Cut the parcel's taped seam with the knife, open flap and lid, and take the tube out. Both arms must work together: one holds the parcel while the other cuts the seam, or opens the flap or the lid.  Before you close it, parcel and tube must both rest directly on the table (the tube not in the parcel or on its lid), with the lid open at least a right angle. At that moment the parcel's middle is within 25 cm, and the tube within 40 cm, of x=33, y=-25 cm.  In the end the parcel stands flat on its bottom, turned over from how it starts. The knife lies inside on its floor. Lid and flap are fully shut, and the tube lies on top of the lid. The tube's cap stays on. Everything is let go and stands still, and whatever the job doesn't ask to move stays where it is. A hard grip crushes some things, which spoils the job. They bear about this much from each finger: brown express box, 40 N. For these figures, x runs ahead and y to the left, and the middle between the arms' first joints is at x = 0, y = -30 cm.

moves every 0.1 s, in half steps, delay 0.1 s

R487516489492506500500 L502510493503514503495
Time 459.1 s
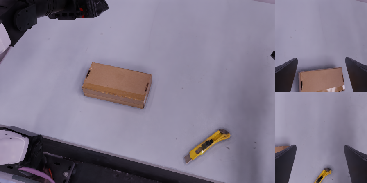C559 R582624338501550587586544474088 L470619377546543578588465467088

R472530480485510500500 L505522486506530507495
R463544470479516499493 L509530479509544510492
R460552465475520498493 L511528479513554511495
R469556461473526499491 L517520477518560512492
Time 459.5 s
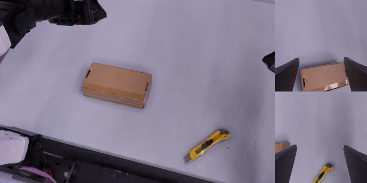C559 R577628336502555584586541471084 L469623375552545572585466460081

R475556459472528497500 L521520476518564512495
R477560460472530497494 L521524476518564512492
R477564460470532497500 L520528472517566510495
R477564460470532497494 L519532468515566511492
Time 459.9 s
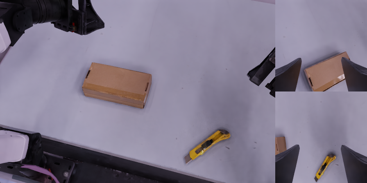C559 R570635331508565576585536460076 L470627373566545560574474438072

R477560460472532497500 L518534464513566511495
R477554460474532494494 L517534462513566511492
R478548462476532494500 L515528463515566509495
R476544465478532495494 L514516467516564506492
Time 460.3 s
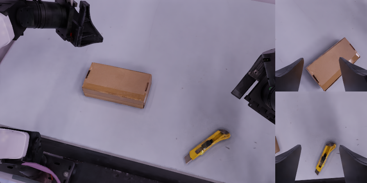C559 R563645325515576564581527448069 L471635369577549542557479420064

R477538467478532495500 L515508471520564505495
R475534467480532495494 L515504471520564505492
R474536465480530495500 L514508467518564504495
R474536463480530493493 L514510465515564502492
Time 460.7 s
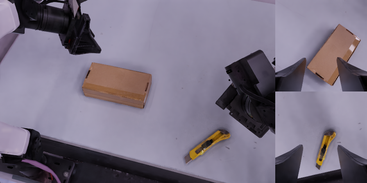C559 R556652320522583551576519437063 L472640366582552523534486407055

R476538463478530493500 L513512463515564502494
R477534467480528493494 L513510463513560501492
R481530468481526492500 L515504463512554499495
R486522469486522493500 L516498467509548496500
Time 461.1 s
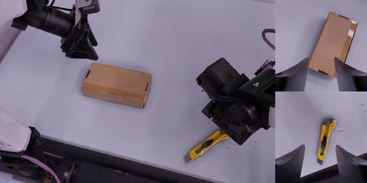C559 R550659316528588539569510428056 L471646363582557504510492401046

R493512475488516495500 L515490471506536492500
R496508478491514496500 L515488478504530493495
R497508480491512496500 L513486480502524493495
R493508479489510497500 L514486482502522493500
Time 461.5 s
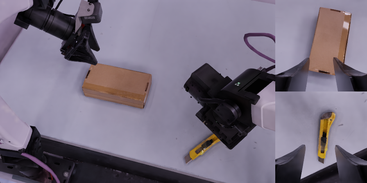C559 R548662314531589533564506423055 L472648361581559493494497400042

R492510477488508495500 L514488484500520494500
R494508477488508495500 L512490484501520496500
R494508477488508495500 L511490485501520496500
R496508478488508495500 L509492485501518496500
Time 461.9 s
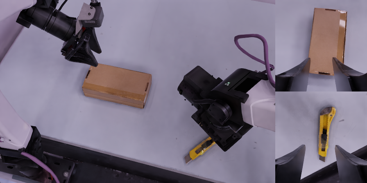C559 R545665313532590529562504421055 L473649360580559487485498401041

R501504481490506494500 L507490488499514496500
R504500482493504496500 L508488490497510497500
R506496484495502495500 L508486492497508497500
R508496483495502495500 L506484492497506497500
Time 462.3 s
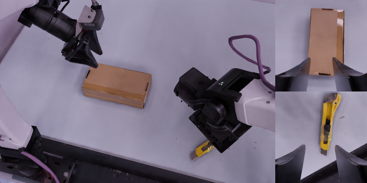C559 R544666312532591527560502420055 L473649359579559484480499402041

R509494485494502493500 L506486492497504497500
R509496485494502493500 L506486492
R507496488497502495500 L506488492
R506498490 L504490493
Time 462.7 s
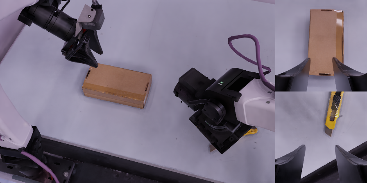C559 R545665311533591525560501420055 L473649359579559483479500402041

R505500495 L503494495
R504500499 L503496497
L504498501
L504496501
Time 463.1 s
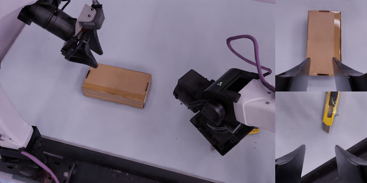C559 R545665310534591524559499419055 L473648358579559481478498402041

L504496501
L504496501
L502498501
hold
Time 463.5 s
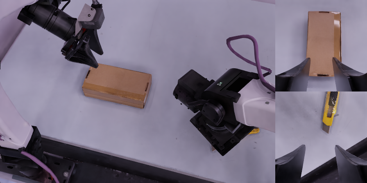C559 R545665310534591524559499419055 L474648358579558481478498402041

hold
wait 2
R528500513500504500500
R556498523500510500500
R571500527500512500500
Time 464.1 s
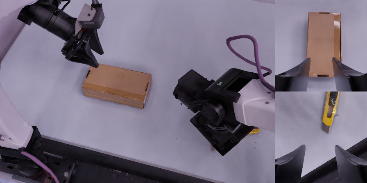C559 R546665310535591523558498419055 L474648358580558481478498402040

R559500520502508499500
R546500511502502499500
R537498509502500501500
R540500510
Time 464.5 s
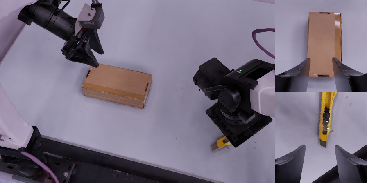C559 R555665314537591520551498414055 L474648358580558481478499402040

R540500510502502501500
R531500506
R524500504502498501500
R523500502
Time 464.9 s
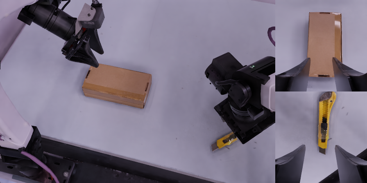C559 R560665316538591519549498413055 L474648358580558482478499402040

R524500504502500501500
R522500505
R519500503
R513500501
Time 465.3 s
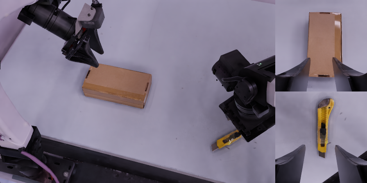C559 R563665317538591518547498412055 L474648358580558482478499402040

R508500498
R505500497
R505500497
R505500497
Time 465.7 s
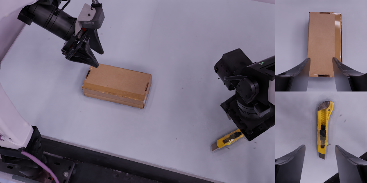C559 R564665317538591518547498412055 L474648358580558482478499402040

R503500497
hold
hold
hold
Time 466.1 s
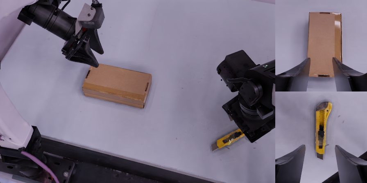C559 R565665317537591519548499413055 L474648358580558482478499402040

hold
hold
hold
R495514495491502513500
R490526492484504527500
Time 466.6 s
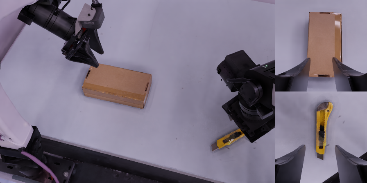C559 R565665317537591519549499413055 L474648358580558482478499402040

R483538490477504539500
R474546486473500546500
R463550487473496548500
R459552486474496550500
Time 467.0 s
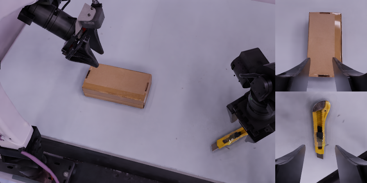C559 R566669316524596510544498410055 L474648358580558482478499402040

R462546489479496545494
R465542493483496538494
R470528495490494525495
R473524499494494518500
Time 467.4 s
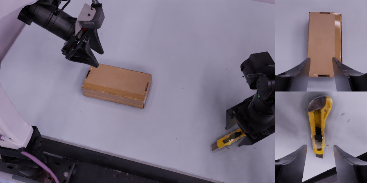C559 R563676315507600501544498410049 L474648358580558482478499402040

R479522499495496514500
R483526498496498509500
R487528497496500507494
R489526497496500507494
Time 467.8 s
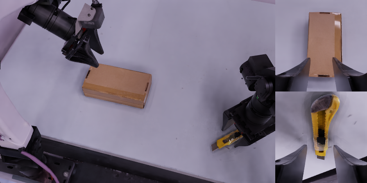C559 R562679315503600501546499411048 L474648358580558481478499402040

R487522499496500507500
R487518499496500507500
R489512499495500505500
R489508497495500505486
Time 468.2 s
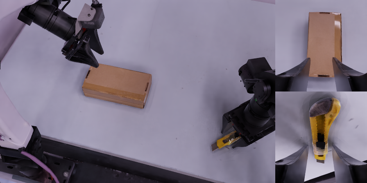C559 R561681315503600500546499411043 L474648358580558481478499402040

R491508496495500505486
R491506496495500505481
R491506496495500505491
R491506496495500505485
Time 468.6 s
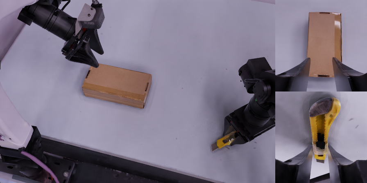C559 R561681315502600500546499411026 L474648358580558481478499402040

R491504496495500505487
R491504496497500505484
R491504498497500503484
R493504498497500503484
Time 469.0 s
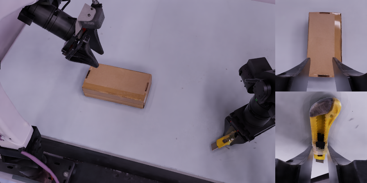C559 R561681315502600500546499411024 L474648358580558481478499402040

R493504498
R495504497
R493504498
R493504498
R493504498
R495504497
R495504497
R495504497
R495504497
R495504497
R498488499 L495524503
R498472501 L489548505500504500500
R497462503505492497490 L483570506
R493452506513484493490 L479582514502508499500
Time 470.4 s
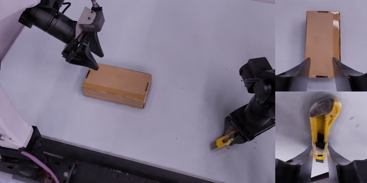C559 R561680315501600499546499411024 L473651357579557480477497403040

R493448506521476484490 L480576518504506501500
R494442508529470478490 L486562518506506500500
R492444510533468475490 L491546515508506500500
R494448510534470472490 L493538512509504502500
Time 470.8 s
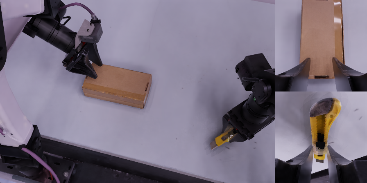C559 R559675315505600509555505417024 L472660357579557477476496403040

R487450512536472472490 L493536512507502502500
R479450514538472470490 L492536510
R470450518539472469490 L492532510
R465446526543476468490 L492528508
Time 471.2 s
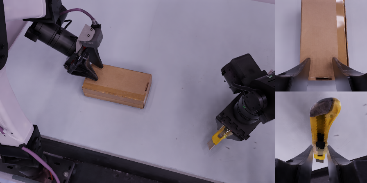C559 R554669316512596525569509428024 L472664358579557478475498403040

R462442535546478469490 L491522506
R458432544551480472490 L491518506
R453424551554482478490 L491516506
R450420554557484479490 L491516504
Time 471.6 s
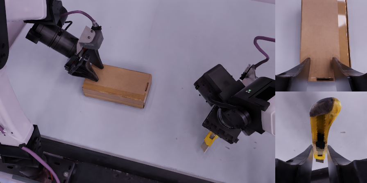C559 R547665316520589540582507444024 L472665358579557479475499403040

R448422553557486481490 L491516504
R446422553555486482490 L493514504
R441426552555488482490 L493514504
R437430553555488480490 L493514504
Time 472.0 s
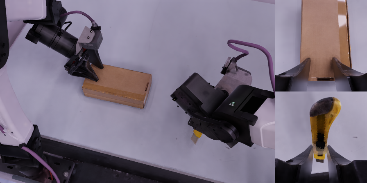C559 R539658319521577560589509456024 L472665359580556479475499403040

R427434552557490481490 L493514504
R419434554558492483490 L493514504
R427434552554494486490 L493514504
R423434553553498490490 L493514504
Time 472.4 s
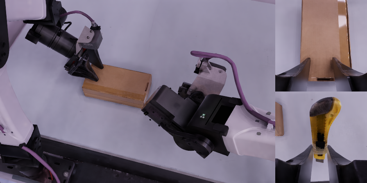C559 R528655324522563575594507466024 L472665359580556479475499403040

R420434552554500492490 L493514504
R423438547552500493490 L493514504
R418440542552500493490 L493514504
R417438540552500493490 L493514504
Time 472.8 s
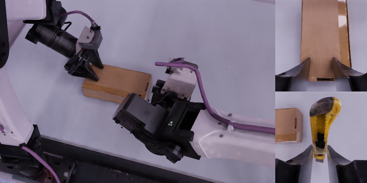C559 R516652329522548585596506472024 L472665359580556479475499403040

R419434540550502495490 L493514504
R415436539549504498490 L493514504
R415436537548504500490 L493514504
R418436534544506501490 L493514504
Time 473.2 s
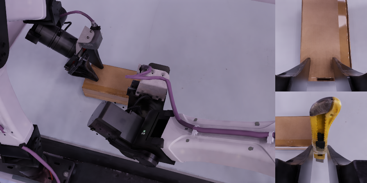C559 R504651333521532592597505476024 L472665359580556479475499403040

R414440528540508502490 L493514504
R412442527538510504490 L493514504
R410444526535510507490 L492514502
R412452521533512508490 L493514504
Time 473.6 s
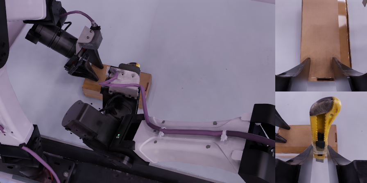C559 R490649338521518596597506478024 L472665359580556479475499403040

R420452519529512509490 L493514504
R427452515525514510490 L493514504
R440454509521512511490 L493514504
R452456506519512510490 L493514504
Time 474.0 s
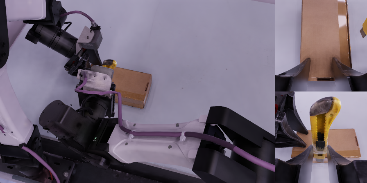C559 R478649342522509597597508477024 L472665359580556479475499403040

R464462503517510510490 L492514502
R469468502515510509490 L493514504
R473468501511508510490 L493514504
R473466499511508512490 L493514504
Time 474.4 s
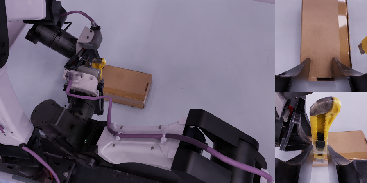C559 R472649344525504597596509475024 L472665359580556479475499403040

R478464495509506510490 L493514504
R486474495507506511490 L493514504
R491484496504504509490 L493514504
R493486498504504509490 L493514504
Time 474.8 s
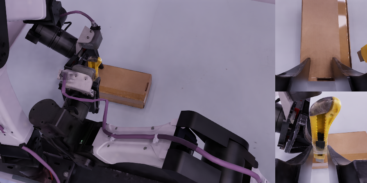C559 R470648345526502597596511474024 L472665359580556479475499403040

R493486498504504509490 L493514504
R493486498504504509490 L493514504
R495482497504504509490 L493514504
R495478497504504509490 L493514504
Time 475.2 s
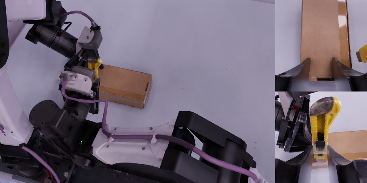C559 R470649345526502596596510474024 L472665359580556479475499403040

R495476497504504509490 L493514504
R495476497504504509490 L493514504
R495478497504502509490 L492514502
R497484497503502505490 L493514504
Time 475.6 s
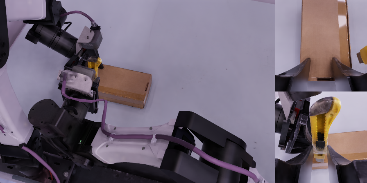C559 R470648345527501596595513473024 L472665359580556479475499403040

R497492495 L493514504
R497496495 L493514504
R497500495 L493514504
R497502497 L493514504
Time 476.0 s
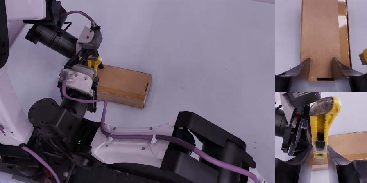C559 R470646345529500596595516472024 L472665359580556479475499403040

L493514504
L493514504
R501504502 L493514504
R501504502 L493514504
L493514504
L492514502
L493514504
L493514504
L493514504
L492514502
R499510504 L493514504
R500514508 L493514504
R499518511 L492514502
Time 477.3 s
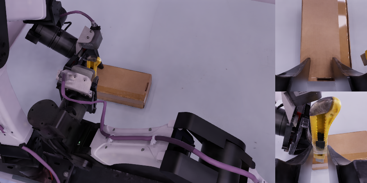C559 R469646345528500596595515472024 L472665359580556479475499403040

R499516511 L493514504
R497512511 L493514504
R497510511 L493514504
R499504511 L493514504
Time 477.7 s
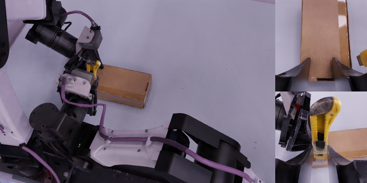C559 R469650345527501596595513473024 L472665359580556479475499403040

R499498511 L492514502
R501492510 L493514504
R501490510 L493514504
R501490510 L492514502
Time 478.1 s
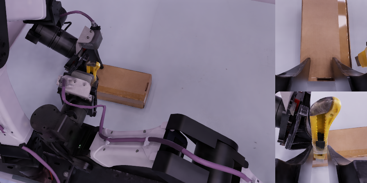C559 R469651345527501596595513473024 L472665359580556479475499403040

R501490510 L493514504
R500492508 L493514504
R499494504 L493514504
L492514502
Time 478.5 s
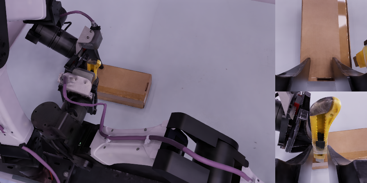C559 R469651346528501596595515472024 L472665359580556479475499403040

L492514502
L493514504
L493514504
R500500500 L493514504
R501500502 L492514502
R501500504 L493514504
R501500504 L493514504
R501508504 L493514504
R503516503 L492514502
R503522503 L492514502
R503522503 L493514504
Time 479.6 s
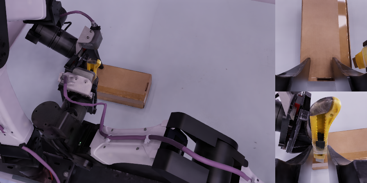C559 R469651347528501596595515473024 L472665359580556479475499403040

R507516502 L493514504
R509510504 L492514502
R519508501 L493514504
R529510501 L493514504
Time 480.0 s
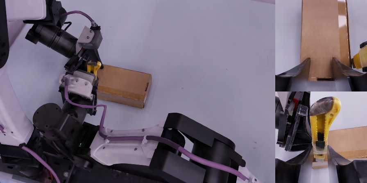C559 R468653347527500596595516473024 L472665359580556479475499403040

R541512498 L493514504
R545502497 L492514502
R548486496 L492514502
R554482492 L493514504
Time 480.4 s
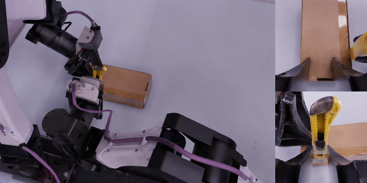C559 R472658346526501597596514474024 L472665359580556479475499403040

R564480492 L492514502
R568472491502502506490 L492514502
R572464490503502510490 L492514502500502506500
R574460489505502511490 L492514502500502506500
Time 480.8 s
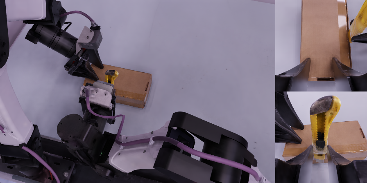C559 R481660344526501597596509474024 L472665359580555479475500403040

R552460493505502513490 L492514502500502506500
R550466493505502513490 L492514502500502506500
R546470492504502509490 L492514502500502508500
R551472491502502508490 L492514502500502508500
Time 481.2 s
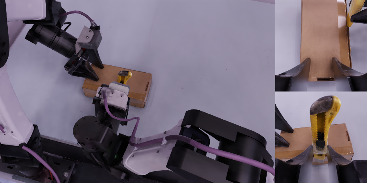C559 R488659342526501597596511474024 L472665359581555479475500403040

R538468494504502509490 L492514502500502508500
R532468496504500509490 L492514502500502508500
R530472496504500509490 L492514502500502508500
R533476493502500506490 L492514502500502508500
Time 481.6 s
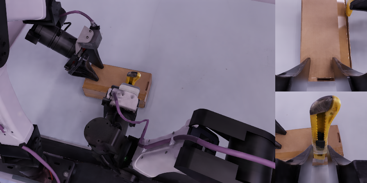C559 R493658341526501597596512474024 L472665359581555479475500403040

R531472494502502506490 L492514502500502508500
R530470494502502508490 L492514502500502508500
R530476494502502508490 L492514502500502508500
R530482494502502506490 L492514502500502508500
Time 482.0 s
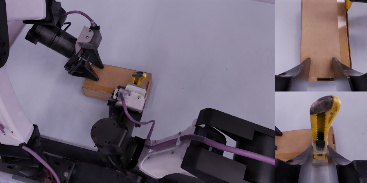C559 R496657340526501596596512474024 L472665359581555479475500403040

R522484496502500506490 L492514502500502508500
R516482498502500508490 L492514502500502508500
R512478499504500507490 L492514502500502508500
R512478499504502509490 L492514502500502508500
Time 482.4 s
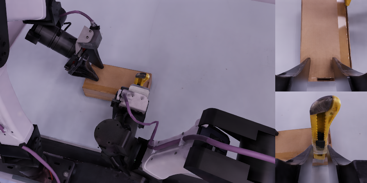C559 R498658340526501596596511474024 L472665359581555479475500403040

R512478499504502509490 L492514502500502508500
R510482499502502506490 L492514502500502508500
R506484498 L492514502500502508500
R504492499 L492514502500502508500
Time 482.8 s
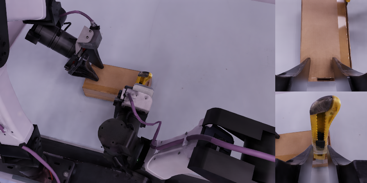C559 R499655340526501596595515474024 L472665359581555479475500403040

R504506499 L492514502500502508500
R504514499 L492514502500502508500
R504514499 L492514502500502508500
R502510499 L492514502500502508500
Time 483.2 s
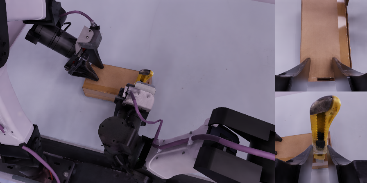C559 R499654340527501596595517474024 L472665359581555479475500403040

R502508499 L492514502500502508500
R500508500 L492514502500502508500
R500506500 L492514502500502508500
R500506500 L492514502500502508500
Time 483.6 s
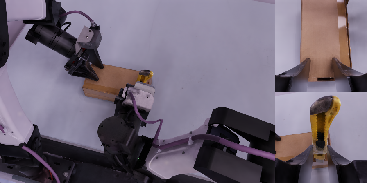C559 R499654340527501596595515474024 L472665359581555479475500403040

R500504500 L492514502500502508500
R500504500 L492514502500502508500
R500504500 L492514502500502508500
R500504500 L492514502500502508500
R500504500 L492514502500502508500
R500504500 L492514502500502508500
L492514502500502508500
L492514502500502508500
L492514502500502508500
L492514502500502508500
L492514502500502508500
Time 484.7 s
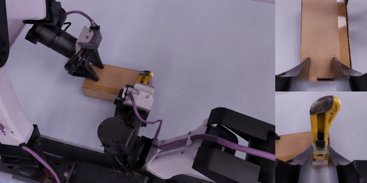C559 R499655340527501596595515473024 L472665359581555479475500403040

R499480498 L492514502500502508500
R499460498 L492514502500502508500
R493448498500498500490 L492514502500502508500
R485432498 L492514502500502508500
R454432506503496505490 L492514502500502508500
R426440511504498507490 L492514502500502508500
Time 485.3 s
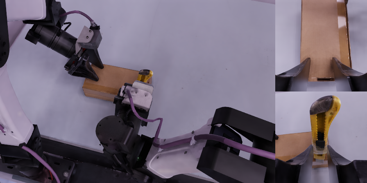C559 R499653340527502596596512473024 L472665359581555479475500403040

R435456511503498505490 L492514502500502508500
R429486506 L492514502500502508500
R426508503496496491490 L492514502500502508500
R434508501496496491490 L492514502500502508500
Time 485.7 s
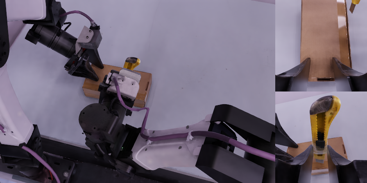C559 R489646343528500596594519473024 L472665359581555479475500403040

R432500501496496493490 L492514502500502508500
R438496500498498494490 L492514502500502508500
R435494503 L492514502500502508500
R448498499 L492514502500502508500
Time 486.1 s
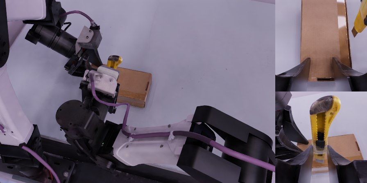C559 R480647345527501596595518473024 L472665359581555479475500403040

R460502498498498492490 L492514502500502508500
R467500498498498494490 L492514502500502508500
R467498500498498494490 L492514502500502508500
R475498498498496494490 L492514502500502508500
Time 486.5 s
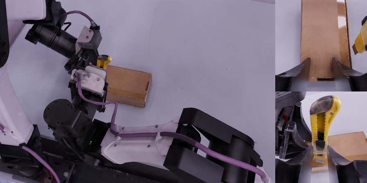C559 R474648347528500596595518473024 L472665359581555479475500403040

R481500499498496494490 L492514502500502508500
R484502500498496494490 L492514502500502508500
R482500501 L492514502500502508500
R481502505 L492514502500502508500
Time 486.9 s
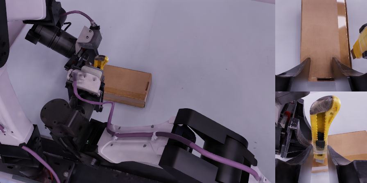C559 R473649347528500596595516473024 L472665359581555479475500403040

R481502507 L492514502500502508500
R482500509 L492514502500502508500
R485496504 L492514502500502508500
R486492502 L492514502500502508500
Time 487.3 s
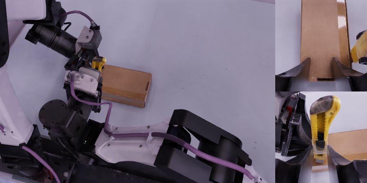C559 R471651348528500596595516473024 L472665359581555479475500403040

R485490500 L492514502500502508500
R485488500 L492514502500502508500
R485488500 L492514502500502508500
R490490501 L492514502500502508500
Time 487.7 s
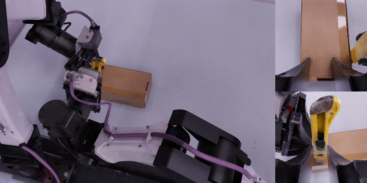C559 R471651348528500596595516473024 L472665359581555479475500403040

R494496500 L492514502500502508500
R496498501 L492514502500502508500
L492514502500502508500
L492514502500502508500
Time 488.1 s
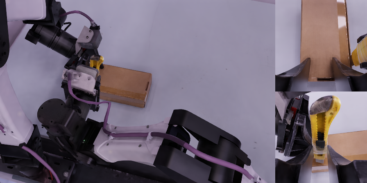C559 R470650348526500596595515474024 L472665359581555479475500403040

L492514502500502508500
L492514502500502508500
L492514502500502508500
R499500498 L492514502500502508500
L492514502500502508500
R499502498 L492514502500502508500
R501504498 L492514502500502508500
R502504499 L492514502500502508500
R502504499 L492514502500502508500
L492514502500502508500
R501504498 L492514502500502508500
R501504498 L492514502500502508500
R502504499 L492514502500502508500
L492514502500502508500
L492514502500502508500
L492514502500502508500
L492514502500502508500
L492514502500502508500
L492514502500502508500
L492514502500502508500
L492514502500502508500
L492514502500502508500
L492514502500502508500
R499502498 L492514502500502508500
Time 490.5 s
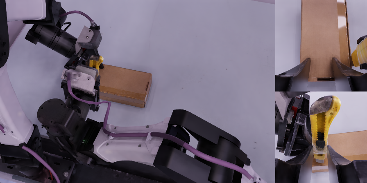C559 R470650348526500597595515474024 L472665359581555479475500403040

R499502496 L492514502500502508500
R498502494 L492514502500502508500
R498502494 L492514502500502508500
R498502494 L492512502500502508500
R498502494 L492514502500502508500
R498502494 L492514502500502508500
R498502494 L492514502500502508500
R500502494 L492514502500502508500
R501502496 L492514502500502508500
L492514502500502508500
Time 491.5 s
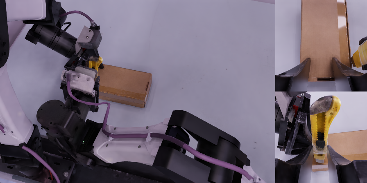C559 R470651348526500597596515475024 L472665359581555479475500403040

L492514502500502508500
L492514502500502508500
L492514502500502508500
L492514502500502508500
L492514502500502508500
R501498504 L492514502500502508500
R502498506 L492514502500502508500
R502498506 L492514502500502508500
R502498508 L492514502500502508500
R502498508 L492514502500502508500
R502498508 L492514502500502508500
R500498506 L492514502500502508500
R500498506 L492514502500502508500
R499498504 L492514502500502508500
R499498504 L492514502500502508500
L492514502500502508500
L492514502500502508500
L492514502500502508500
L492514502500502508500
R499498504 L492514502500502508500
R500498506 L492514502500502508500
R500498506 L492514502500502508500
R499498504 L492514502500502508500
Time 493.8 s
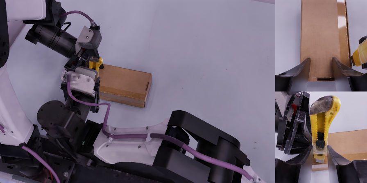C559 R470651348526500597596514474024 L472665359581555479475500403040

L492514502500502508500
L492514502500502508500
L492514502500502508500
L492514502500502508500
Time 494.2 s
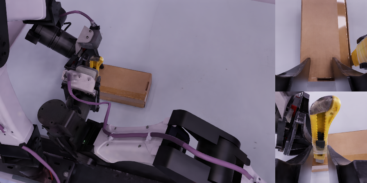C559 R470651348526500597596514474024 L472665359581555479475500403040

L492514502500502508500
L492514502500502508500
L492514502500502508500
R499500498 L492514502500502508500
R499500496 L492514502500502508500
R498500494 L492514502500502508500
R498500492 L492514502500502508500
R498500494 L492514502500502508500
R501500496 L492514502500502508500
R501504498 L492514502500502508500
R501508498 L492512502500502508500
R501514496 L492512502500502508500
R501518498 L492514502500502508500
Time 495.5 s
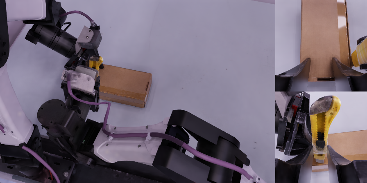C559 R470651348526500597596514474024 L472665359581555479475500403040

R501514498 L492514502500502508500
R501508498 L492514502500502508500
R501506496 L492514502500502508500
R503506497 L492514502500502508500
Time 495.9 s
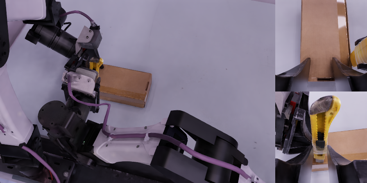C559 R470652348526500597596515474024 L472665359581555479475500403040

R503506497 L492514502500502508500
R501506498 L492514502500502508500
R501506498 L492514502500502508500
R501506498 L492512502500502508500
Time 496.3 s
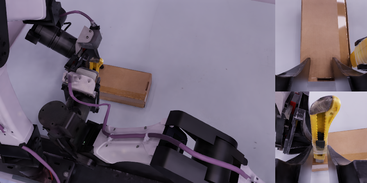C559 R470653348526500597595515474024 L472665359581555479475500403040

R501506498 L492514502500502508500
R501504498 L492514502500502508500
R503504497 L492514502500502508500
R501504498 L492514502500502508500
R501504498 L492514502500502508500
L492514502500502508500
L492514502500502508500
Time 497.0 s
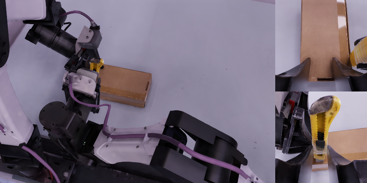C559 R470653348526500597595515474024 L472665359581555479475500403040

L492514502500502508500
R504504501 L492514502500502508500
R507504504 L492514502500502508500
R518504504 L492514502500502508500
R523500502 L492514502500502508500
R533500500 L492514502500502508500
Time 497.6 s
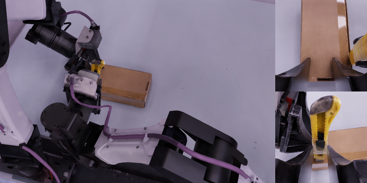C559 R471654348526500597595516474024 L472665359581555479475500403040

R541500498 L492514502500502508500
R548502496496502493490 L492514502500502508500
R552506495496502491490 L492512502500502508500
R558500493496502493490 L492514502500502508500
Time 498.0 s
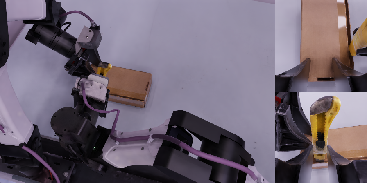C559 R475657346525501597596516476024 L472665359581555479475500403040

R559470495 L492514502500502508500
R563450496505502511490 L492514502500502508500
R564444498506502515490 L490514503500502508500
R558444499508502516490 L490514503500502508500
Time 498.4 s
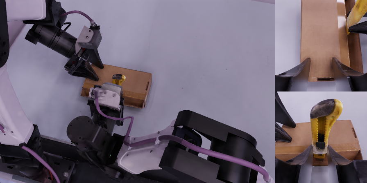C559 R486662343525502597597507475024 L472665359581554479475500403040

R548442500509502518490 L492514502500502508500
R538444503509502518490 L492514502500502508500
R522444507506500517490 L490514503500502508500
R517444508506500517490 L490514503500502508500
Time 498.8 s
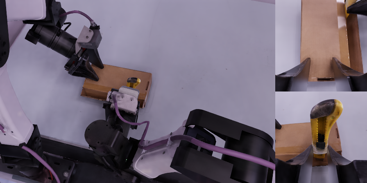C559 R494662341526502597596508474024 L472665359581554479475500403040

R515446509506500517490 L492514502500502508500
R519452508506500515490 L492514502500502508500
R519456508506500515490 L490514503500502508500
R517454508508500514490 L490514501500502508500
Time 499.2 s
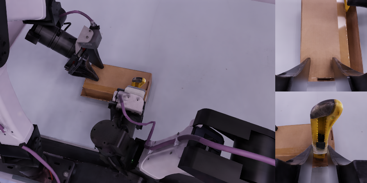C559 R497661340525502597596507474024 L472665359581554479475499403040

R515450509508500516490 L492514502500502508500
R512448507508500516490 L490514503501502510500
R507448511508500516490 L490514503500502508500
R503448512506502515490 L490514503500502508500
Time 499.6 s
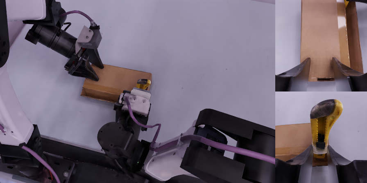C559 R499661339525502597596508475024 L472665359581554479475499403040

R499450513506502515490 L492514502500502508500
R499454511505502513490 L492514502501502510500
R499454511505500511490 L492514500501502510500
R499456511505500511490 L490514503501502510500
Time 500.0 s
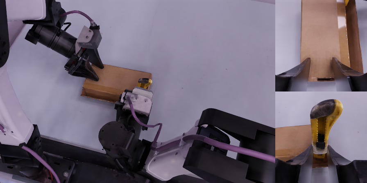C559 R500660340525502597596510475024 L472665359581554479475499403040

R499460511505500511490 L490514503500502508500
R500472508504500507490 L492514502500502508500
R500490506 L492512500500502508500
R499498504 L492512500501502510500
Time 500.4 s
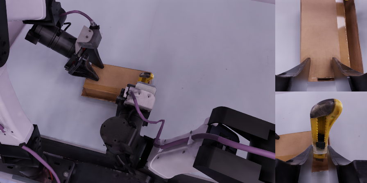C559 R500655340525501597596515475024 L472665359582554479475500403040

R499498504 L490514501501502510500
L490514501501502510500
L492512500501502510500
L492512500501502510500
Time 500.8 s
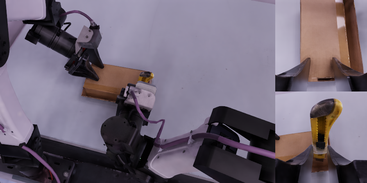C559 R500655341525501597596515475024 L472665359582554479475500403040

L492512500501502510500
L492512500501502510500
L492512500501502510500
R498504501 L492512500501502510500
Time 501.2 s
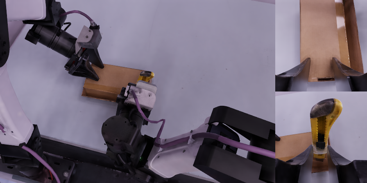C559 R500654341526501597595516475024 L472665359582554479475500403040

R498504501 L492512500501502510500
R500506500 L492512500501502510500
R500506500 L492512500501502510500
R497488497497500497490 L492512500499502511500
R492468492496500493490 L492512500500502508500
R493454489493498487490 L492512500501502510500
R496440486493498487490 L492512500501502510500
R519446487484494486490 L490512501499502511500
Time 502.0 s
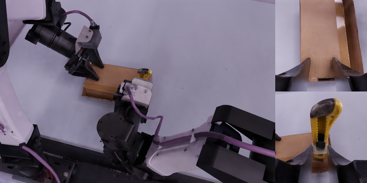C559 R499652341526502597596512474024 L472665359582554479475500403040

R542468487472492480490 L492512500499502511500
R567498489462492473490 L492502500501502510500
R585518492454492466490 L492492500501502510500
R592534488451490463490 L491476498501502510500
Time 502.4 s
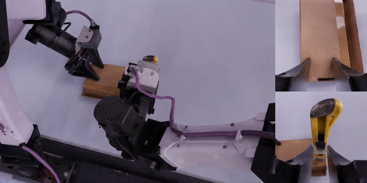C559 R504643342524509597597505476024 L472665359582554479475500403040

R593540484449488462490 L491460496501502512500
R592538480447488464490 L493454487508498516500
R595538477447488464490 L499446480515494519500
R599540476447488464490 L505446470524490523495
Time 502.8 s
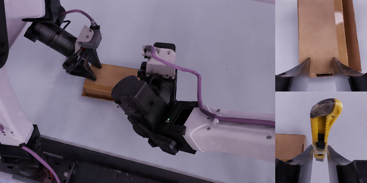C559 R516645344523526594597488480024 L470664359578559480475499403040

R599538474447488462490 L510460460527488524495
R598538472447486462490 L510476460528484528494
R598536472447486462490 L510484466530480529500
R596534471446484467490 L509484471533476531495
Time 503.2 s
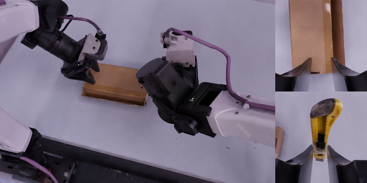C559 R530648345524544587595473487024 L470659351570571490476509403034

R594532471447484470490 L508482475537474532500
R590532472446484477490 L505482478539472531495
R584532474446486483490 L503484481539470529500
R578532475447488489490 L502488483538468527495
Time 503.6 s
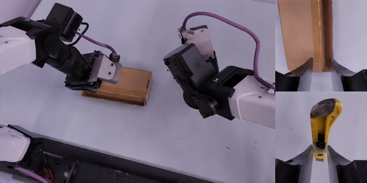C559 R544653345527560575592462498024 L472658343556582506478522405029

R573528477448488497490 L501488487538468527500
R569532478449488503490 L504492491540466527500
R568538476446490508490 L504494493541466524500
R566546475445492512490 L509506496543464524500
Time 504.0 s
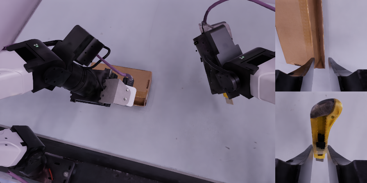C559 R558656345526575561593464506024 L473659336540589523477534409026

R561554474442492515490 L514510496547462523500
R558558470442492517490 L521520501549462522500
R556556469441490520490 L524526504551462520500
R554554467442490521490 L521516511546466509500
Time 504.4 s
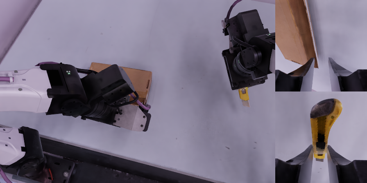C559 R570662346519589542596474511024 L475665331520589540473545415026

R554550467442492521490 L520504513539470500500
R551548464442492521490 L519488516528476489500
R545544459443492521490 L516480514521482484500
R528534458453490518490 L518478512514488484500
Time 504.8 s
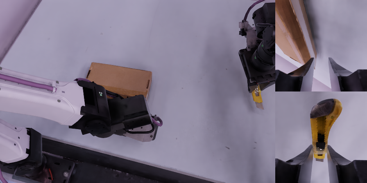C559 R582669348510597521598487513024 L476670332507584554476554419026

R517530454460490514490 L521478509512494484500
R507528455466492513490 L520480507511496485500
R500524461470492510490 L520480505509496485500
R495526464475494508490 L518482504507496488500
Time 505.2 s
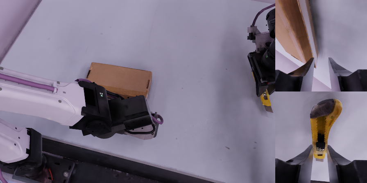C559 R587673347504600508599495515024 L476669332507582557479557421026

R493524465479494506490 L513484503506498490500
R493522465481496505490 L511486503504498491500
R491522465482496503490 L509490502502500493500
R489526466484496502490 L507494502
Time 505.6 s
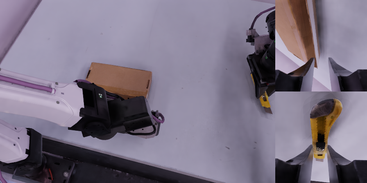C559 R588676347502600505599497516024 L477667333510580559482560422026

R489526468486496502490 L504498501
R489526466486496502490
R489526466484496502490
R488522464484496502490
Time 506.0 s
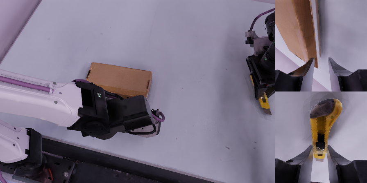C559 R588677347502600505599498516024 L478667333511580560483561422026

R489520466484496502490
R489516466486496502490
R489514466486496502490
R491514467486496502490
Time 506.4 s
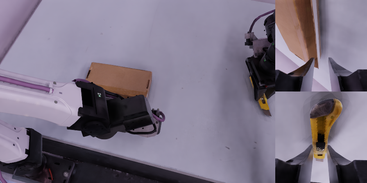C559 R588679346502600503599498516024 L478667333511579560484561422026

R494508477490498503490
R494504485494498502490
R495500489
R497498490
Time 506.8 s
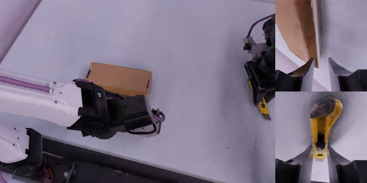C559 R588680344501600500599499517024 L478667333511579560484561422026

R497496495
R498496499
R498496501
R499496502
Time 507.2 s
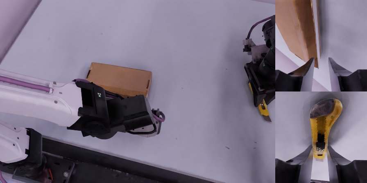C559 R587680343501600498599500517024 L478667333511579560484561422026

R499496502
R499496502
R501496502
R501498502
R501496502
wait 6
R501496502500500500514 L513508509498498501500
R501496502 L527516518498496501500
R501494502500500500516 L529524523
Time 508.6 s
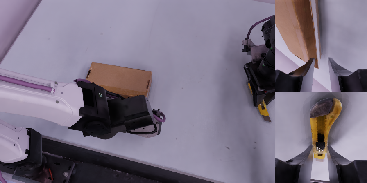C559 R587680342501600498598500517030 L479667333510580559483560422026

R501492502500500500505 L524526527
R501482504500500500512 L513526528
R501474504502500499510 L511528526
R500456508506498500507 L506530523
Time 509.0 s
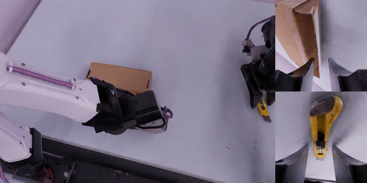C559 R587680342501600497598500517046 L483671337509580559484560421026

R501440510511494501500 L499532521
R501438512518486506500 L493526512
R501442512523478509500 L487520505
R501454510528470511500 L484516500499500504486
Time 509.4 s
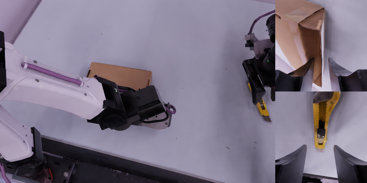C559 R587673342500600502598500521050 L485673340511580559485560422026

R502468506528468511500 L481514499499498504486
R502484508523474510500 L479516497499498504491
R505488517525478508500 L479516497499498504494
R504490524525480508500 L479514497499498504494
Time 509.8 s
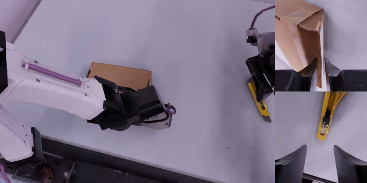C559 R586666340494599512594502534050 L485674340511580559485560422012

R504488522525478508500 L485508500
R504488522523482509500 L494502500
R504486522523482509500 L498500501500498500495
R504486522523482509500 L498500501500500500495
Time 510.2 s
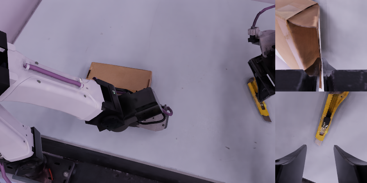C559 R586664341489598519590502543050 L483675340510580559484560421003

R503490520520484507500
R501494520516490506500
R501500520514494505500
R503504520509498504500
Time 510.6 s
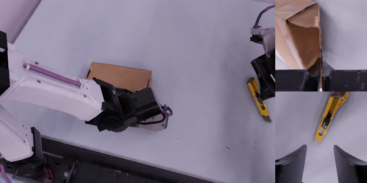C559 R586662341485596524587501549050 L483676340510580559484560421002

R505504517507498502500
R505502517507500502500
R504502515506500500500
R503502512
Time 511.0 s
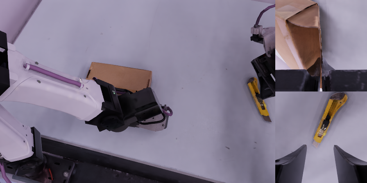C559 R586662342484595526586501550050 L483676340510580559484560421002

R502504508
R501504502
R500504500
R499504498
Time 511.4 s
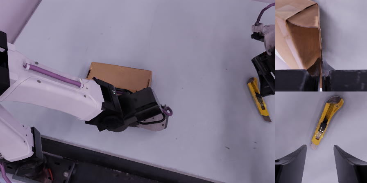C559 R586662344484594528586500550050 L483676340510580559484560421002

R499504498
R499504498
R499504498
R499504498
R499504498
R499504498
R499504498
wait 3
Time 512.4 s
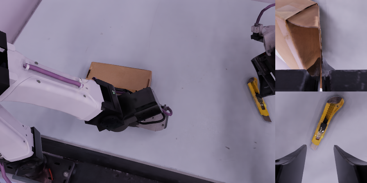C559 R586663344484595528586500550050 L483676340510580559484560422002

hold
L501470504508500498498
L502442508516500498498
L506418521524500496498
L509404535532498496498
L518404555534498495498
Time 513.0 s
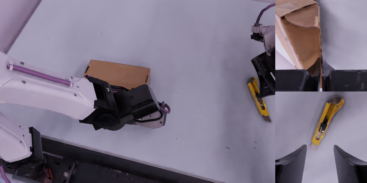C559 R586663344484595528586500550050 L482670341511578562485563424002

L526404570536500495498
L530412583538500494498
L533418595539500492498
L537420596537500492498
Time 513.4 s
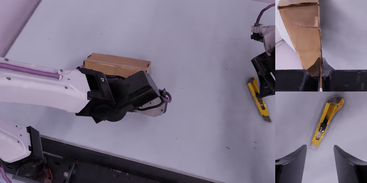C559 R586663344484595528586500550050 L482662348511570571486572432002

L539416595533502491498
L540410583527502493498
L539406570521502494498
R488498503 L541404553515506496498
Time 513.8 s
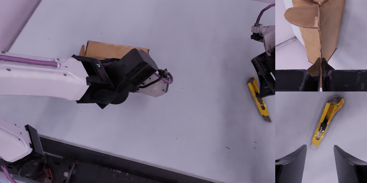C559 R586663344484595528586500550050 L484654360512561578488579440002

R477494508 L542404543511510495498
R453488518502502501500 L541424524509516496498
R429482529 L539444508505522497498
R413476539 L541456498505526497499
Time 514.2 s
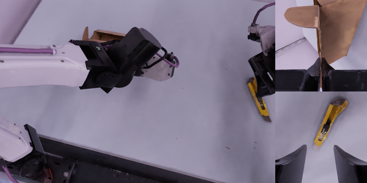C559 R583662344483595527586501551050 L487644365514558580486581443002

R436480531504504501500 L538460496505522495498
R440482530502506501500 L543466491504526493498
R439482528502508501500 L547470484504530493498
R423476537504508501500 L552472476504536493498
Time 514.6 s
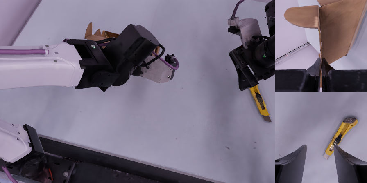C559 R572660348482594528585501553050 L489642364521559578480581444002

R433480530504506501500 L546476480504532493498
R432480526502508501500 L550478477506534490498
R437484527502510499500 L554478478506536490498
R424482532502508499500 L559478472505540488498
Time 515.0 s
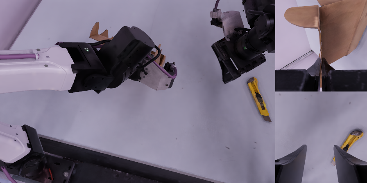C559 R561658353482594529585501553050 L491642361530560574472580446002

R411490530502506501492 L564476467505544488498
R405496525502506501492 L566476466505544488498
R409502524502508499494 L566476466505546488498
R437500519502508499500 L557476475505536488498
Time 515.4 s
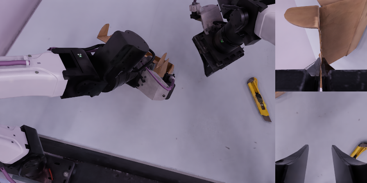C559 R547658357481594529585501553042 L495642357542561567464579451002

R441502518504508499494 L562476469505542488498
R448502514504510499494 L565474464505546488498
R456500515504508501500 L563474465505544488498
R466498513504506501500 L564474461503546487498
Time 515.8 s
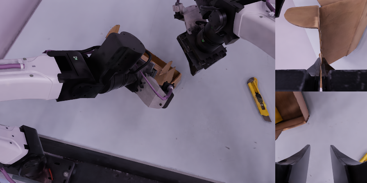C559 R538659359482594529585500552037 L499642354552561560457579457002

R484494510504506501500 L562474461505544486498
R493490512504506501500 L562474461505544486498
R493488512506506500500 L554474469505536486498
R495490512504504501500 L549480473505530486498
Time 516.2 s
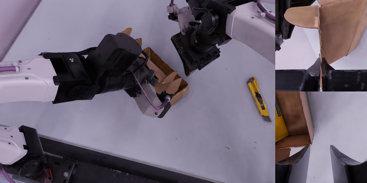C559 R536660359482594528586501552037 L503642350561561550451579463002

R494492510504504501500 L541484475505526486498
R494492510 L535486476503522487498
R495494505 L531490477501520489498
R497498503 L528496480502516491498
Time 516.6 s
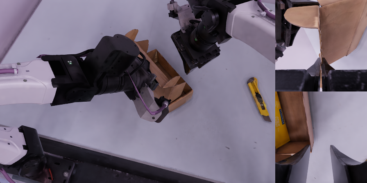C559 R535659359483594530587500550037 L505642348565560546450580468002

R497500503 L524500481502514491498
R497500503 L522502482500512492498
L522500482500512494498
L523500484498512494498
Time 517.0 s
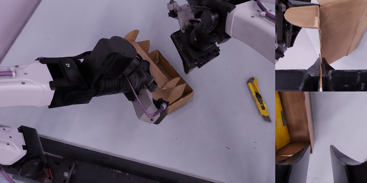C559 R535659359483594530587500550037 L505642348567558546451581469002

L525500483498512494498
L525500483498512494498
L525500483498512494498
L523500484499512496498
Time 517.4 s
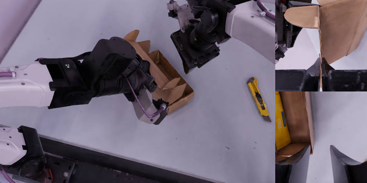C559 R535659360483594530587500550037 L505642347568557546451582470002

L519500487497510497498
L513500493497506497498
L508500498
L504500499
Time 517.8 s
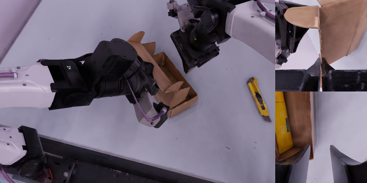C559 R535659360482594531587500550037 L508642346570557543450582473002

hold
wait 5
R484518500
R469538500
R469550500500502500500
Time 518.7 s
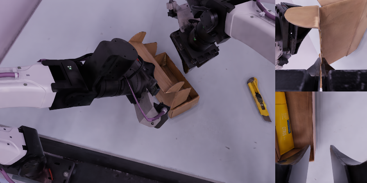C559 R534660360482593531587500550037 L508642345571556542451583473002

R479554497
R497552497
R506548500499506498500
R506540500
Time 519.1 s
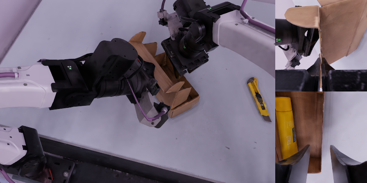C559 R530667360482593531586500551037 L508642345571556542451583472002

R506534500
R507524496500504500479
R507514496500504500479
R507510494498504499485
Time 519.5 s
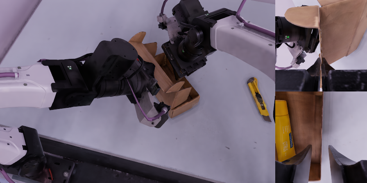C559 R530671360482593531586500550024 L508642345571556542451583472002

R507506496
R507506496
R507506496
R507506496498502499491
R507506494498502499491
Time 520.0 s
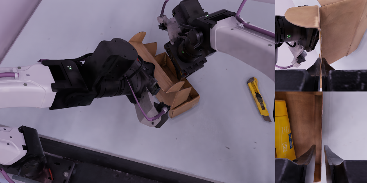C559 R530671360482593531587500550014 L508642345571556542451583472002

R507504494498502499495
R507506496
R505504497
R503502497
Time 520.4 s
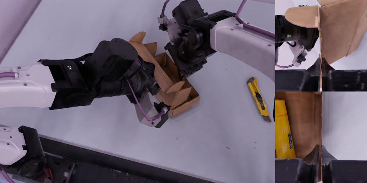C559 R530671360483593531587500549004 L508642345571556542451583472002

R503502497500500500496
hold
hold
hold
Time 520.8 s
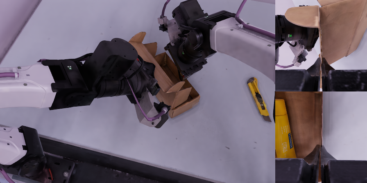C559 R530672360483594531587500549002 L508642345572556542451583472002

hold
R499502498
R499504498
R499506498 L481504490499498504498
R502506499 L464508480498498509498
R502506499 L447514472496498509498
R502504499 L436522469496498509498
R502504499 L436534467498498509498
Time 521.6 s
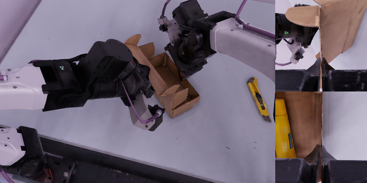C559 R530672360483594531587500549002 L504642343570559540449581471002

R500504500 L438542469496498509498
R500504500 L445550471496496509498
R499504498 L448556474497496511498
R500504500 L455566479497496511498
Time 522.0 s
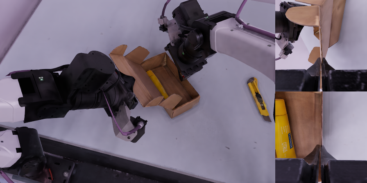C559 R530672360483594531587500549002 L495647337568562539446578469002

R500504500 L460572481497496511498
R502504499 L470570487497496511498
R500504500 L479562491498498509498
R502498499500498500514 L491534498
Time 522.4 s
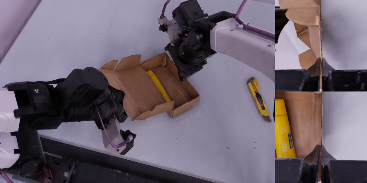C559 R530672360483594531587500549002 L489657334563569536441573466002

R500490500500498500511 L495518503
R499478498500498500523 L497510503
R498464501500498500513 L500504506506500500498
R496442499500498500510 L500502508509500502498
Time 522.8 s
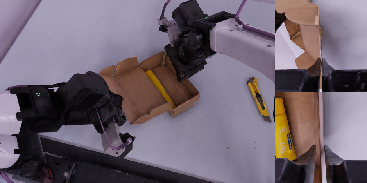C559 R530672359483594530587500549021 L488660333563570535441571462002

R492418502 L500502508511500501498
R474420503492498510505 L500500508511500501498
R460432498481498515505 L503496510510500499498
R446458491469498523508 L503488512510500497498
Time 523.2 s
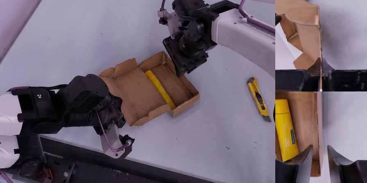C559 R529664361482594530587501549029 L487662332562571534440571462002

R438490477457496526505 L503488512510500497498
R454508465458496521500 L501490510508500500498
R467516461464498520506 L498494509
R477512469473498522506 L498496507
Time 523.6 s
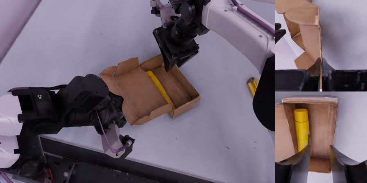C559 R522663362474595517586514549036 L488661333563569535440572465002

R478506481481498522500 L499496504
R483508490485498521506 L499496504
R486512493488500518506 L499496504
R486512495489500515500 L499496504
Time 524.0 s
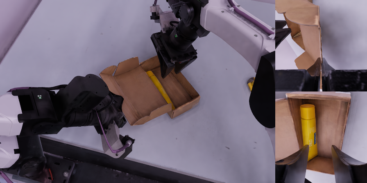C559 R520666359468594509585524547044 L488661333563569536440572466002

R486512495491498515500 L501496502
R487514497493498514500 L501496502
R487516499494498516500 L499496504
R490510501495498514500 L499496502
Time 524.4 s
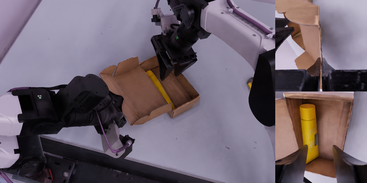C559 R520668359465594506584528546046 L488661333563569536440572466002

R488504503497498513500
R488498503499498511500
R488496501498498509500
R489496499498498509500
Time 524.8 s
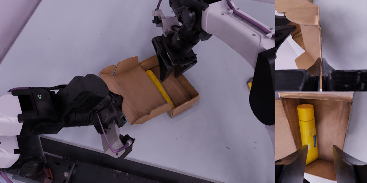C559 R520670359463593506584530546046 L488661333562569537440572466002

R489496499498498509500
R490496501498498507500
R494498500
hold
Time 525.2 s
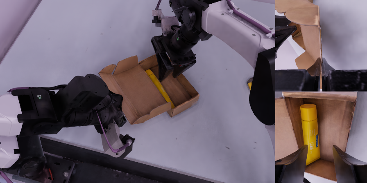C559 R519670359461592504583533546046 L488661333562569537440573466002

R499494502
R499490504
R499490504
R501492502
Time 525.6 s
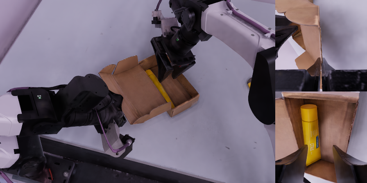C559 R518670359460592504582534546046 L488661334562569537440573466002

hold
R503500497
R503500495
R503500497
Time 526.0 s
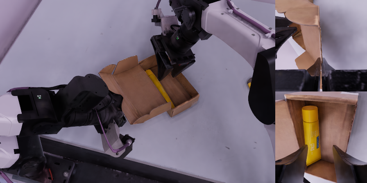C559 R518669359460591504582534546046 L488661333562569537440573466002

hold
hold
hold
hold
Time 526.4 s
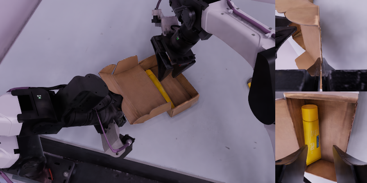C559 R518669359460592504582534546046 L488661333562569537440573466002

R499512498502498499500
R501526496502496499500
R500532494
R498532494502494499500
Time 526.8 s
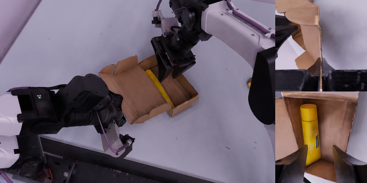C559 R519671358460592503582534545046 L488661333562569537440572466002

R487518497504494501500
R479510497507494502500
R471510491507496502500
R465510484
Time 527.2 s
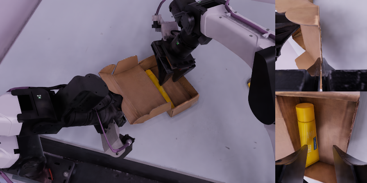C559 R519673357460592502582534546046 L488661333562569537440572466002

R460506481
R460498481
R462500483506498498500
R467504486505498497500
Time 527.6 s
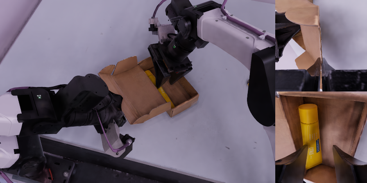C559 R516674356460592502582534547046 L488661333562569537440572465002

R477512490510500489500
R486518495512502484500 L502498501
R491520498519500477500 L502498501
R494518500524500467500 L502498501
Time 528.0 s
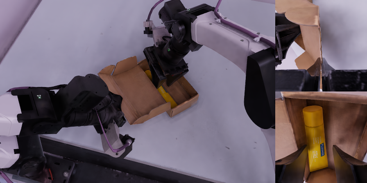C559 R515676355465593505583529548046 L487661333562569537440572465002

R499510504523500471500 L502498501
R504502507519500477500 L502498501
R506498507516500483500 L503496503
R508498508514500484500 L502498501
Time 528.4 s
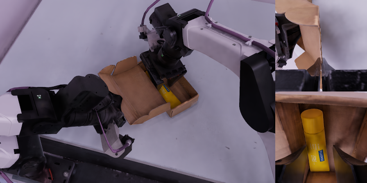C559 R516678356477597511585514551046 L487661333562570537440572466002

R511496510514500484500
R511496510515500486500
R509494510513500488500
R506494509512500491500
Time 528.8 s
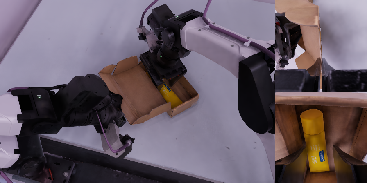C559 R517679356482597514586509551046 L488661333562569537440572466002

R504494507511500493500
R502494506509500496500
R501494504509500496500 L498504499
R499494504509500496500 L498504499
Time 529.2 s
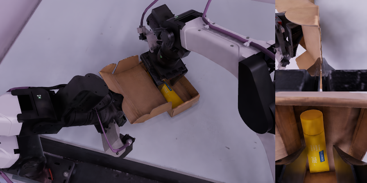C559 R517679357484597515586507551046 L488660334563568537440573467002

R499494504507500496500 L498504499
R499492504506500498500 L498504499
R497492503 L498504499
R496492501 L498504499
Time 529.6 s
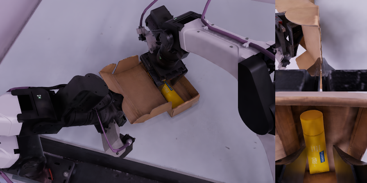C559 R518679357486597518586503551046 L488660334563568537440573466002

R496492501 L498504499
R496492501 L498504499
R496492501 L498504499
R496494501 L498504499
R496494501 L498504499
R498496501 L498504499
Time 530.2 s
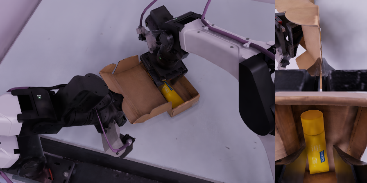C559 R518679357486597518586503551046 L488660334563568537440573466002

L498504499
L498504499
L498504501
L498504499
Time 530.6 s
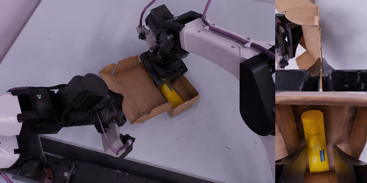C559 R518678357486597519586503551046 L488660334563568537440573466002

L498504501
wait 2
R500500500500500500487
R500500500500500500487
R500500500500500500490
hold
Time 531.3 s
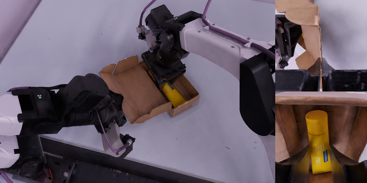C559 R518678357485597519586503551034 L488660334563569537440573466002

hold
hold
R502502499499500498486
R502500499499500498486
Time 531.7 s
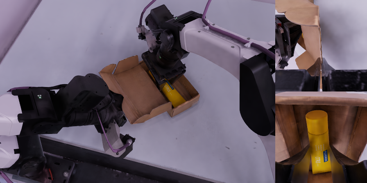C559 R518678357485597519586503551033 L488660334562569537440573466002

R500500500499500498488
R500500500500500500491
R500500500500500500491
R500500500500500500491
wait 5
R500496500
R500490500
R502466501
R505442503
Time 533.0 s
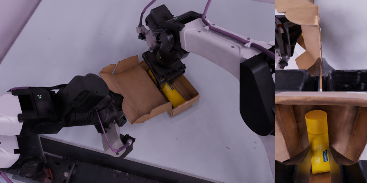C559 R518678357485597519586503551029 L488660334562569537440573466002

R513414509
R522398513
R525418508
R544428501
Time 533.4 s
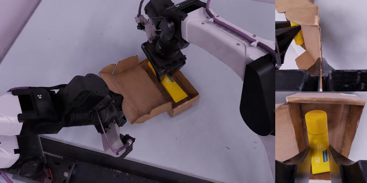C559 R517668359484597520586503551029 L488660334562569537440573466002

R559434497495500497490
R580452491495498497490
R592464486
R598478479
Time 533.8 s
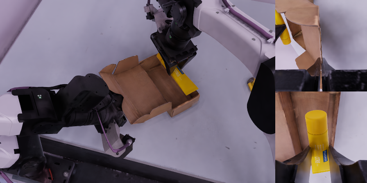C559 R525661359486597519586502550029 L488660334562569537440573466002

R572490483
R564502494501496504490
R564510498503494505490
R577516492502494506490
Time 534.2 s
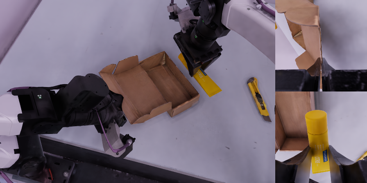C559 R538659356488598518587502549029 L488660334562569537440573466002

R578528496503494505490 L499500498499500498514
R574538508507496504490 L499500498499500498512
R547536513507494504490 L499500498500500500511
R525554516505494505490 L500500500500498500511
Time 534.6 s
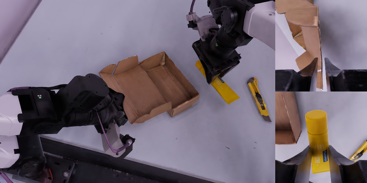C559 R551664353488598516587502549029 L488661333562569537440573466013

R514564523506494507490 L500498500500498500510
R507566521506494507490 L499498502499498498507
R504564515502496506490
R504560515
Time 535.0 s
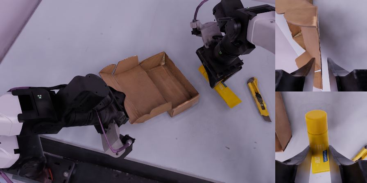C559 R554670354487597519586502551029 L488661333562569537440572466022

R501554512
R501552504
R502542499495498503490
R502536499495498503490
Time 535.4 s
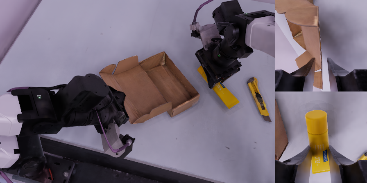C559 R554674356486597521586501551029 L488660333563569537440573466022

R504532499495498503514
R504532499494498502510
R505532497492500502527
R505528495492500502518
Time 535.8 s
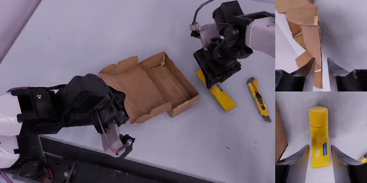C559 R554675356485597522586501552042 L488660333563569537440573466022

R502510493494500502517
R501486496
R501448498
R505418497
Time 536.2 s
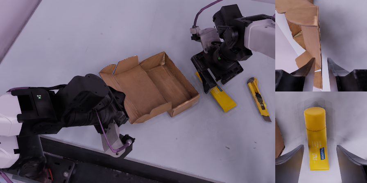C559 R555678356485597519586504551060 L488661333563569537440573466022

R504416499502502499500
R531420494508512500500
R559432480513520501500
R566442477513522501500
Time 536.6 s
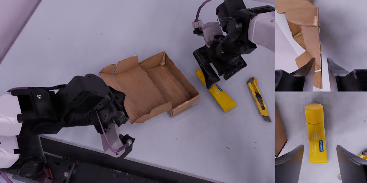C559 R556672356485597519586504550060 L488661333563569537440573466022

R577454478515528502494
R574466489521530503494
R575478487521532503495
R559476495521526501500
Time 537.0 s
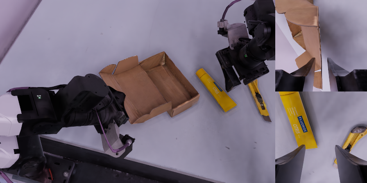C559 R569669350487596523592503539055 L488661333563569537440573466022

R549470506521524501500
R540470510521520501500
R537472507519520501500
R534474504516518500500
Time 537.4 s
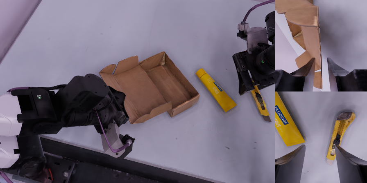C559 R577669348489595529595502530054 L488661333563569537440573466022

R531472506516518500500
R525472508516514500500
R519472508515512500500
R519472508515512500500
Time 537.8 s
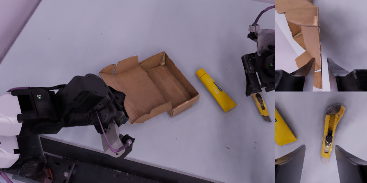C559 R582670347491594533597501524054 L488661333563569537440573466022

R518472506513512501500
R518474506513512501500
R512474507513510501500
R506474507511508501500
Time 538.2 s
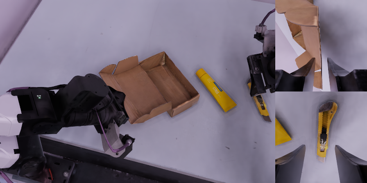C559 R585670346492593535598500521054 L488661333563569537440573466022

R500472508511506501500
R498472509511506501500
R498472509509506502500
R498472509508506500500
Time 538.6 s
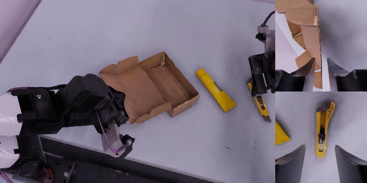C559 R586670346492593536598500520054 L488661333563569537440573466022

R498476509508506500500
R500482506506504500500
R502492506
hold
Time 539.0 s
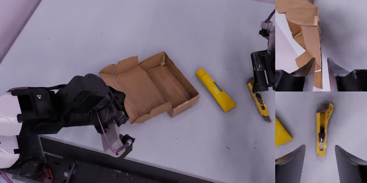C559 R586666347493592540598500518054 L488660333563569537441573466022

hold
hold
R503514495482500496500
R505526488467500494500
R507538480452502490500
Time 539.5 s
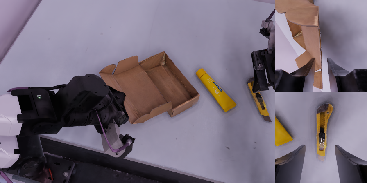C559 R586666348493592539598500517054 L488660333563569537441573466022

R507552465439502489500
R503556450435502488500
R502552444435500490500
R502546446446500491492
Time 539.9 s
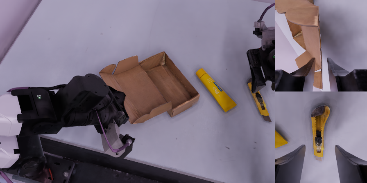C559 R587671349497598520599500516054 L488660333563569537441573466022

R503542450457500493492
R501540456469500494491
R499538465478498495500
R497530472482498496495
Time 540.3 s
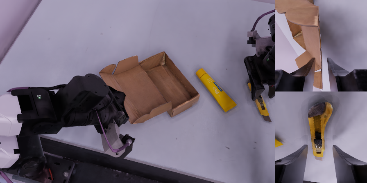C559 R588677346499600506599500515045 L488660333563569537441573466022

R497528474482498496500
R497526472482498496488
R497524472485498498490
R497520474485498498493
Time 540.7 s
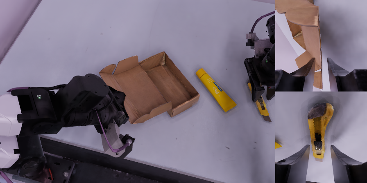C559 R588678346499600504599500515035 L488660333563569537441573466022

R497518474485498498500
R497518474485498498500
R498516476487498497500
R499510480489498499490
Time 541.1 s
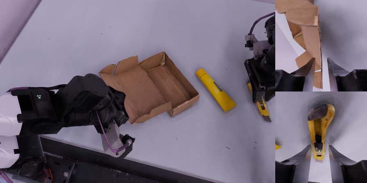C559 R587679345500600502599500516031 L488660333563569537441573466022

R500504484494498500490
R501502487496500499493
R502500491
R502502491
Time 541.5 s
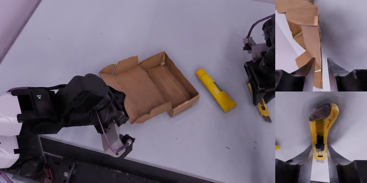C559 R587680344500600500599500516025 L488660333563569537441573466022

R500500492
R500500494498500501488
R501500496498500501488
R499500498500500500489
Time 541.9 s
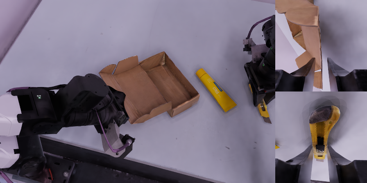C559 R587681343501600499599500516024 L488660333563569537441573466022

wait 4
R498476499
R498454499
R469432506
R440414524
R417410540513498501490
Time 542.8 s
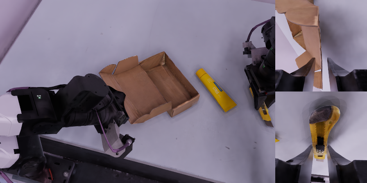C559 R586678340501600493599500516024 L488660333563569537441573466023

R407418541513498503490
R411428531511502503490
R438444524509506504490
R437456527511502503490
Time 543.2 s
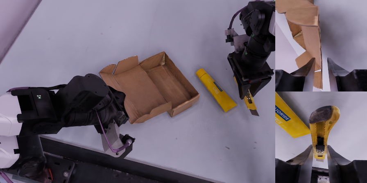C559 R572669344502600495598499520024 L488660333563569537441573466023

R428466527511498503490
R423470530511494503490
R410478536514488505490
R408488536512486507490
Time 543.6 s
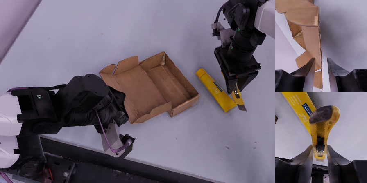C559 R562665345502600498597499524024 L488660333563569537441573466023

R418492534512488507490
R415492537512486507490
R409490538515484509490
R413488539515484509490
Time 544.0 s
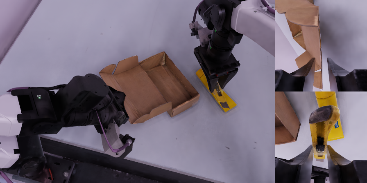C559 R550666347501600500595499532024 L488660333563569537441573466023

R408490536515484509490
R410488536515484509490
R415488537515486509490
R438488531513490509490
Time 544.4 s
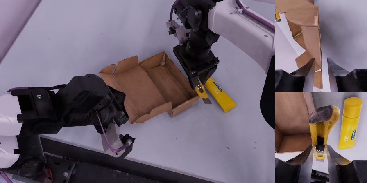C559 R537666350500600504591499542024 L488660333563569537441573466023

R447488528510492508490
R455488526510494508490
R452486531511494510490
R451488525510492508490
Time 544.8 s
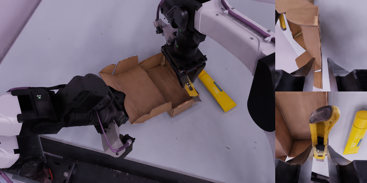C559 R531666352499600506589499546024 L488660333563569537441573466023

R456488522510492508490
R460488523510494508490
R464488522510494508490
R465486526510494508490
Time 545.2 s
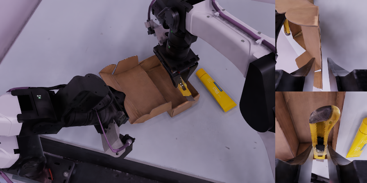C559 R526667352498600506587499549024 L488660333563569537441573466023

R465486526510494508490
R469486525510496508490
R474486521508496508490
R478488520508498508490
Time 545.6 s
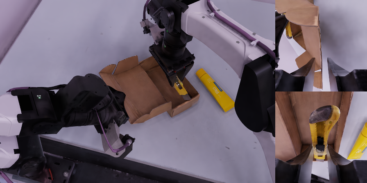C559 R524667353498600507586499551024 L488660333563569537441573466023

R481488522508498508490
R481488522508498508490
R481486522508498508490
R484488519508498506490
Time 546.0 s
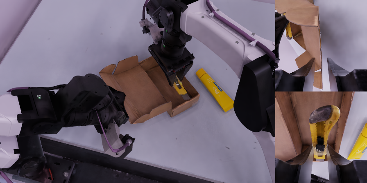C559 R523666353497600508586499551024 L488660333563569537441573466023

R488492511505498505490
R493498504
R495500503
R495500503
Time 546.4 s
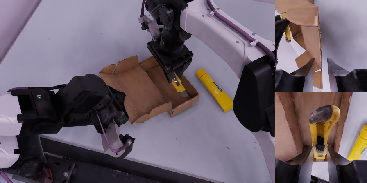C559 R522665355496599510586499551024 L488660333563569537441573466023

R497500503
R497500505
R497500505
hold
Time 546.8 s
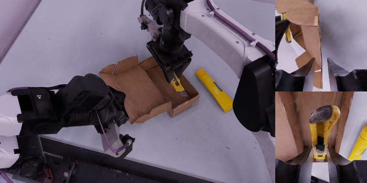C559 R522665355495599510586499551024 L488660333563569537441573466023

hold
hold
R499516502495500495490
R495530503488502493490
R496546499483502490490
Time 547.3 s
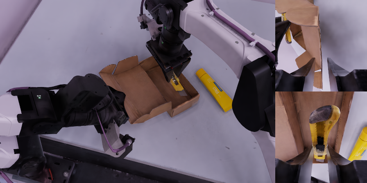C559 R521666356494599511586499551024 L488660333563569537441573466023

R505556486478502487490
R512556476478502485490
R512548476480502487490
R513538478483502490490
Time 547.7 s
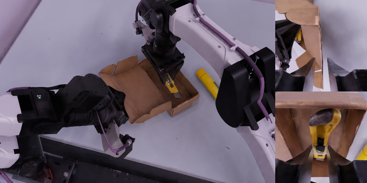C559 R519675358498600505586499551024 L488660333563569537441573466023

R513530480488502493490
R512518482490502494490
R511512485493502496490
R511508485495502495514
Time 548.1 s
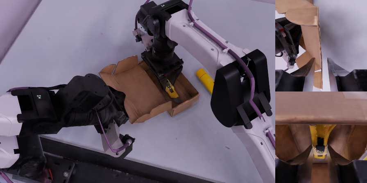C559 R520679357500600501586499552024 L488660333563569537441573466023

R511508485495502495511
R509506485495502495509
R508500490
R510500491
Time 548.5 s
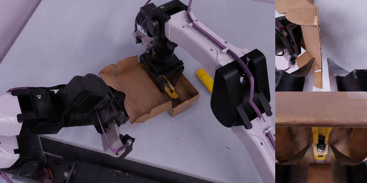C559 R520680357500600500586500552035 L488660333563569537441573466023

R510500491
R508496492497502497506
R506494492498502499506
R506474492
R509456496
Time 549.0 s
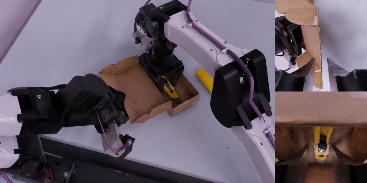C559 R519680356500600500585500552040 L488660333563569537441573466023

R510436497507502502500
R509422504517502510500
R512422505529504517500
R507406521544502526500
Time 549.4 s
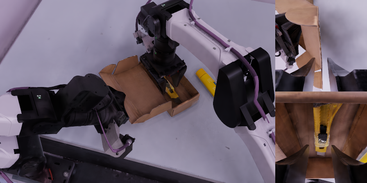C559 R522677352502600498585500552040 L488660333563569537441573466023

R513408550556502533495
R524422570561502536495
R534456576551502530493
R537482571543500524500
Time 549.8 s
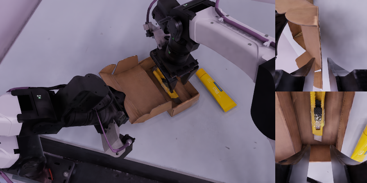C559 R527667351492599515586500551036 L488660333563569537441573466023

R512500563534498518500
R496508549527496516500
R482504544522494513500
R481502538520494511500
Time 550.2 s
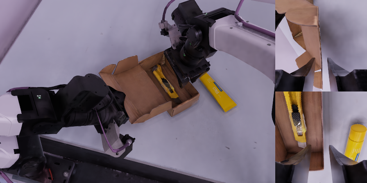C559 R532672355488596523587499549033 L488660333563569537441573466023

R484492535517496510493 L500500500500500500492
R487488530515496509493 L500500500500500500492
R490484525512498507495 L500500500500500500494
R490482523510498508500
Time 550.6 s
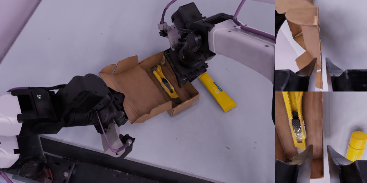C559 R531674357486595527587499549026 L488660333563569537441573466016

R491482521510498506500
R493482520508498506500
R494482518508498506482 L500500500500500500490
R496484516507498504482 L500500500500500500490
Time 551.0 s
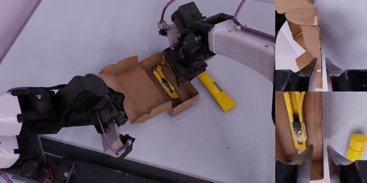C559 R531674358485595528587499550023 L488660333563569537441573466013

R495484512507498502488 L500500500501500502495
R496486509
R498486507
R498486507
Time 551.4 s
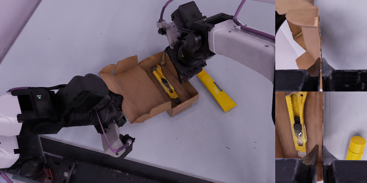C559 R530673359483594529586499551006 L488660333563569537441573466002

R497488505502500501494 L500500500500500500496
R499490504502500501494
R500496500
hold
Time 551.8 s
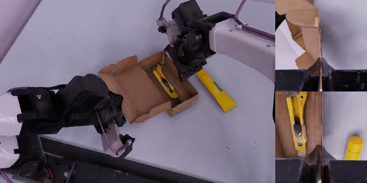C559 R530672359483594530586499551002 L488661333563569537440573466002

hold
R498500501
hold
R498502501 L509476504497500505498
R500504500 L517450510494500510498
R500504500 L531428517490500517498
R498508501 L543412524489500520498
R497510497 L548422527484500525498
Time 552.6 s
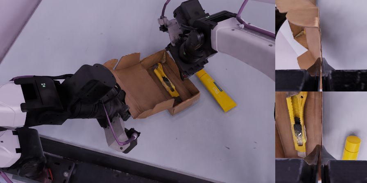C559 R531672360483593531586498551002 L491654335558574535436567463002

R490510492 L546436527481500530498
R485510489495502503499 L529462517484502525498
R485510489495502503499 L520482513482502527498
R487510489495502503499 L508494506480502528498
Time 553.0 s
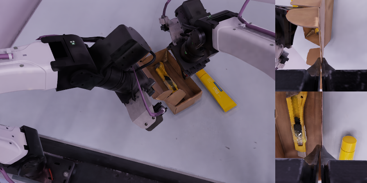C559 R532671361484593532586497551002 L501643341550581531430558459002

R487510491495502503499 L512494507481502530498
R490510492495502503499 L507500504483502523498
R494510493 L500506500485502522498
R499508496 L495512495485502522498
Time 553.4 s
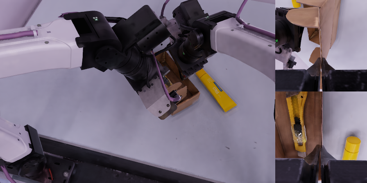C559 R530672360483593531586498551002 L506640344543586527425550456002

R504508499 L495512495485502522498
R506508500 L495514495485502521498
R506508500 L492514494485502521498
R508508500 L492514494485502521498
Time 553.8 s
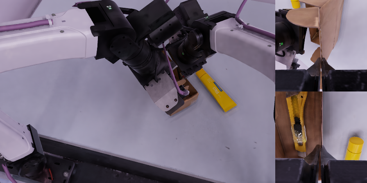C559 R530672360482593531586500551002 L508639345538589524423545455002

R508508500 L495512495484502519498
R509508502 L490512492488502516498
R507506502 L485512489489502513498
R507504502 L482512486490502511498
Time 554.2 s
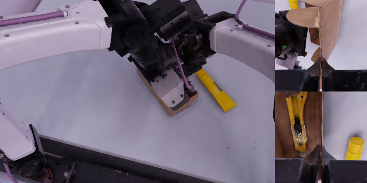C559 R529672360481593530586500551002 L510639346534592522421540454002

R506502500 L482510486492500510498
R506502500 L482508488492500508498
R504502501 L482508488492500508498
R504502501 L484508488492502508498
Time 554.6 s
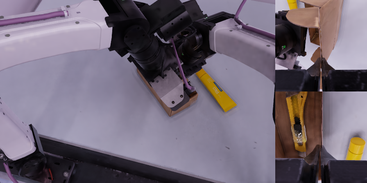C559 R529672359481594530586501551002 L510639346533592521420539454002

R504502501 L487508489494500508498
R504502501 L490508492495500505498
R504502501 L495508495
L497508497
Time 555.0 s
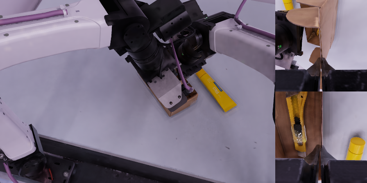C559 R529672359481594530586501551002 L508639345531593520419537453002

L499508496
L499508496
L499508498
L499508498
L499506498
L499506498
R502494499502500499517 L499506498
R500490500502500499517 L499506498
R500484500500500500534 L504506501497502503498
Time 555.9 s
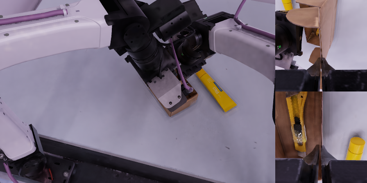C559 R529672359482594530586500551010 L508639345531593519419536453002

R500478500500500500520 L509506504495502505498
R500464500498500507521 L514506507495502505498
R502456499495500514508 L516506506496502507498
R506448500490500525505 L516506504496502507498
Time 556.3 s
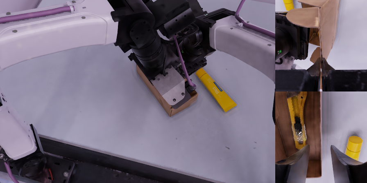C559 R530670360482594530586500551041 L510639347530594518419535452002

R507438504486498535500 L513504503494502510498
R510446514482498544500 L513504503492502510498
R511456520482496548500 L511504501493502512498
R512476522478494551494 L513506503493502512498
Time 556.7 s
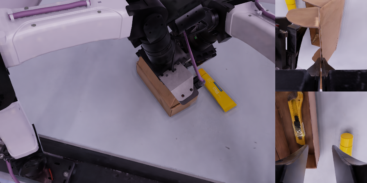C559 R533662364470592527587514547044 L514640349527595517419532452002

R511494520474492552494 L516506504491502513498
R504498514474490552491 L518508506491502513498
R494496510475488556495 L518508506491502513498
R478502493475488556485 L516508504493502512498
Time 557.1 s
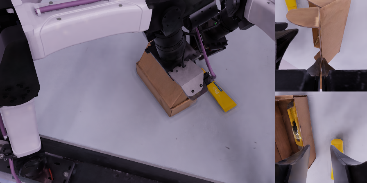C559 R539663371452586520583537541036 L518642351523596514417527451002

R466510480474488558488 L514504507495502512498
R457518468474490558480 L517502510496502509498
R455520468474490560488 L520500511498502507498
R453522471476492558481 L520500513500502506498
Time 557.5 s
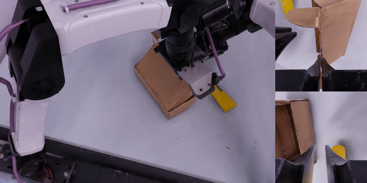C559 R538667371434575509572559535015 L521646352516598509415519450002

R454524475478494557489 L521498515499502504498
R461516477483496546495 L523496517501500504498
R465504478490498534500 L525498518501500504498
R466490482496498524500 L523500519
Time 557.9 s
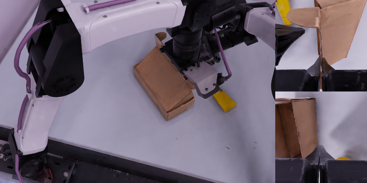C559 R533674368421562501559575529000 L523648353510599506414511450002

R465486484499498519500 L523500519502500499498
R471480491502498516500 L523496517505500495514
R473476493502496516500 L521496515506500492505
R475472490504496515500 L524494512512500482517
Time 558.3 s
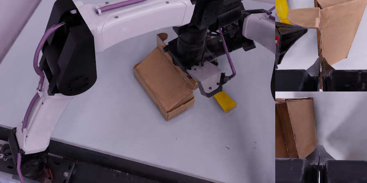C559 R532676367420559501557578526000 L524650354506600503414507450006

R477470490504496514500 L526484512522500472511
R479472489502496514500 L527478509527500462530
R479468489502496514500 L536454511533500452520
R481468492503496512500 L549432520538500440529
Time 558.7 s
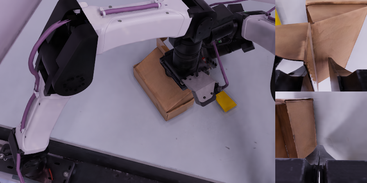C559 R531676367418558500556579526000 L522658352507600502414507450031

R486472495504498509500 L557430522542498437517
R494474500505498505500 L554438525543498435522
R499480502 L555444529545496435512
R501488504 L554442533546496432519
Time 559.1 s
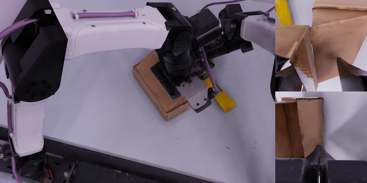C559 R529673365416554499552581527000 L523658351525596511417527452060

R503498503 L555436537546494432512
R502504501 L555440537549494427515
R502504501 L551452536549494425508
R503504503 L548466535546494430508
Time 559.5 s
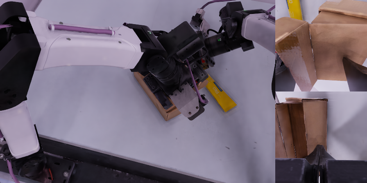C559 R529672366416554500551581528000 L524659351545586524425551457080

R502504501 L544476534538494440500
R502504501 L542462533533494452500
R502504501 L531474525524494465500
R502504501 L521484517518494475500
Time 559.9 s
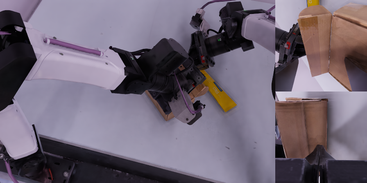C559 R529672366416554500551581528000 L528660353563570534439571466085

R502504501 L514490515515494479500
R502504501 L509496512512494482500
R502504501 L503504510511494485500
R502506499 L500510508509494487500
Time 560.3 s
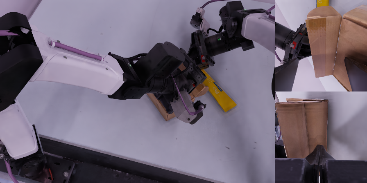C559 R529672366416554500551581529000 L530659354568563538446578469085

R502506499 L497510505508494492500
R503508497 L497512503505496497500
R503508497 L494514502
R501508498 L492514502
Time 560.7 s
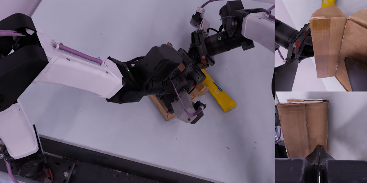C559 R529672366416554500551581529000 L531659355571558540450582471085

R501508498 L490514501
R502506499 L490514501
R501506498 L490514501
R501506498 L490514501
R501506498 L490514501
R499504498 L489514499
R499504498 L489514499
R499504498 L489514499
R499504498 L490514501
R501504498 L490514501
R499504498 L490514501
R499504498 L491514498
R499504498 L491514498
R501504498 L489514499
R499504498 L490514501
L490514501
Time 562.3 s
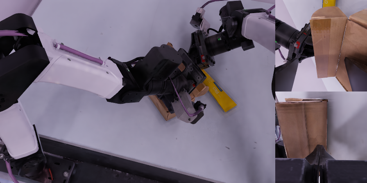C559 R529672366416554500552580529000 L531659355572557540450582472085

L490514501
L490514501
R508482506509500487500 L485522498501494504481
R517462510518498473500 L480530493499496504481
R521440515525496460500 L477534491499494504467
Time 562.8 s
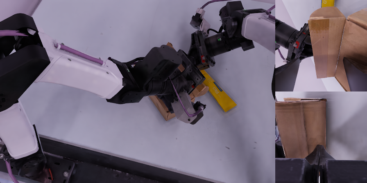C559 R530673366417556500554579529000 L531660355571558540449581471073

R519412518531494453500 L476530494501494502480
R507384519539492451500 L475534492501494504466
R497372511540492448500 L475530492501494502479
R490380501538494447500 L473534491501494504467
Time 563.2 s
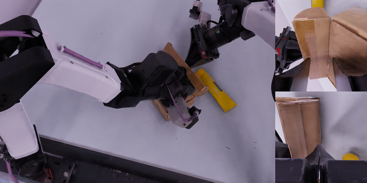C559 R532668368431572504568563537000 L528664353570560539448580471034

R486394493533496446500 L475530492501494502481
R477426481529498445500 L478528493501494502479
R466446474525500446500 L482518496501494502493
R461466469522500457500 L485516498501494502500
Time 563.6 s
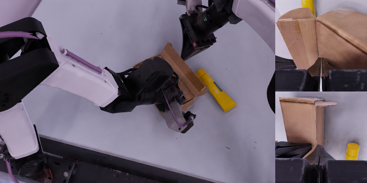C559 R529659368452587514580536549000 L526667352570560539447580471001

R456478466516500467500 L487514497501494502500
R463494468507502480500 L487514497501494502500
R471510477501502489500 L487514497499494504500
R484512486494502502500 L487514497499494504500
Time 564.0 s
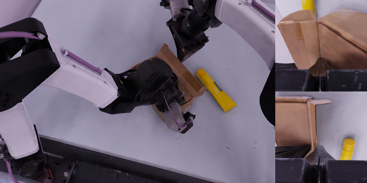C559 R527659366471593521584514553000 L526667352570559539448580471000

R492508494490502511500 L487514497499494504500
R500510500489502520500 L487514497499494504500
R508518506484502525500 L487512497499494504500
R508528508483500529500 L487512497499496502500
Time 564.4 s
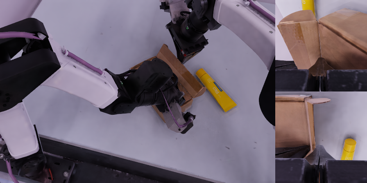C559 R528661366470593519584517552000 L526667352570559540448581471000

R511534512483500529500 L487512497497496503500
R507530511485498529500 L487512497497496505500
R496528507489498530500 L489512499497498505500
R485526504491496529500 L489512499497498505500
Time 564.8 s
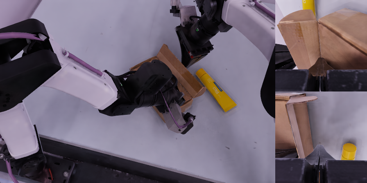C559 R531668366460591510582531547000 L526667352570558541449581471000

R480524503493496527500 L491510498
R476524502494496524500 L492508500
R473524499496498524500 L492510500
R470522495497500519500 L492510500
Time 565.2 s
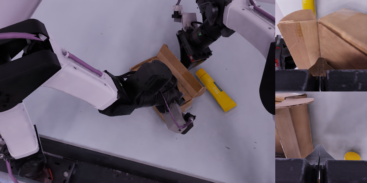C559 R530673366451587504578542546000 L526667352570558541449581471000

R466516495498500517500 L492508500
R462506497502500514500 L492510500
R460500498502502514500 L492508500
R457496493499502513500 L492510500
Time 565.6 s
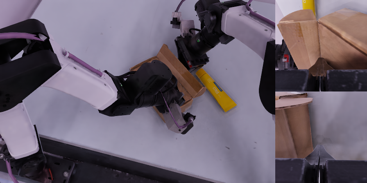C559 R528677364447585502576547545000 L526667352570558541449581471000

R452488490501502512500 L492508500
R459484494501502510500 L492510500
R464482497503502510500 L492510500
R464482497502502508500 L492510500
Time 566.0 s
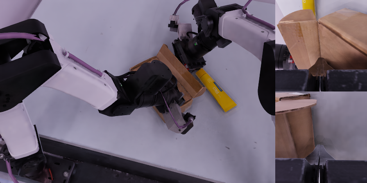C559 R526679362445584501575549544000 L526668352570558541449581471000

R464482497502502508500 L494510500
R471478499502502508500 L493508498
R476472504502500508500 L494508500
R497454511504500507500 L494508500
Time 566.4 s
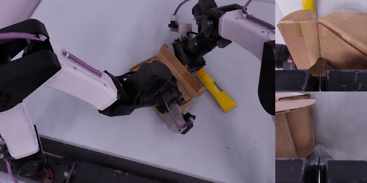C559 R526679362445584501576549544000 L526668352570558541450581471000

R518438520505500505500 L494508500
R544432511515502496517 L494484500
R567436497526500487517 L494460500
R562450490523502486515 L494460500
R563444494534502481518 L473444499496496507514
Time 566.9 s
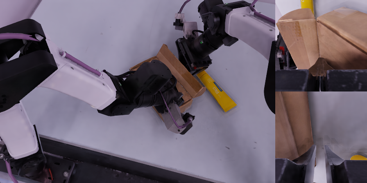C559 R531676360448585502577546544017 L524667351568561541448579469000

R560444507544500478517 L459430500497492505509
R561454503541500477513 L455422503497492505508
R560454507543500476518 L445422504499488502509
R560456515545502476517 L443414513502486499510
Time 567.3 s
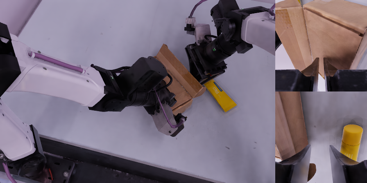C559 R540673355457590510581534548036 L515666347560571537440571463010

R565460512543504476512 L442406517503484495507
R554460517538504480500 L458410519506488492500
R545460523535502483515 L466416521508490490512
R537464523531502486515 L476422521510492489512
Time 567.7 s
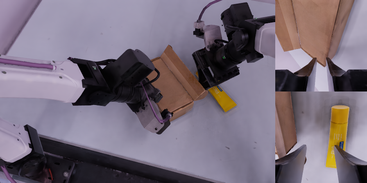C559 R548671352466592521584519552053 L503662346551577537437563455019

R534468518528502487510 L483420523511492487508
R529466517526502489500 L492416525512492484500
R526464520525502492500 L501416527514494482500
R521464524525502492500 L508416529514496482500
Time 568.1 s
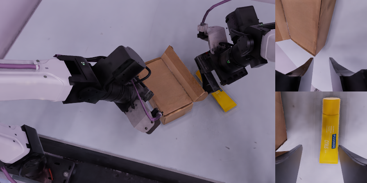C559 R552671351471592527584511553066 L495661344545582536435558450029

R518464522523504494500 L516414531515496479500
R518466520521504494500 L521412532517496477500
R516464521519502495500 L526406535518498475500
R516464521519502495500 L526404537520498474500
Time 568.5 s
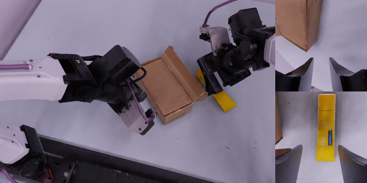C559 R554670350474592530584506553066 L490661343540585534434553447029

R514464521520502497500 L531404539522498472500
R511466520518504497500 L539406537522500472500
R510466522516504498500 L543410538522500472500
R507468525516504500500 L546410540522500472500
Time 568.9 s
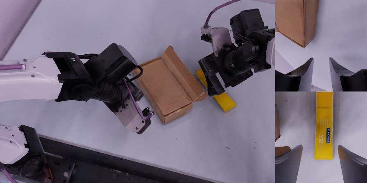C559 R555670350475592531584504554066 L488660343539586534434552445029

R506468523516504500500 L547410539523500469500
R506468523516502500500 L547412539523500469500
R505470519515502500500 L544418536522500472500
R504480514508502500500 L537438530519502477500
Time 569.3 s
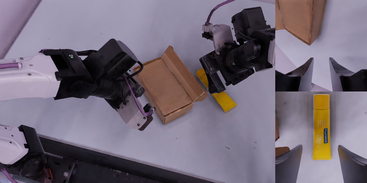C559 R556668352476590535585502553066 L490656345543583537437556447029

R502492508 L526462520513502486500
L515486511507502494500
L507494504
L505498503
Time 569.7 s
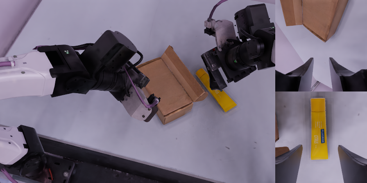C559 R556666353476589538585500553066 L494649348549577542442564450029

hold
hold
L499504498
L499506498
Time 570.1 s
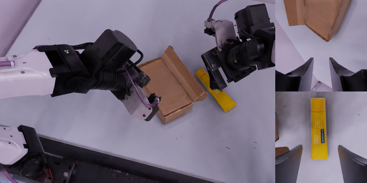C559 R556666353476589538585500553066 L494649348550576542442565451029

L499506498
R499504498 L499504498
R499506496
R499506496
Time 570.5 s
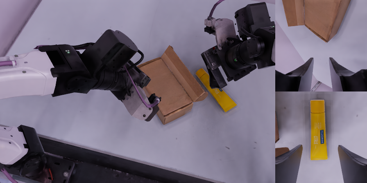C559 R556665354476589539585500553066 L494649348549576542442565451029

R499506496
R499506496
R499504496
hold
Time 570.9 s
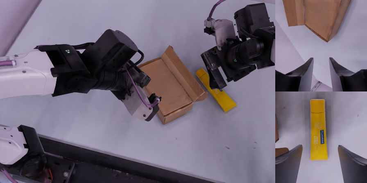C559 R556666353476589538585500553066 L494649348549576542442565451029

hold
hold
R486476510497502503481 L520512497501506498492
R474452521493504504481 L542524493505512495492
R468442527493506506486 L552528495506514492494
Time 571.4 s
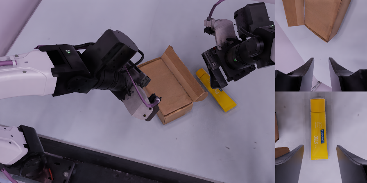C559 R556664354476590538585500552054 L495650348549576542442565451025

R460436523487508507480 L564534492508516490490
R454442508482508509481 L564538492507518488490
R457456501479508507486 L557538489508518490493
R445464496478508510486 L565540489507520488493
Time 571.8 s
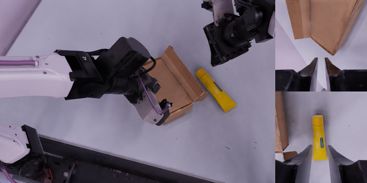C559 R551653363475589539587503550028 L504653348554573541441568457013

R431472489474506511486 L575542485509524485494
R440484485477504508491 L561534486507520488500
R427494482479502507493 L548534485507518488496
R421504475477502508493 L538528488507514486500
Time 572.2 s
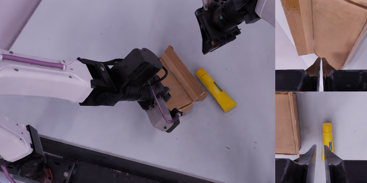C559 R543647365473590533587508548013 L513659348560570539440571463002

R429502481481502507495 L530526490505512486500
R423510481483502506495 L522536488504512491500
R425516474483502506500 L514536490504510491500
R436526475486504504500 L512538491505508488500
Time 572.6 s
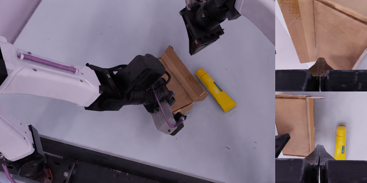C559 R532648365472592527587513548000 L517662348564566539442575467000

R442534476490502501500 L510542491505508488500
R464544480491502498500 L510536489503506489500
R480554489495504497500 L510526491503506489500
R498560499497504497500 L505516488502506491500
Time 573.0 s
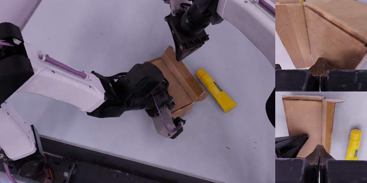C559 R525651361471593523586515548000 L519667348567563540445578469000

R505560505 L498516486501506496500
R510544516497504505500 L494516485498506499500
R518532522497504511500 L494516485498506501500
R523532525494502518500 L494518483498506501500
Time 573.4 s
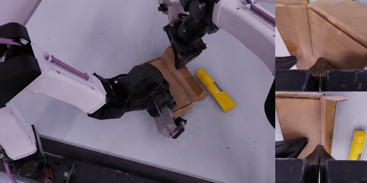C559 R525659361473594520587516547000 L520667349569561540447580470000

R529532523491500523500 L494518485498506501500
R523538517489498528500 L494516485
R513546509489494528500 L495516487497504503500
R501550502489494528500 L495516489495504505500
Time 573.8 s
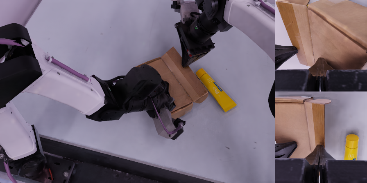C559 R531662365465592517587525542000 L520667348570559540448581472000

R493550498489492528500 L495516489495504505500
R484546496491492527500 L494516491495502505500
R482544494491492527500 L494516491495502505500
R477540490492494525500 L494516491495502505500
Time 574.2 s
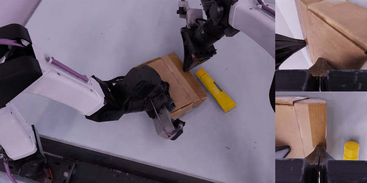C559 R532669365456589512584537540000 L520667348570559540448581472000

R472538487493494522500 L494516491495502505500
R467532484495496520500 L494514491495502505500
R464528482494496518500 L494514493495502505500
R462524483496498516500 L494514493495502505500
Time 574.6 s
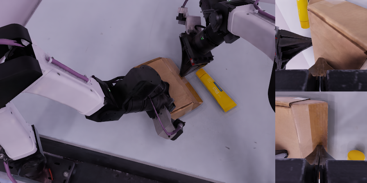C559 R530674364449586509581544540000 L520668348571559540448581472000

R462518483495498514500 L494514493495502505500
R464514482495498512500 L494514493497502505500
R464510480497498511500 L494514493495502505500
R463508479494498510500 L494514493495502505500
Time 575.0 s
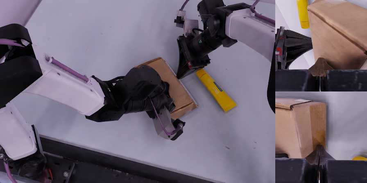C559 R528675363447584509579546540000 L520668348571559540448581472000

R465508476494498510500 L494514493495500505500
R468502481496498509500 L494514493495500505500
R471502483496498509500 L494514493495500505500
R473500482496500509500 L494514493495500505500
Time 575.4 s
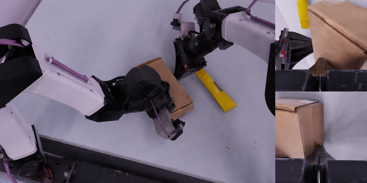C559 R525677362446584508579547540000 L520668348571559540448581473000

R475498484496500509500 L494514493495500505500
R478498485496498509500 L494514493495500505500
R480496487498498509500 L494514493495500505500
R480494487498498509500 L494514493495500505500
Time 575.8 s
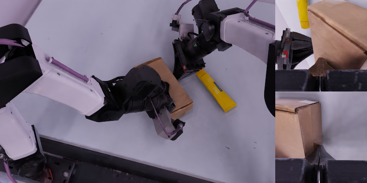C559 R525677362446584507579548539000 L520668348571559540448581473000

R480494487498498509500 L494514493495500505500
R480494487498498509500 L494514493495500505500
R480492487498498507500 L494514493495500505500
R482490486498498507500 L494514493495500505500
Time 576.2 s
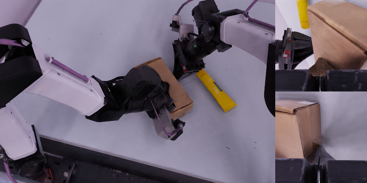C559 R524678362445583508579548539000 L520668348571559540448581473000

R484488486498498507500 L494514493495500505500
R484488486498498507500 L494514493495500505500
R484486488497498505500 L494514493495500505500
R484486488495496505500 L492514494495500505500
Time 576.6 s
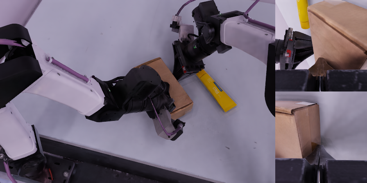C559 R524679362445583509578548539000 L520668348571559540448581473000

R484486488495496505500 L492514494495500505500
R486486487495496505500 L492514494495500505500
R503470497497496505500 L492514494495500505500
R523454509 L493514496495500505500
R544444509504498499514 L493506496495500505500
R565444510510500491509 L491498496495500505500
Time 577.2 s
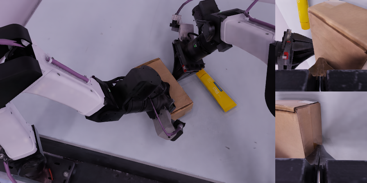C559 R524676361444582507577550539000 L520667348571559539448581473000

R589460500521502478522 L487472497495498505514
R606470493531502467512 L484444500497496505505
R615486497537504459525 L459434502494490508509
R619498514542506454516 L438432508494484510500
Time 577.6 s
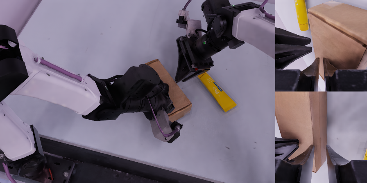C559 R528668355444583507577548541025 L518667345569563535443577471005

R614508532544508453511 L437420519499478504506
R615512538544508453516 L432414524501476502511
R618510540543510452515 L428416531502472501511
R616506540544510453511 L430416535504472501508
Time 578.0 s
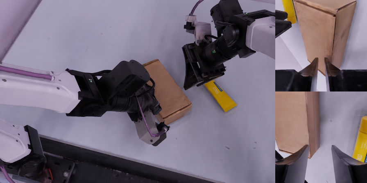C559 R536666349454587516582535546047 L506664341561573531437569464015

R605504545539510459500 L454420537507476496500
R596502550536510462513 L464422538509478496510
R590504551532510465513 L471426539511478493510
R588506545528510466509 L473422540513480493507
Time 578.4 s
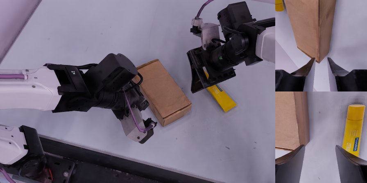C559 R542666348462589524584523549061 L496661340554579531434562458025

R585506542527510468500 L480418540515480488500
R584502544527510470500 L486418543517482487500
R580500545525510471500 L492420541517482487500
R578500546523510471500 L495422543517482487500
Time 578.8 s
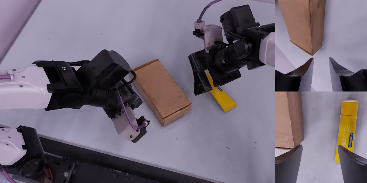C559 R544666347465589528585517550066 L491660339549581530433558454029

R576500544523510471500 L497422544519482485500
R577502542522512472500 L496420547519482485500
R577504540522512472500 L498422546521482484500
R573502543520512474500 L504424547520484482500
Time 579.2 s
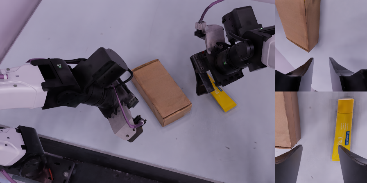C559 R546666347468590530585514550066 L488659339547583530432555452029

R569502544521510476500 L510426547522486482500
R567502544519510477500 L513426548522486482500
R567502543519510477500 L516426547522486480500
R567502543517512477500 L516426547522486480500
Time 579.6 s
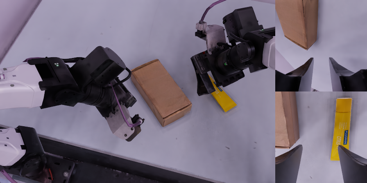C559 R547666348469589532585512551066 L487659339546584530432555451029

R560502538515510478500 L518426547522486480500
R544500528511508480500 L517432543522488482500
R527502516509506485500 L512452532517492487500
R517502508503504489500 L505476519511494493500
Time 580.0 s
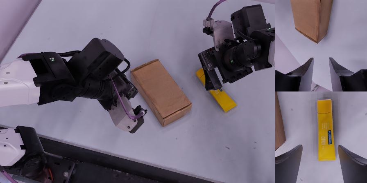C559 R553666352475589538588504548066 L488651343550579537437562453029

R509502502500504494500 L503492510505496497500
R504502499 L501498504
hold
L501502498
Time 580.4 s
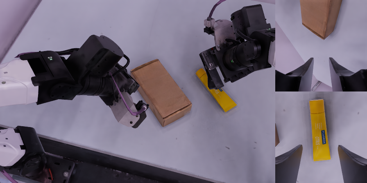C559 R555666353480589540588499547066 L489649345551576541440565453029

L501504496
L499504496
L499504496
L499504496
L499504496
L499504496
L499504498
L498506499
L498504499
L499504498
L499506498
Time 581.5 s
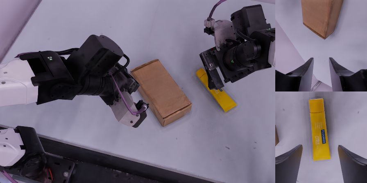C559 R556666353480590540588499547066 L489649345551575541441566453029

L498504499
L498504499
L498504499
R494512510488494493500 L499506498
R488524518475490484500 L498504499
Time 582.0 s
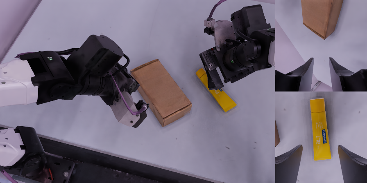C559 R555666353479590539589500547066 L489649345551575541441566453029

R485538521465486478500 L498504499
R487556505458484474500 L498504499
R497560482460484475500 L499504498
R506554476469488477500 L499504498
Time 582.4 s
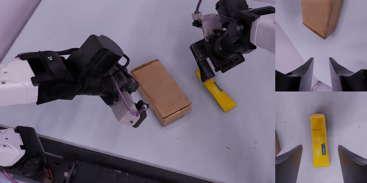C559 R551669360483595528587501550066 L489649345551575541441566453029

R514548474479490483500 L498504499
R511546480488492487500 L498504499
R509542487493492489500 L498504499
R508542490496492491500
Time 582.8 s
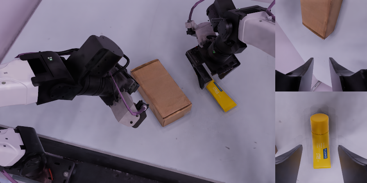C559 R552675358487598518586502551066 L489649345551576541440565453029

R506536490496492491500
R506532490498492492500
R506528490498494492500
R506526490498494492500
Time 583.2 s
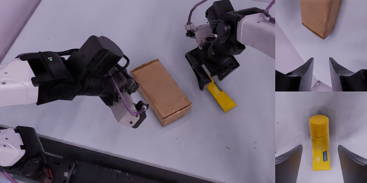C559 R552677358487598517586502551066 L489649345551576541440565453029

R506524490498494492500
R506522490498494492479
R504520491498494492479
R505514495499494496485
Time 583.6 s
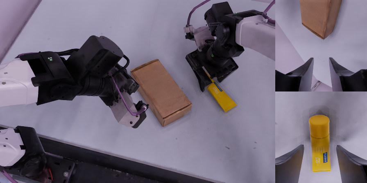C559 R552678357489598517585501552053 L489649345551576541440565453029

R504508499
R502504501
R502500501
R502500501500502500482
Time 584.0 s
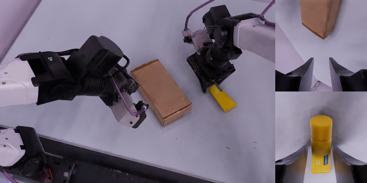C559 R552680357490598516584500554045 L489649345551576541440565453029

R502500499498502501482
R502500499498502501487
R502498499498502501495
hold
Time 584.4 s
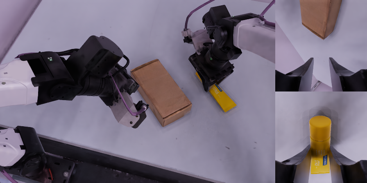C559 R552680357490598516584499554030 L489649345551576541440565453029

hold
R499498498498502501480
hold
R498498499500500500482
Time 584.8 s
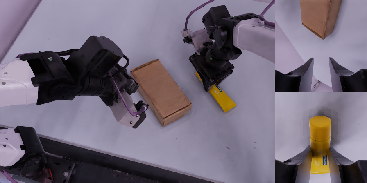C559 R552680357490598516584499554028 L489649345551576541440565453029

R498498499500500500482
R500498500500500500482
R500488500
R500478500
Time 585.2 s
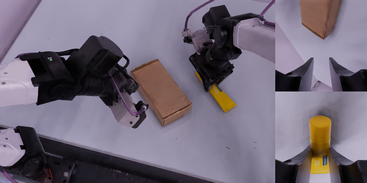C559 R552680357490598516584500554028 L489649345551576541440565453029

R496454499
R492430502
R465406501
R439388495
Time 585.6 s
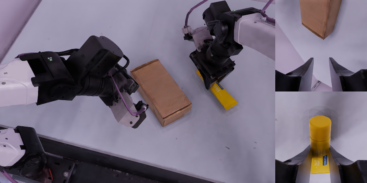C559 R552675357491598515584500554028 L489649345551576541440565453029

R414404487502502501490
R401432478
R431466474496506499490
R440492476493510498490
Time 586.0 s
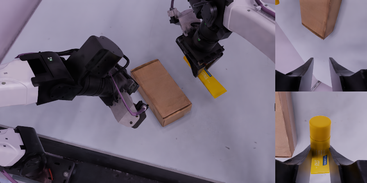C559 R539662358488598518583500556028 L489649345551576541440565453029

R438502483495512497490
R446500489499510496490
R432494491501508498490
R429490490502508499490
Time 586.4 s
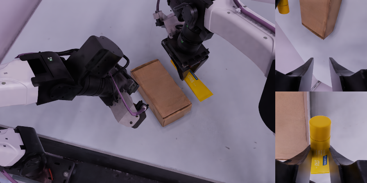C559 R530663356490598515584501554028 L489649345551576541440565453029

R433490495502508499490
R455492495502508499490
R467494494501508498490
R474494494501506498490
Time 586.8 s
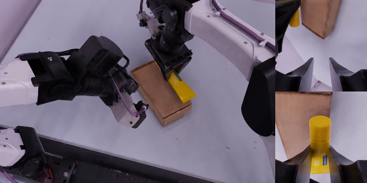C559 R520663355490598515585501553028 L489649345551576541440565453029

R470492497504506499490
R468492498
R472492495
R475490498
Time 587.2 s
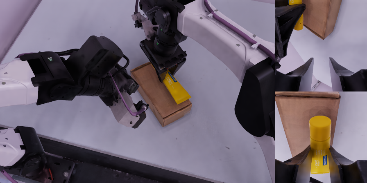C559 R516663354490598515586501552028 L489649345551576541440565453029

R477492500
R477492498
R479492497
R485492498
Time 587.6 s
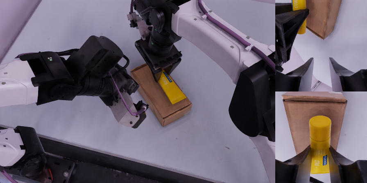C559 R513663354490598515586501551028 L489649345551576541440565453029

R489492499
R494492500
R496492501
R494492502
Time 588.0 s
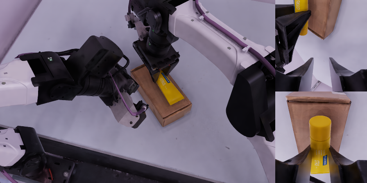C559 R512663354491598515586501551028 L489649345551576541440565453029

R494492502
R494492502
R494492502
R496492501
R501494502
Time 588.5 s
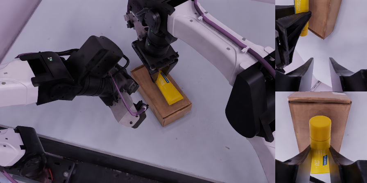C559 R512663354491598516586500551028 L489649345551576541440565453029

R502496501
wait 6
R501506498500502500490
R501514496
R500520494
R497518497502504501490
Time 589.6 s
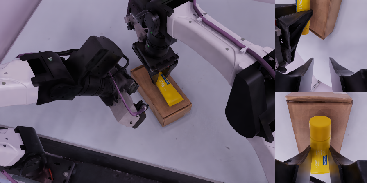C559 R512665353492599514586499550028 L489649345551576541440565453029

R494506502505504505490
R491496506508504506490
R491494506507502504490
R491494506507502502490
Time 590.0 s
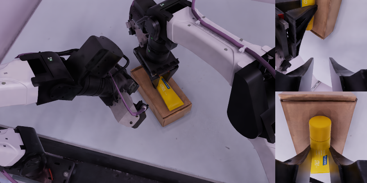C559 R513668352493599514587499549028 L489649345551576541440565453029

R491494506505500503490
R491494506505500503490
R491494506505500503490
R491494506505500503514
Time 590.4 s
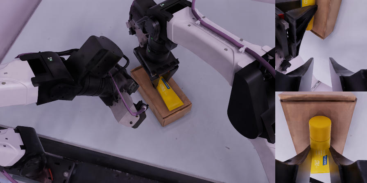C559 R513668352493599514587499549028 L489649345551576541440565453029

R493494506505500503505
R493494504
R498494499502500501495
R501496496
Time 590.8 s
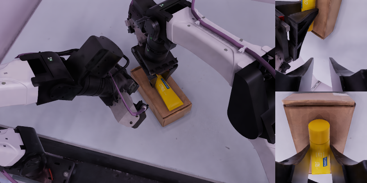C559 R512667353492598517587499549033 L489649345551576541440565453029

R503496495
R503496495
R503498497498500501518
R501500498498500501518
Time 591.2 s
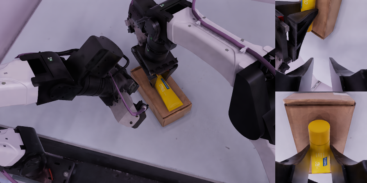C559 R512667353491598517587499549035 L489649345551576541440565453029

R501500498498500499513
R501502498
R501504498
R501504498
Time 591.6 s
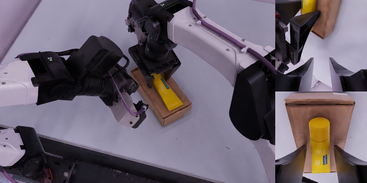C559 R512666353491598517587499549050 L489649345551576541440565453029

R501502498498500501510
R500502500498500501510
R500502500498500501508
hold
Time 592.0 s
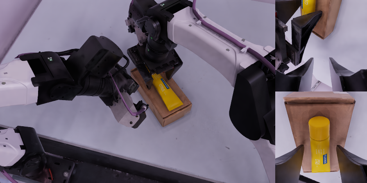C559 R512666353492598517587499549060 L489649345551576541440565453029

R500506500
R502508499
R502484499507500502500
R500462500514500507500
R511440503521498511500
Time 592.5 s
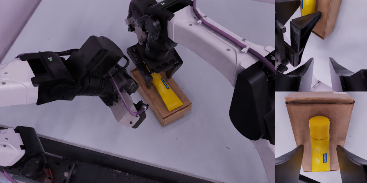C559 R512666352492598517587499549060 L489649345551576541440565453029

R515418511529498517500
R537418523532494521500
R556432533532490521500
R572454539529488517500
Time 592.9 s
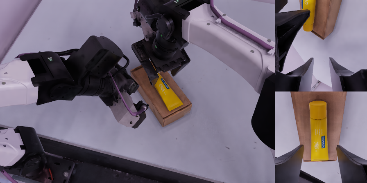C559 R515656350486596525587500549060 L489649345551576541440565453029

R579470543529486515500
R575472540529482515500
R570470538529480517500
R570464540532478519500
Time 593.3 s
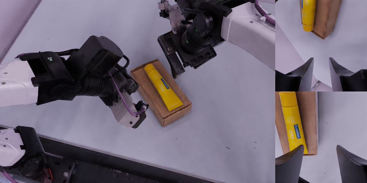C559 R530653353480593532587501550060 L489649345551576541440565453029

R570462540532478519500
R565464537531478517500
R543472530526480512500
R532476527523480510500
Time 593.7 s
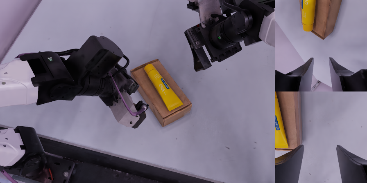C559 R543649357472587540585502553060 L489649345551576541440565453029

R526480522521480509500
R525484518519482510500
R525482518519484508500
R523482519519488508500
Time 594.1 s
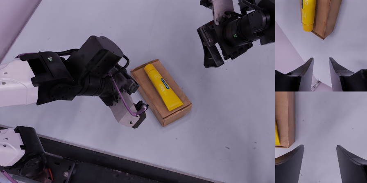C559 R549647359467584543582502557060 L489649345551576541440565453029

R515482517517488508500
R512486513516488506500
R512486513516488506500
R514486513516488504500
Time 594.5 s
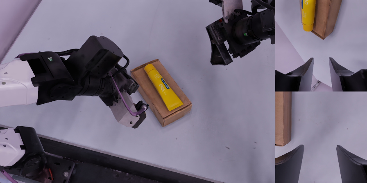C559 R552646360465582545581502559060 L489649345551576541440565453029

R514486513514490505500
R507486513514490505500
R501488510514492505500
R496488509511492503500
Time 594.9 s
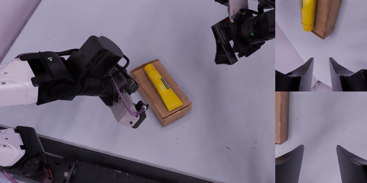C559 R555645360463581545580502560060 L489649345551576541440565453029

R496490509511492503500
R496490509511492503500
R496490509511494503500
R498492509509496502500
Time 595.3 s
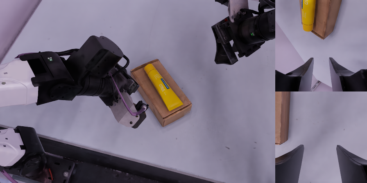C559 R554645360462580546579502562060 L489649345551576541440565453029

R500492506506498500500
R500496506
hold
hold
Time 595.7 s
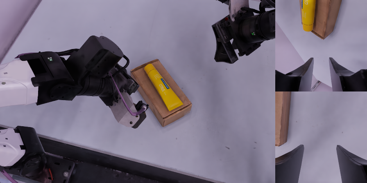C559 R554644362461578548578500563060 L489649345551576541440565453029

hold
hold
hold
hold
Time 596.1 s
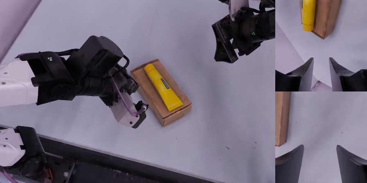C559 R554644362461578549578500563060 L489649345551576541440565453029

hold
hold
hold
hold
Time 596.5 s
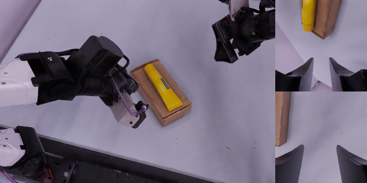C559 R554644362461578549578500563060 L489649345551576541440565453029

hold
hold
hold
hold
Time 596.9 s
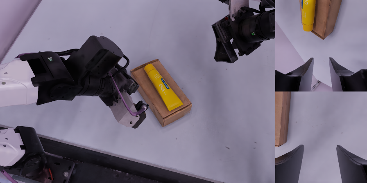C559 R554644362461578549578500563060 L489649345551576541440565453029

done
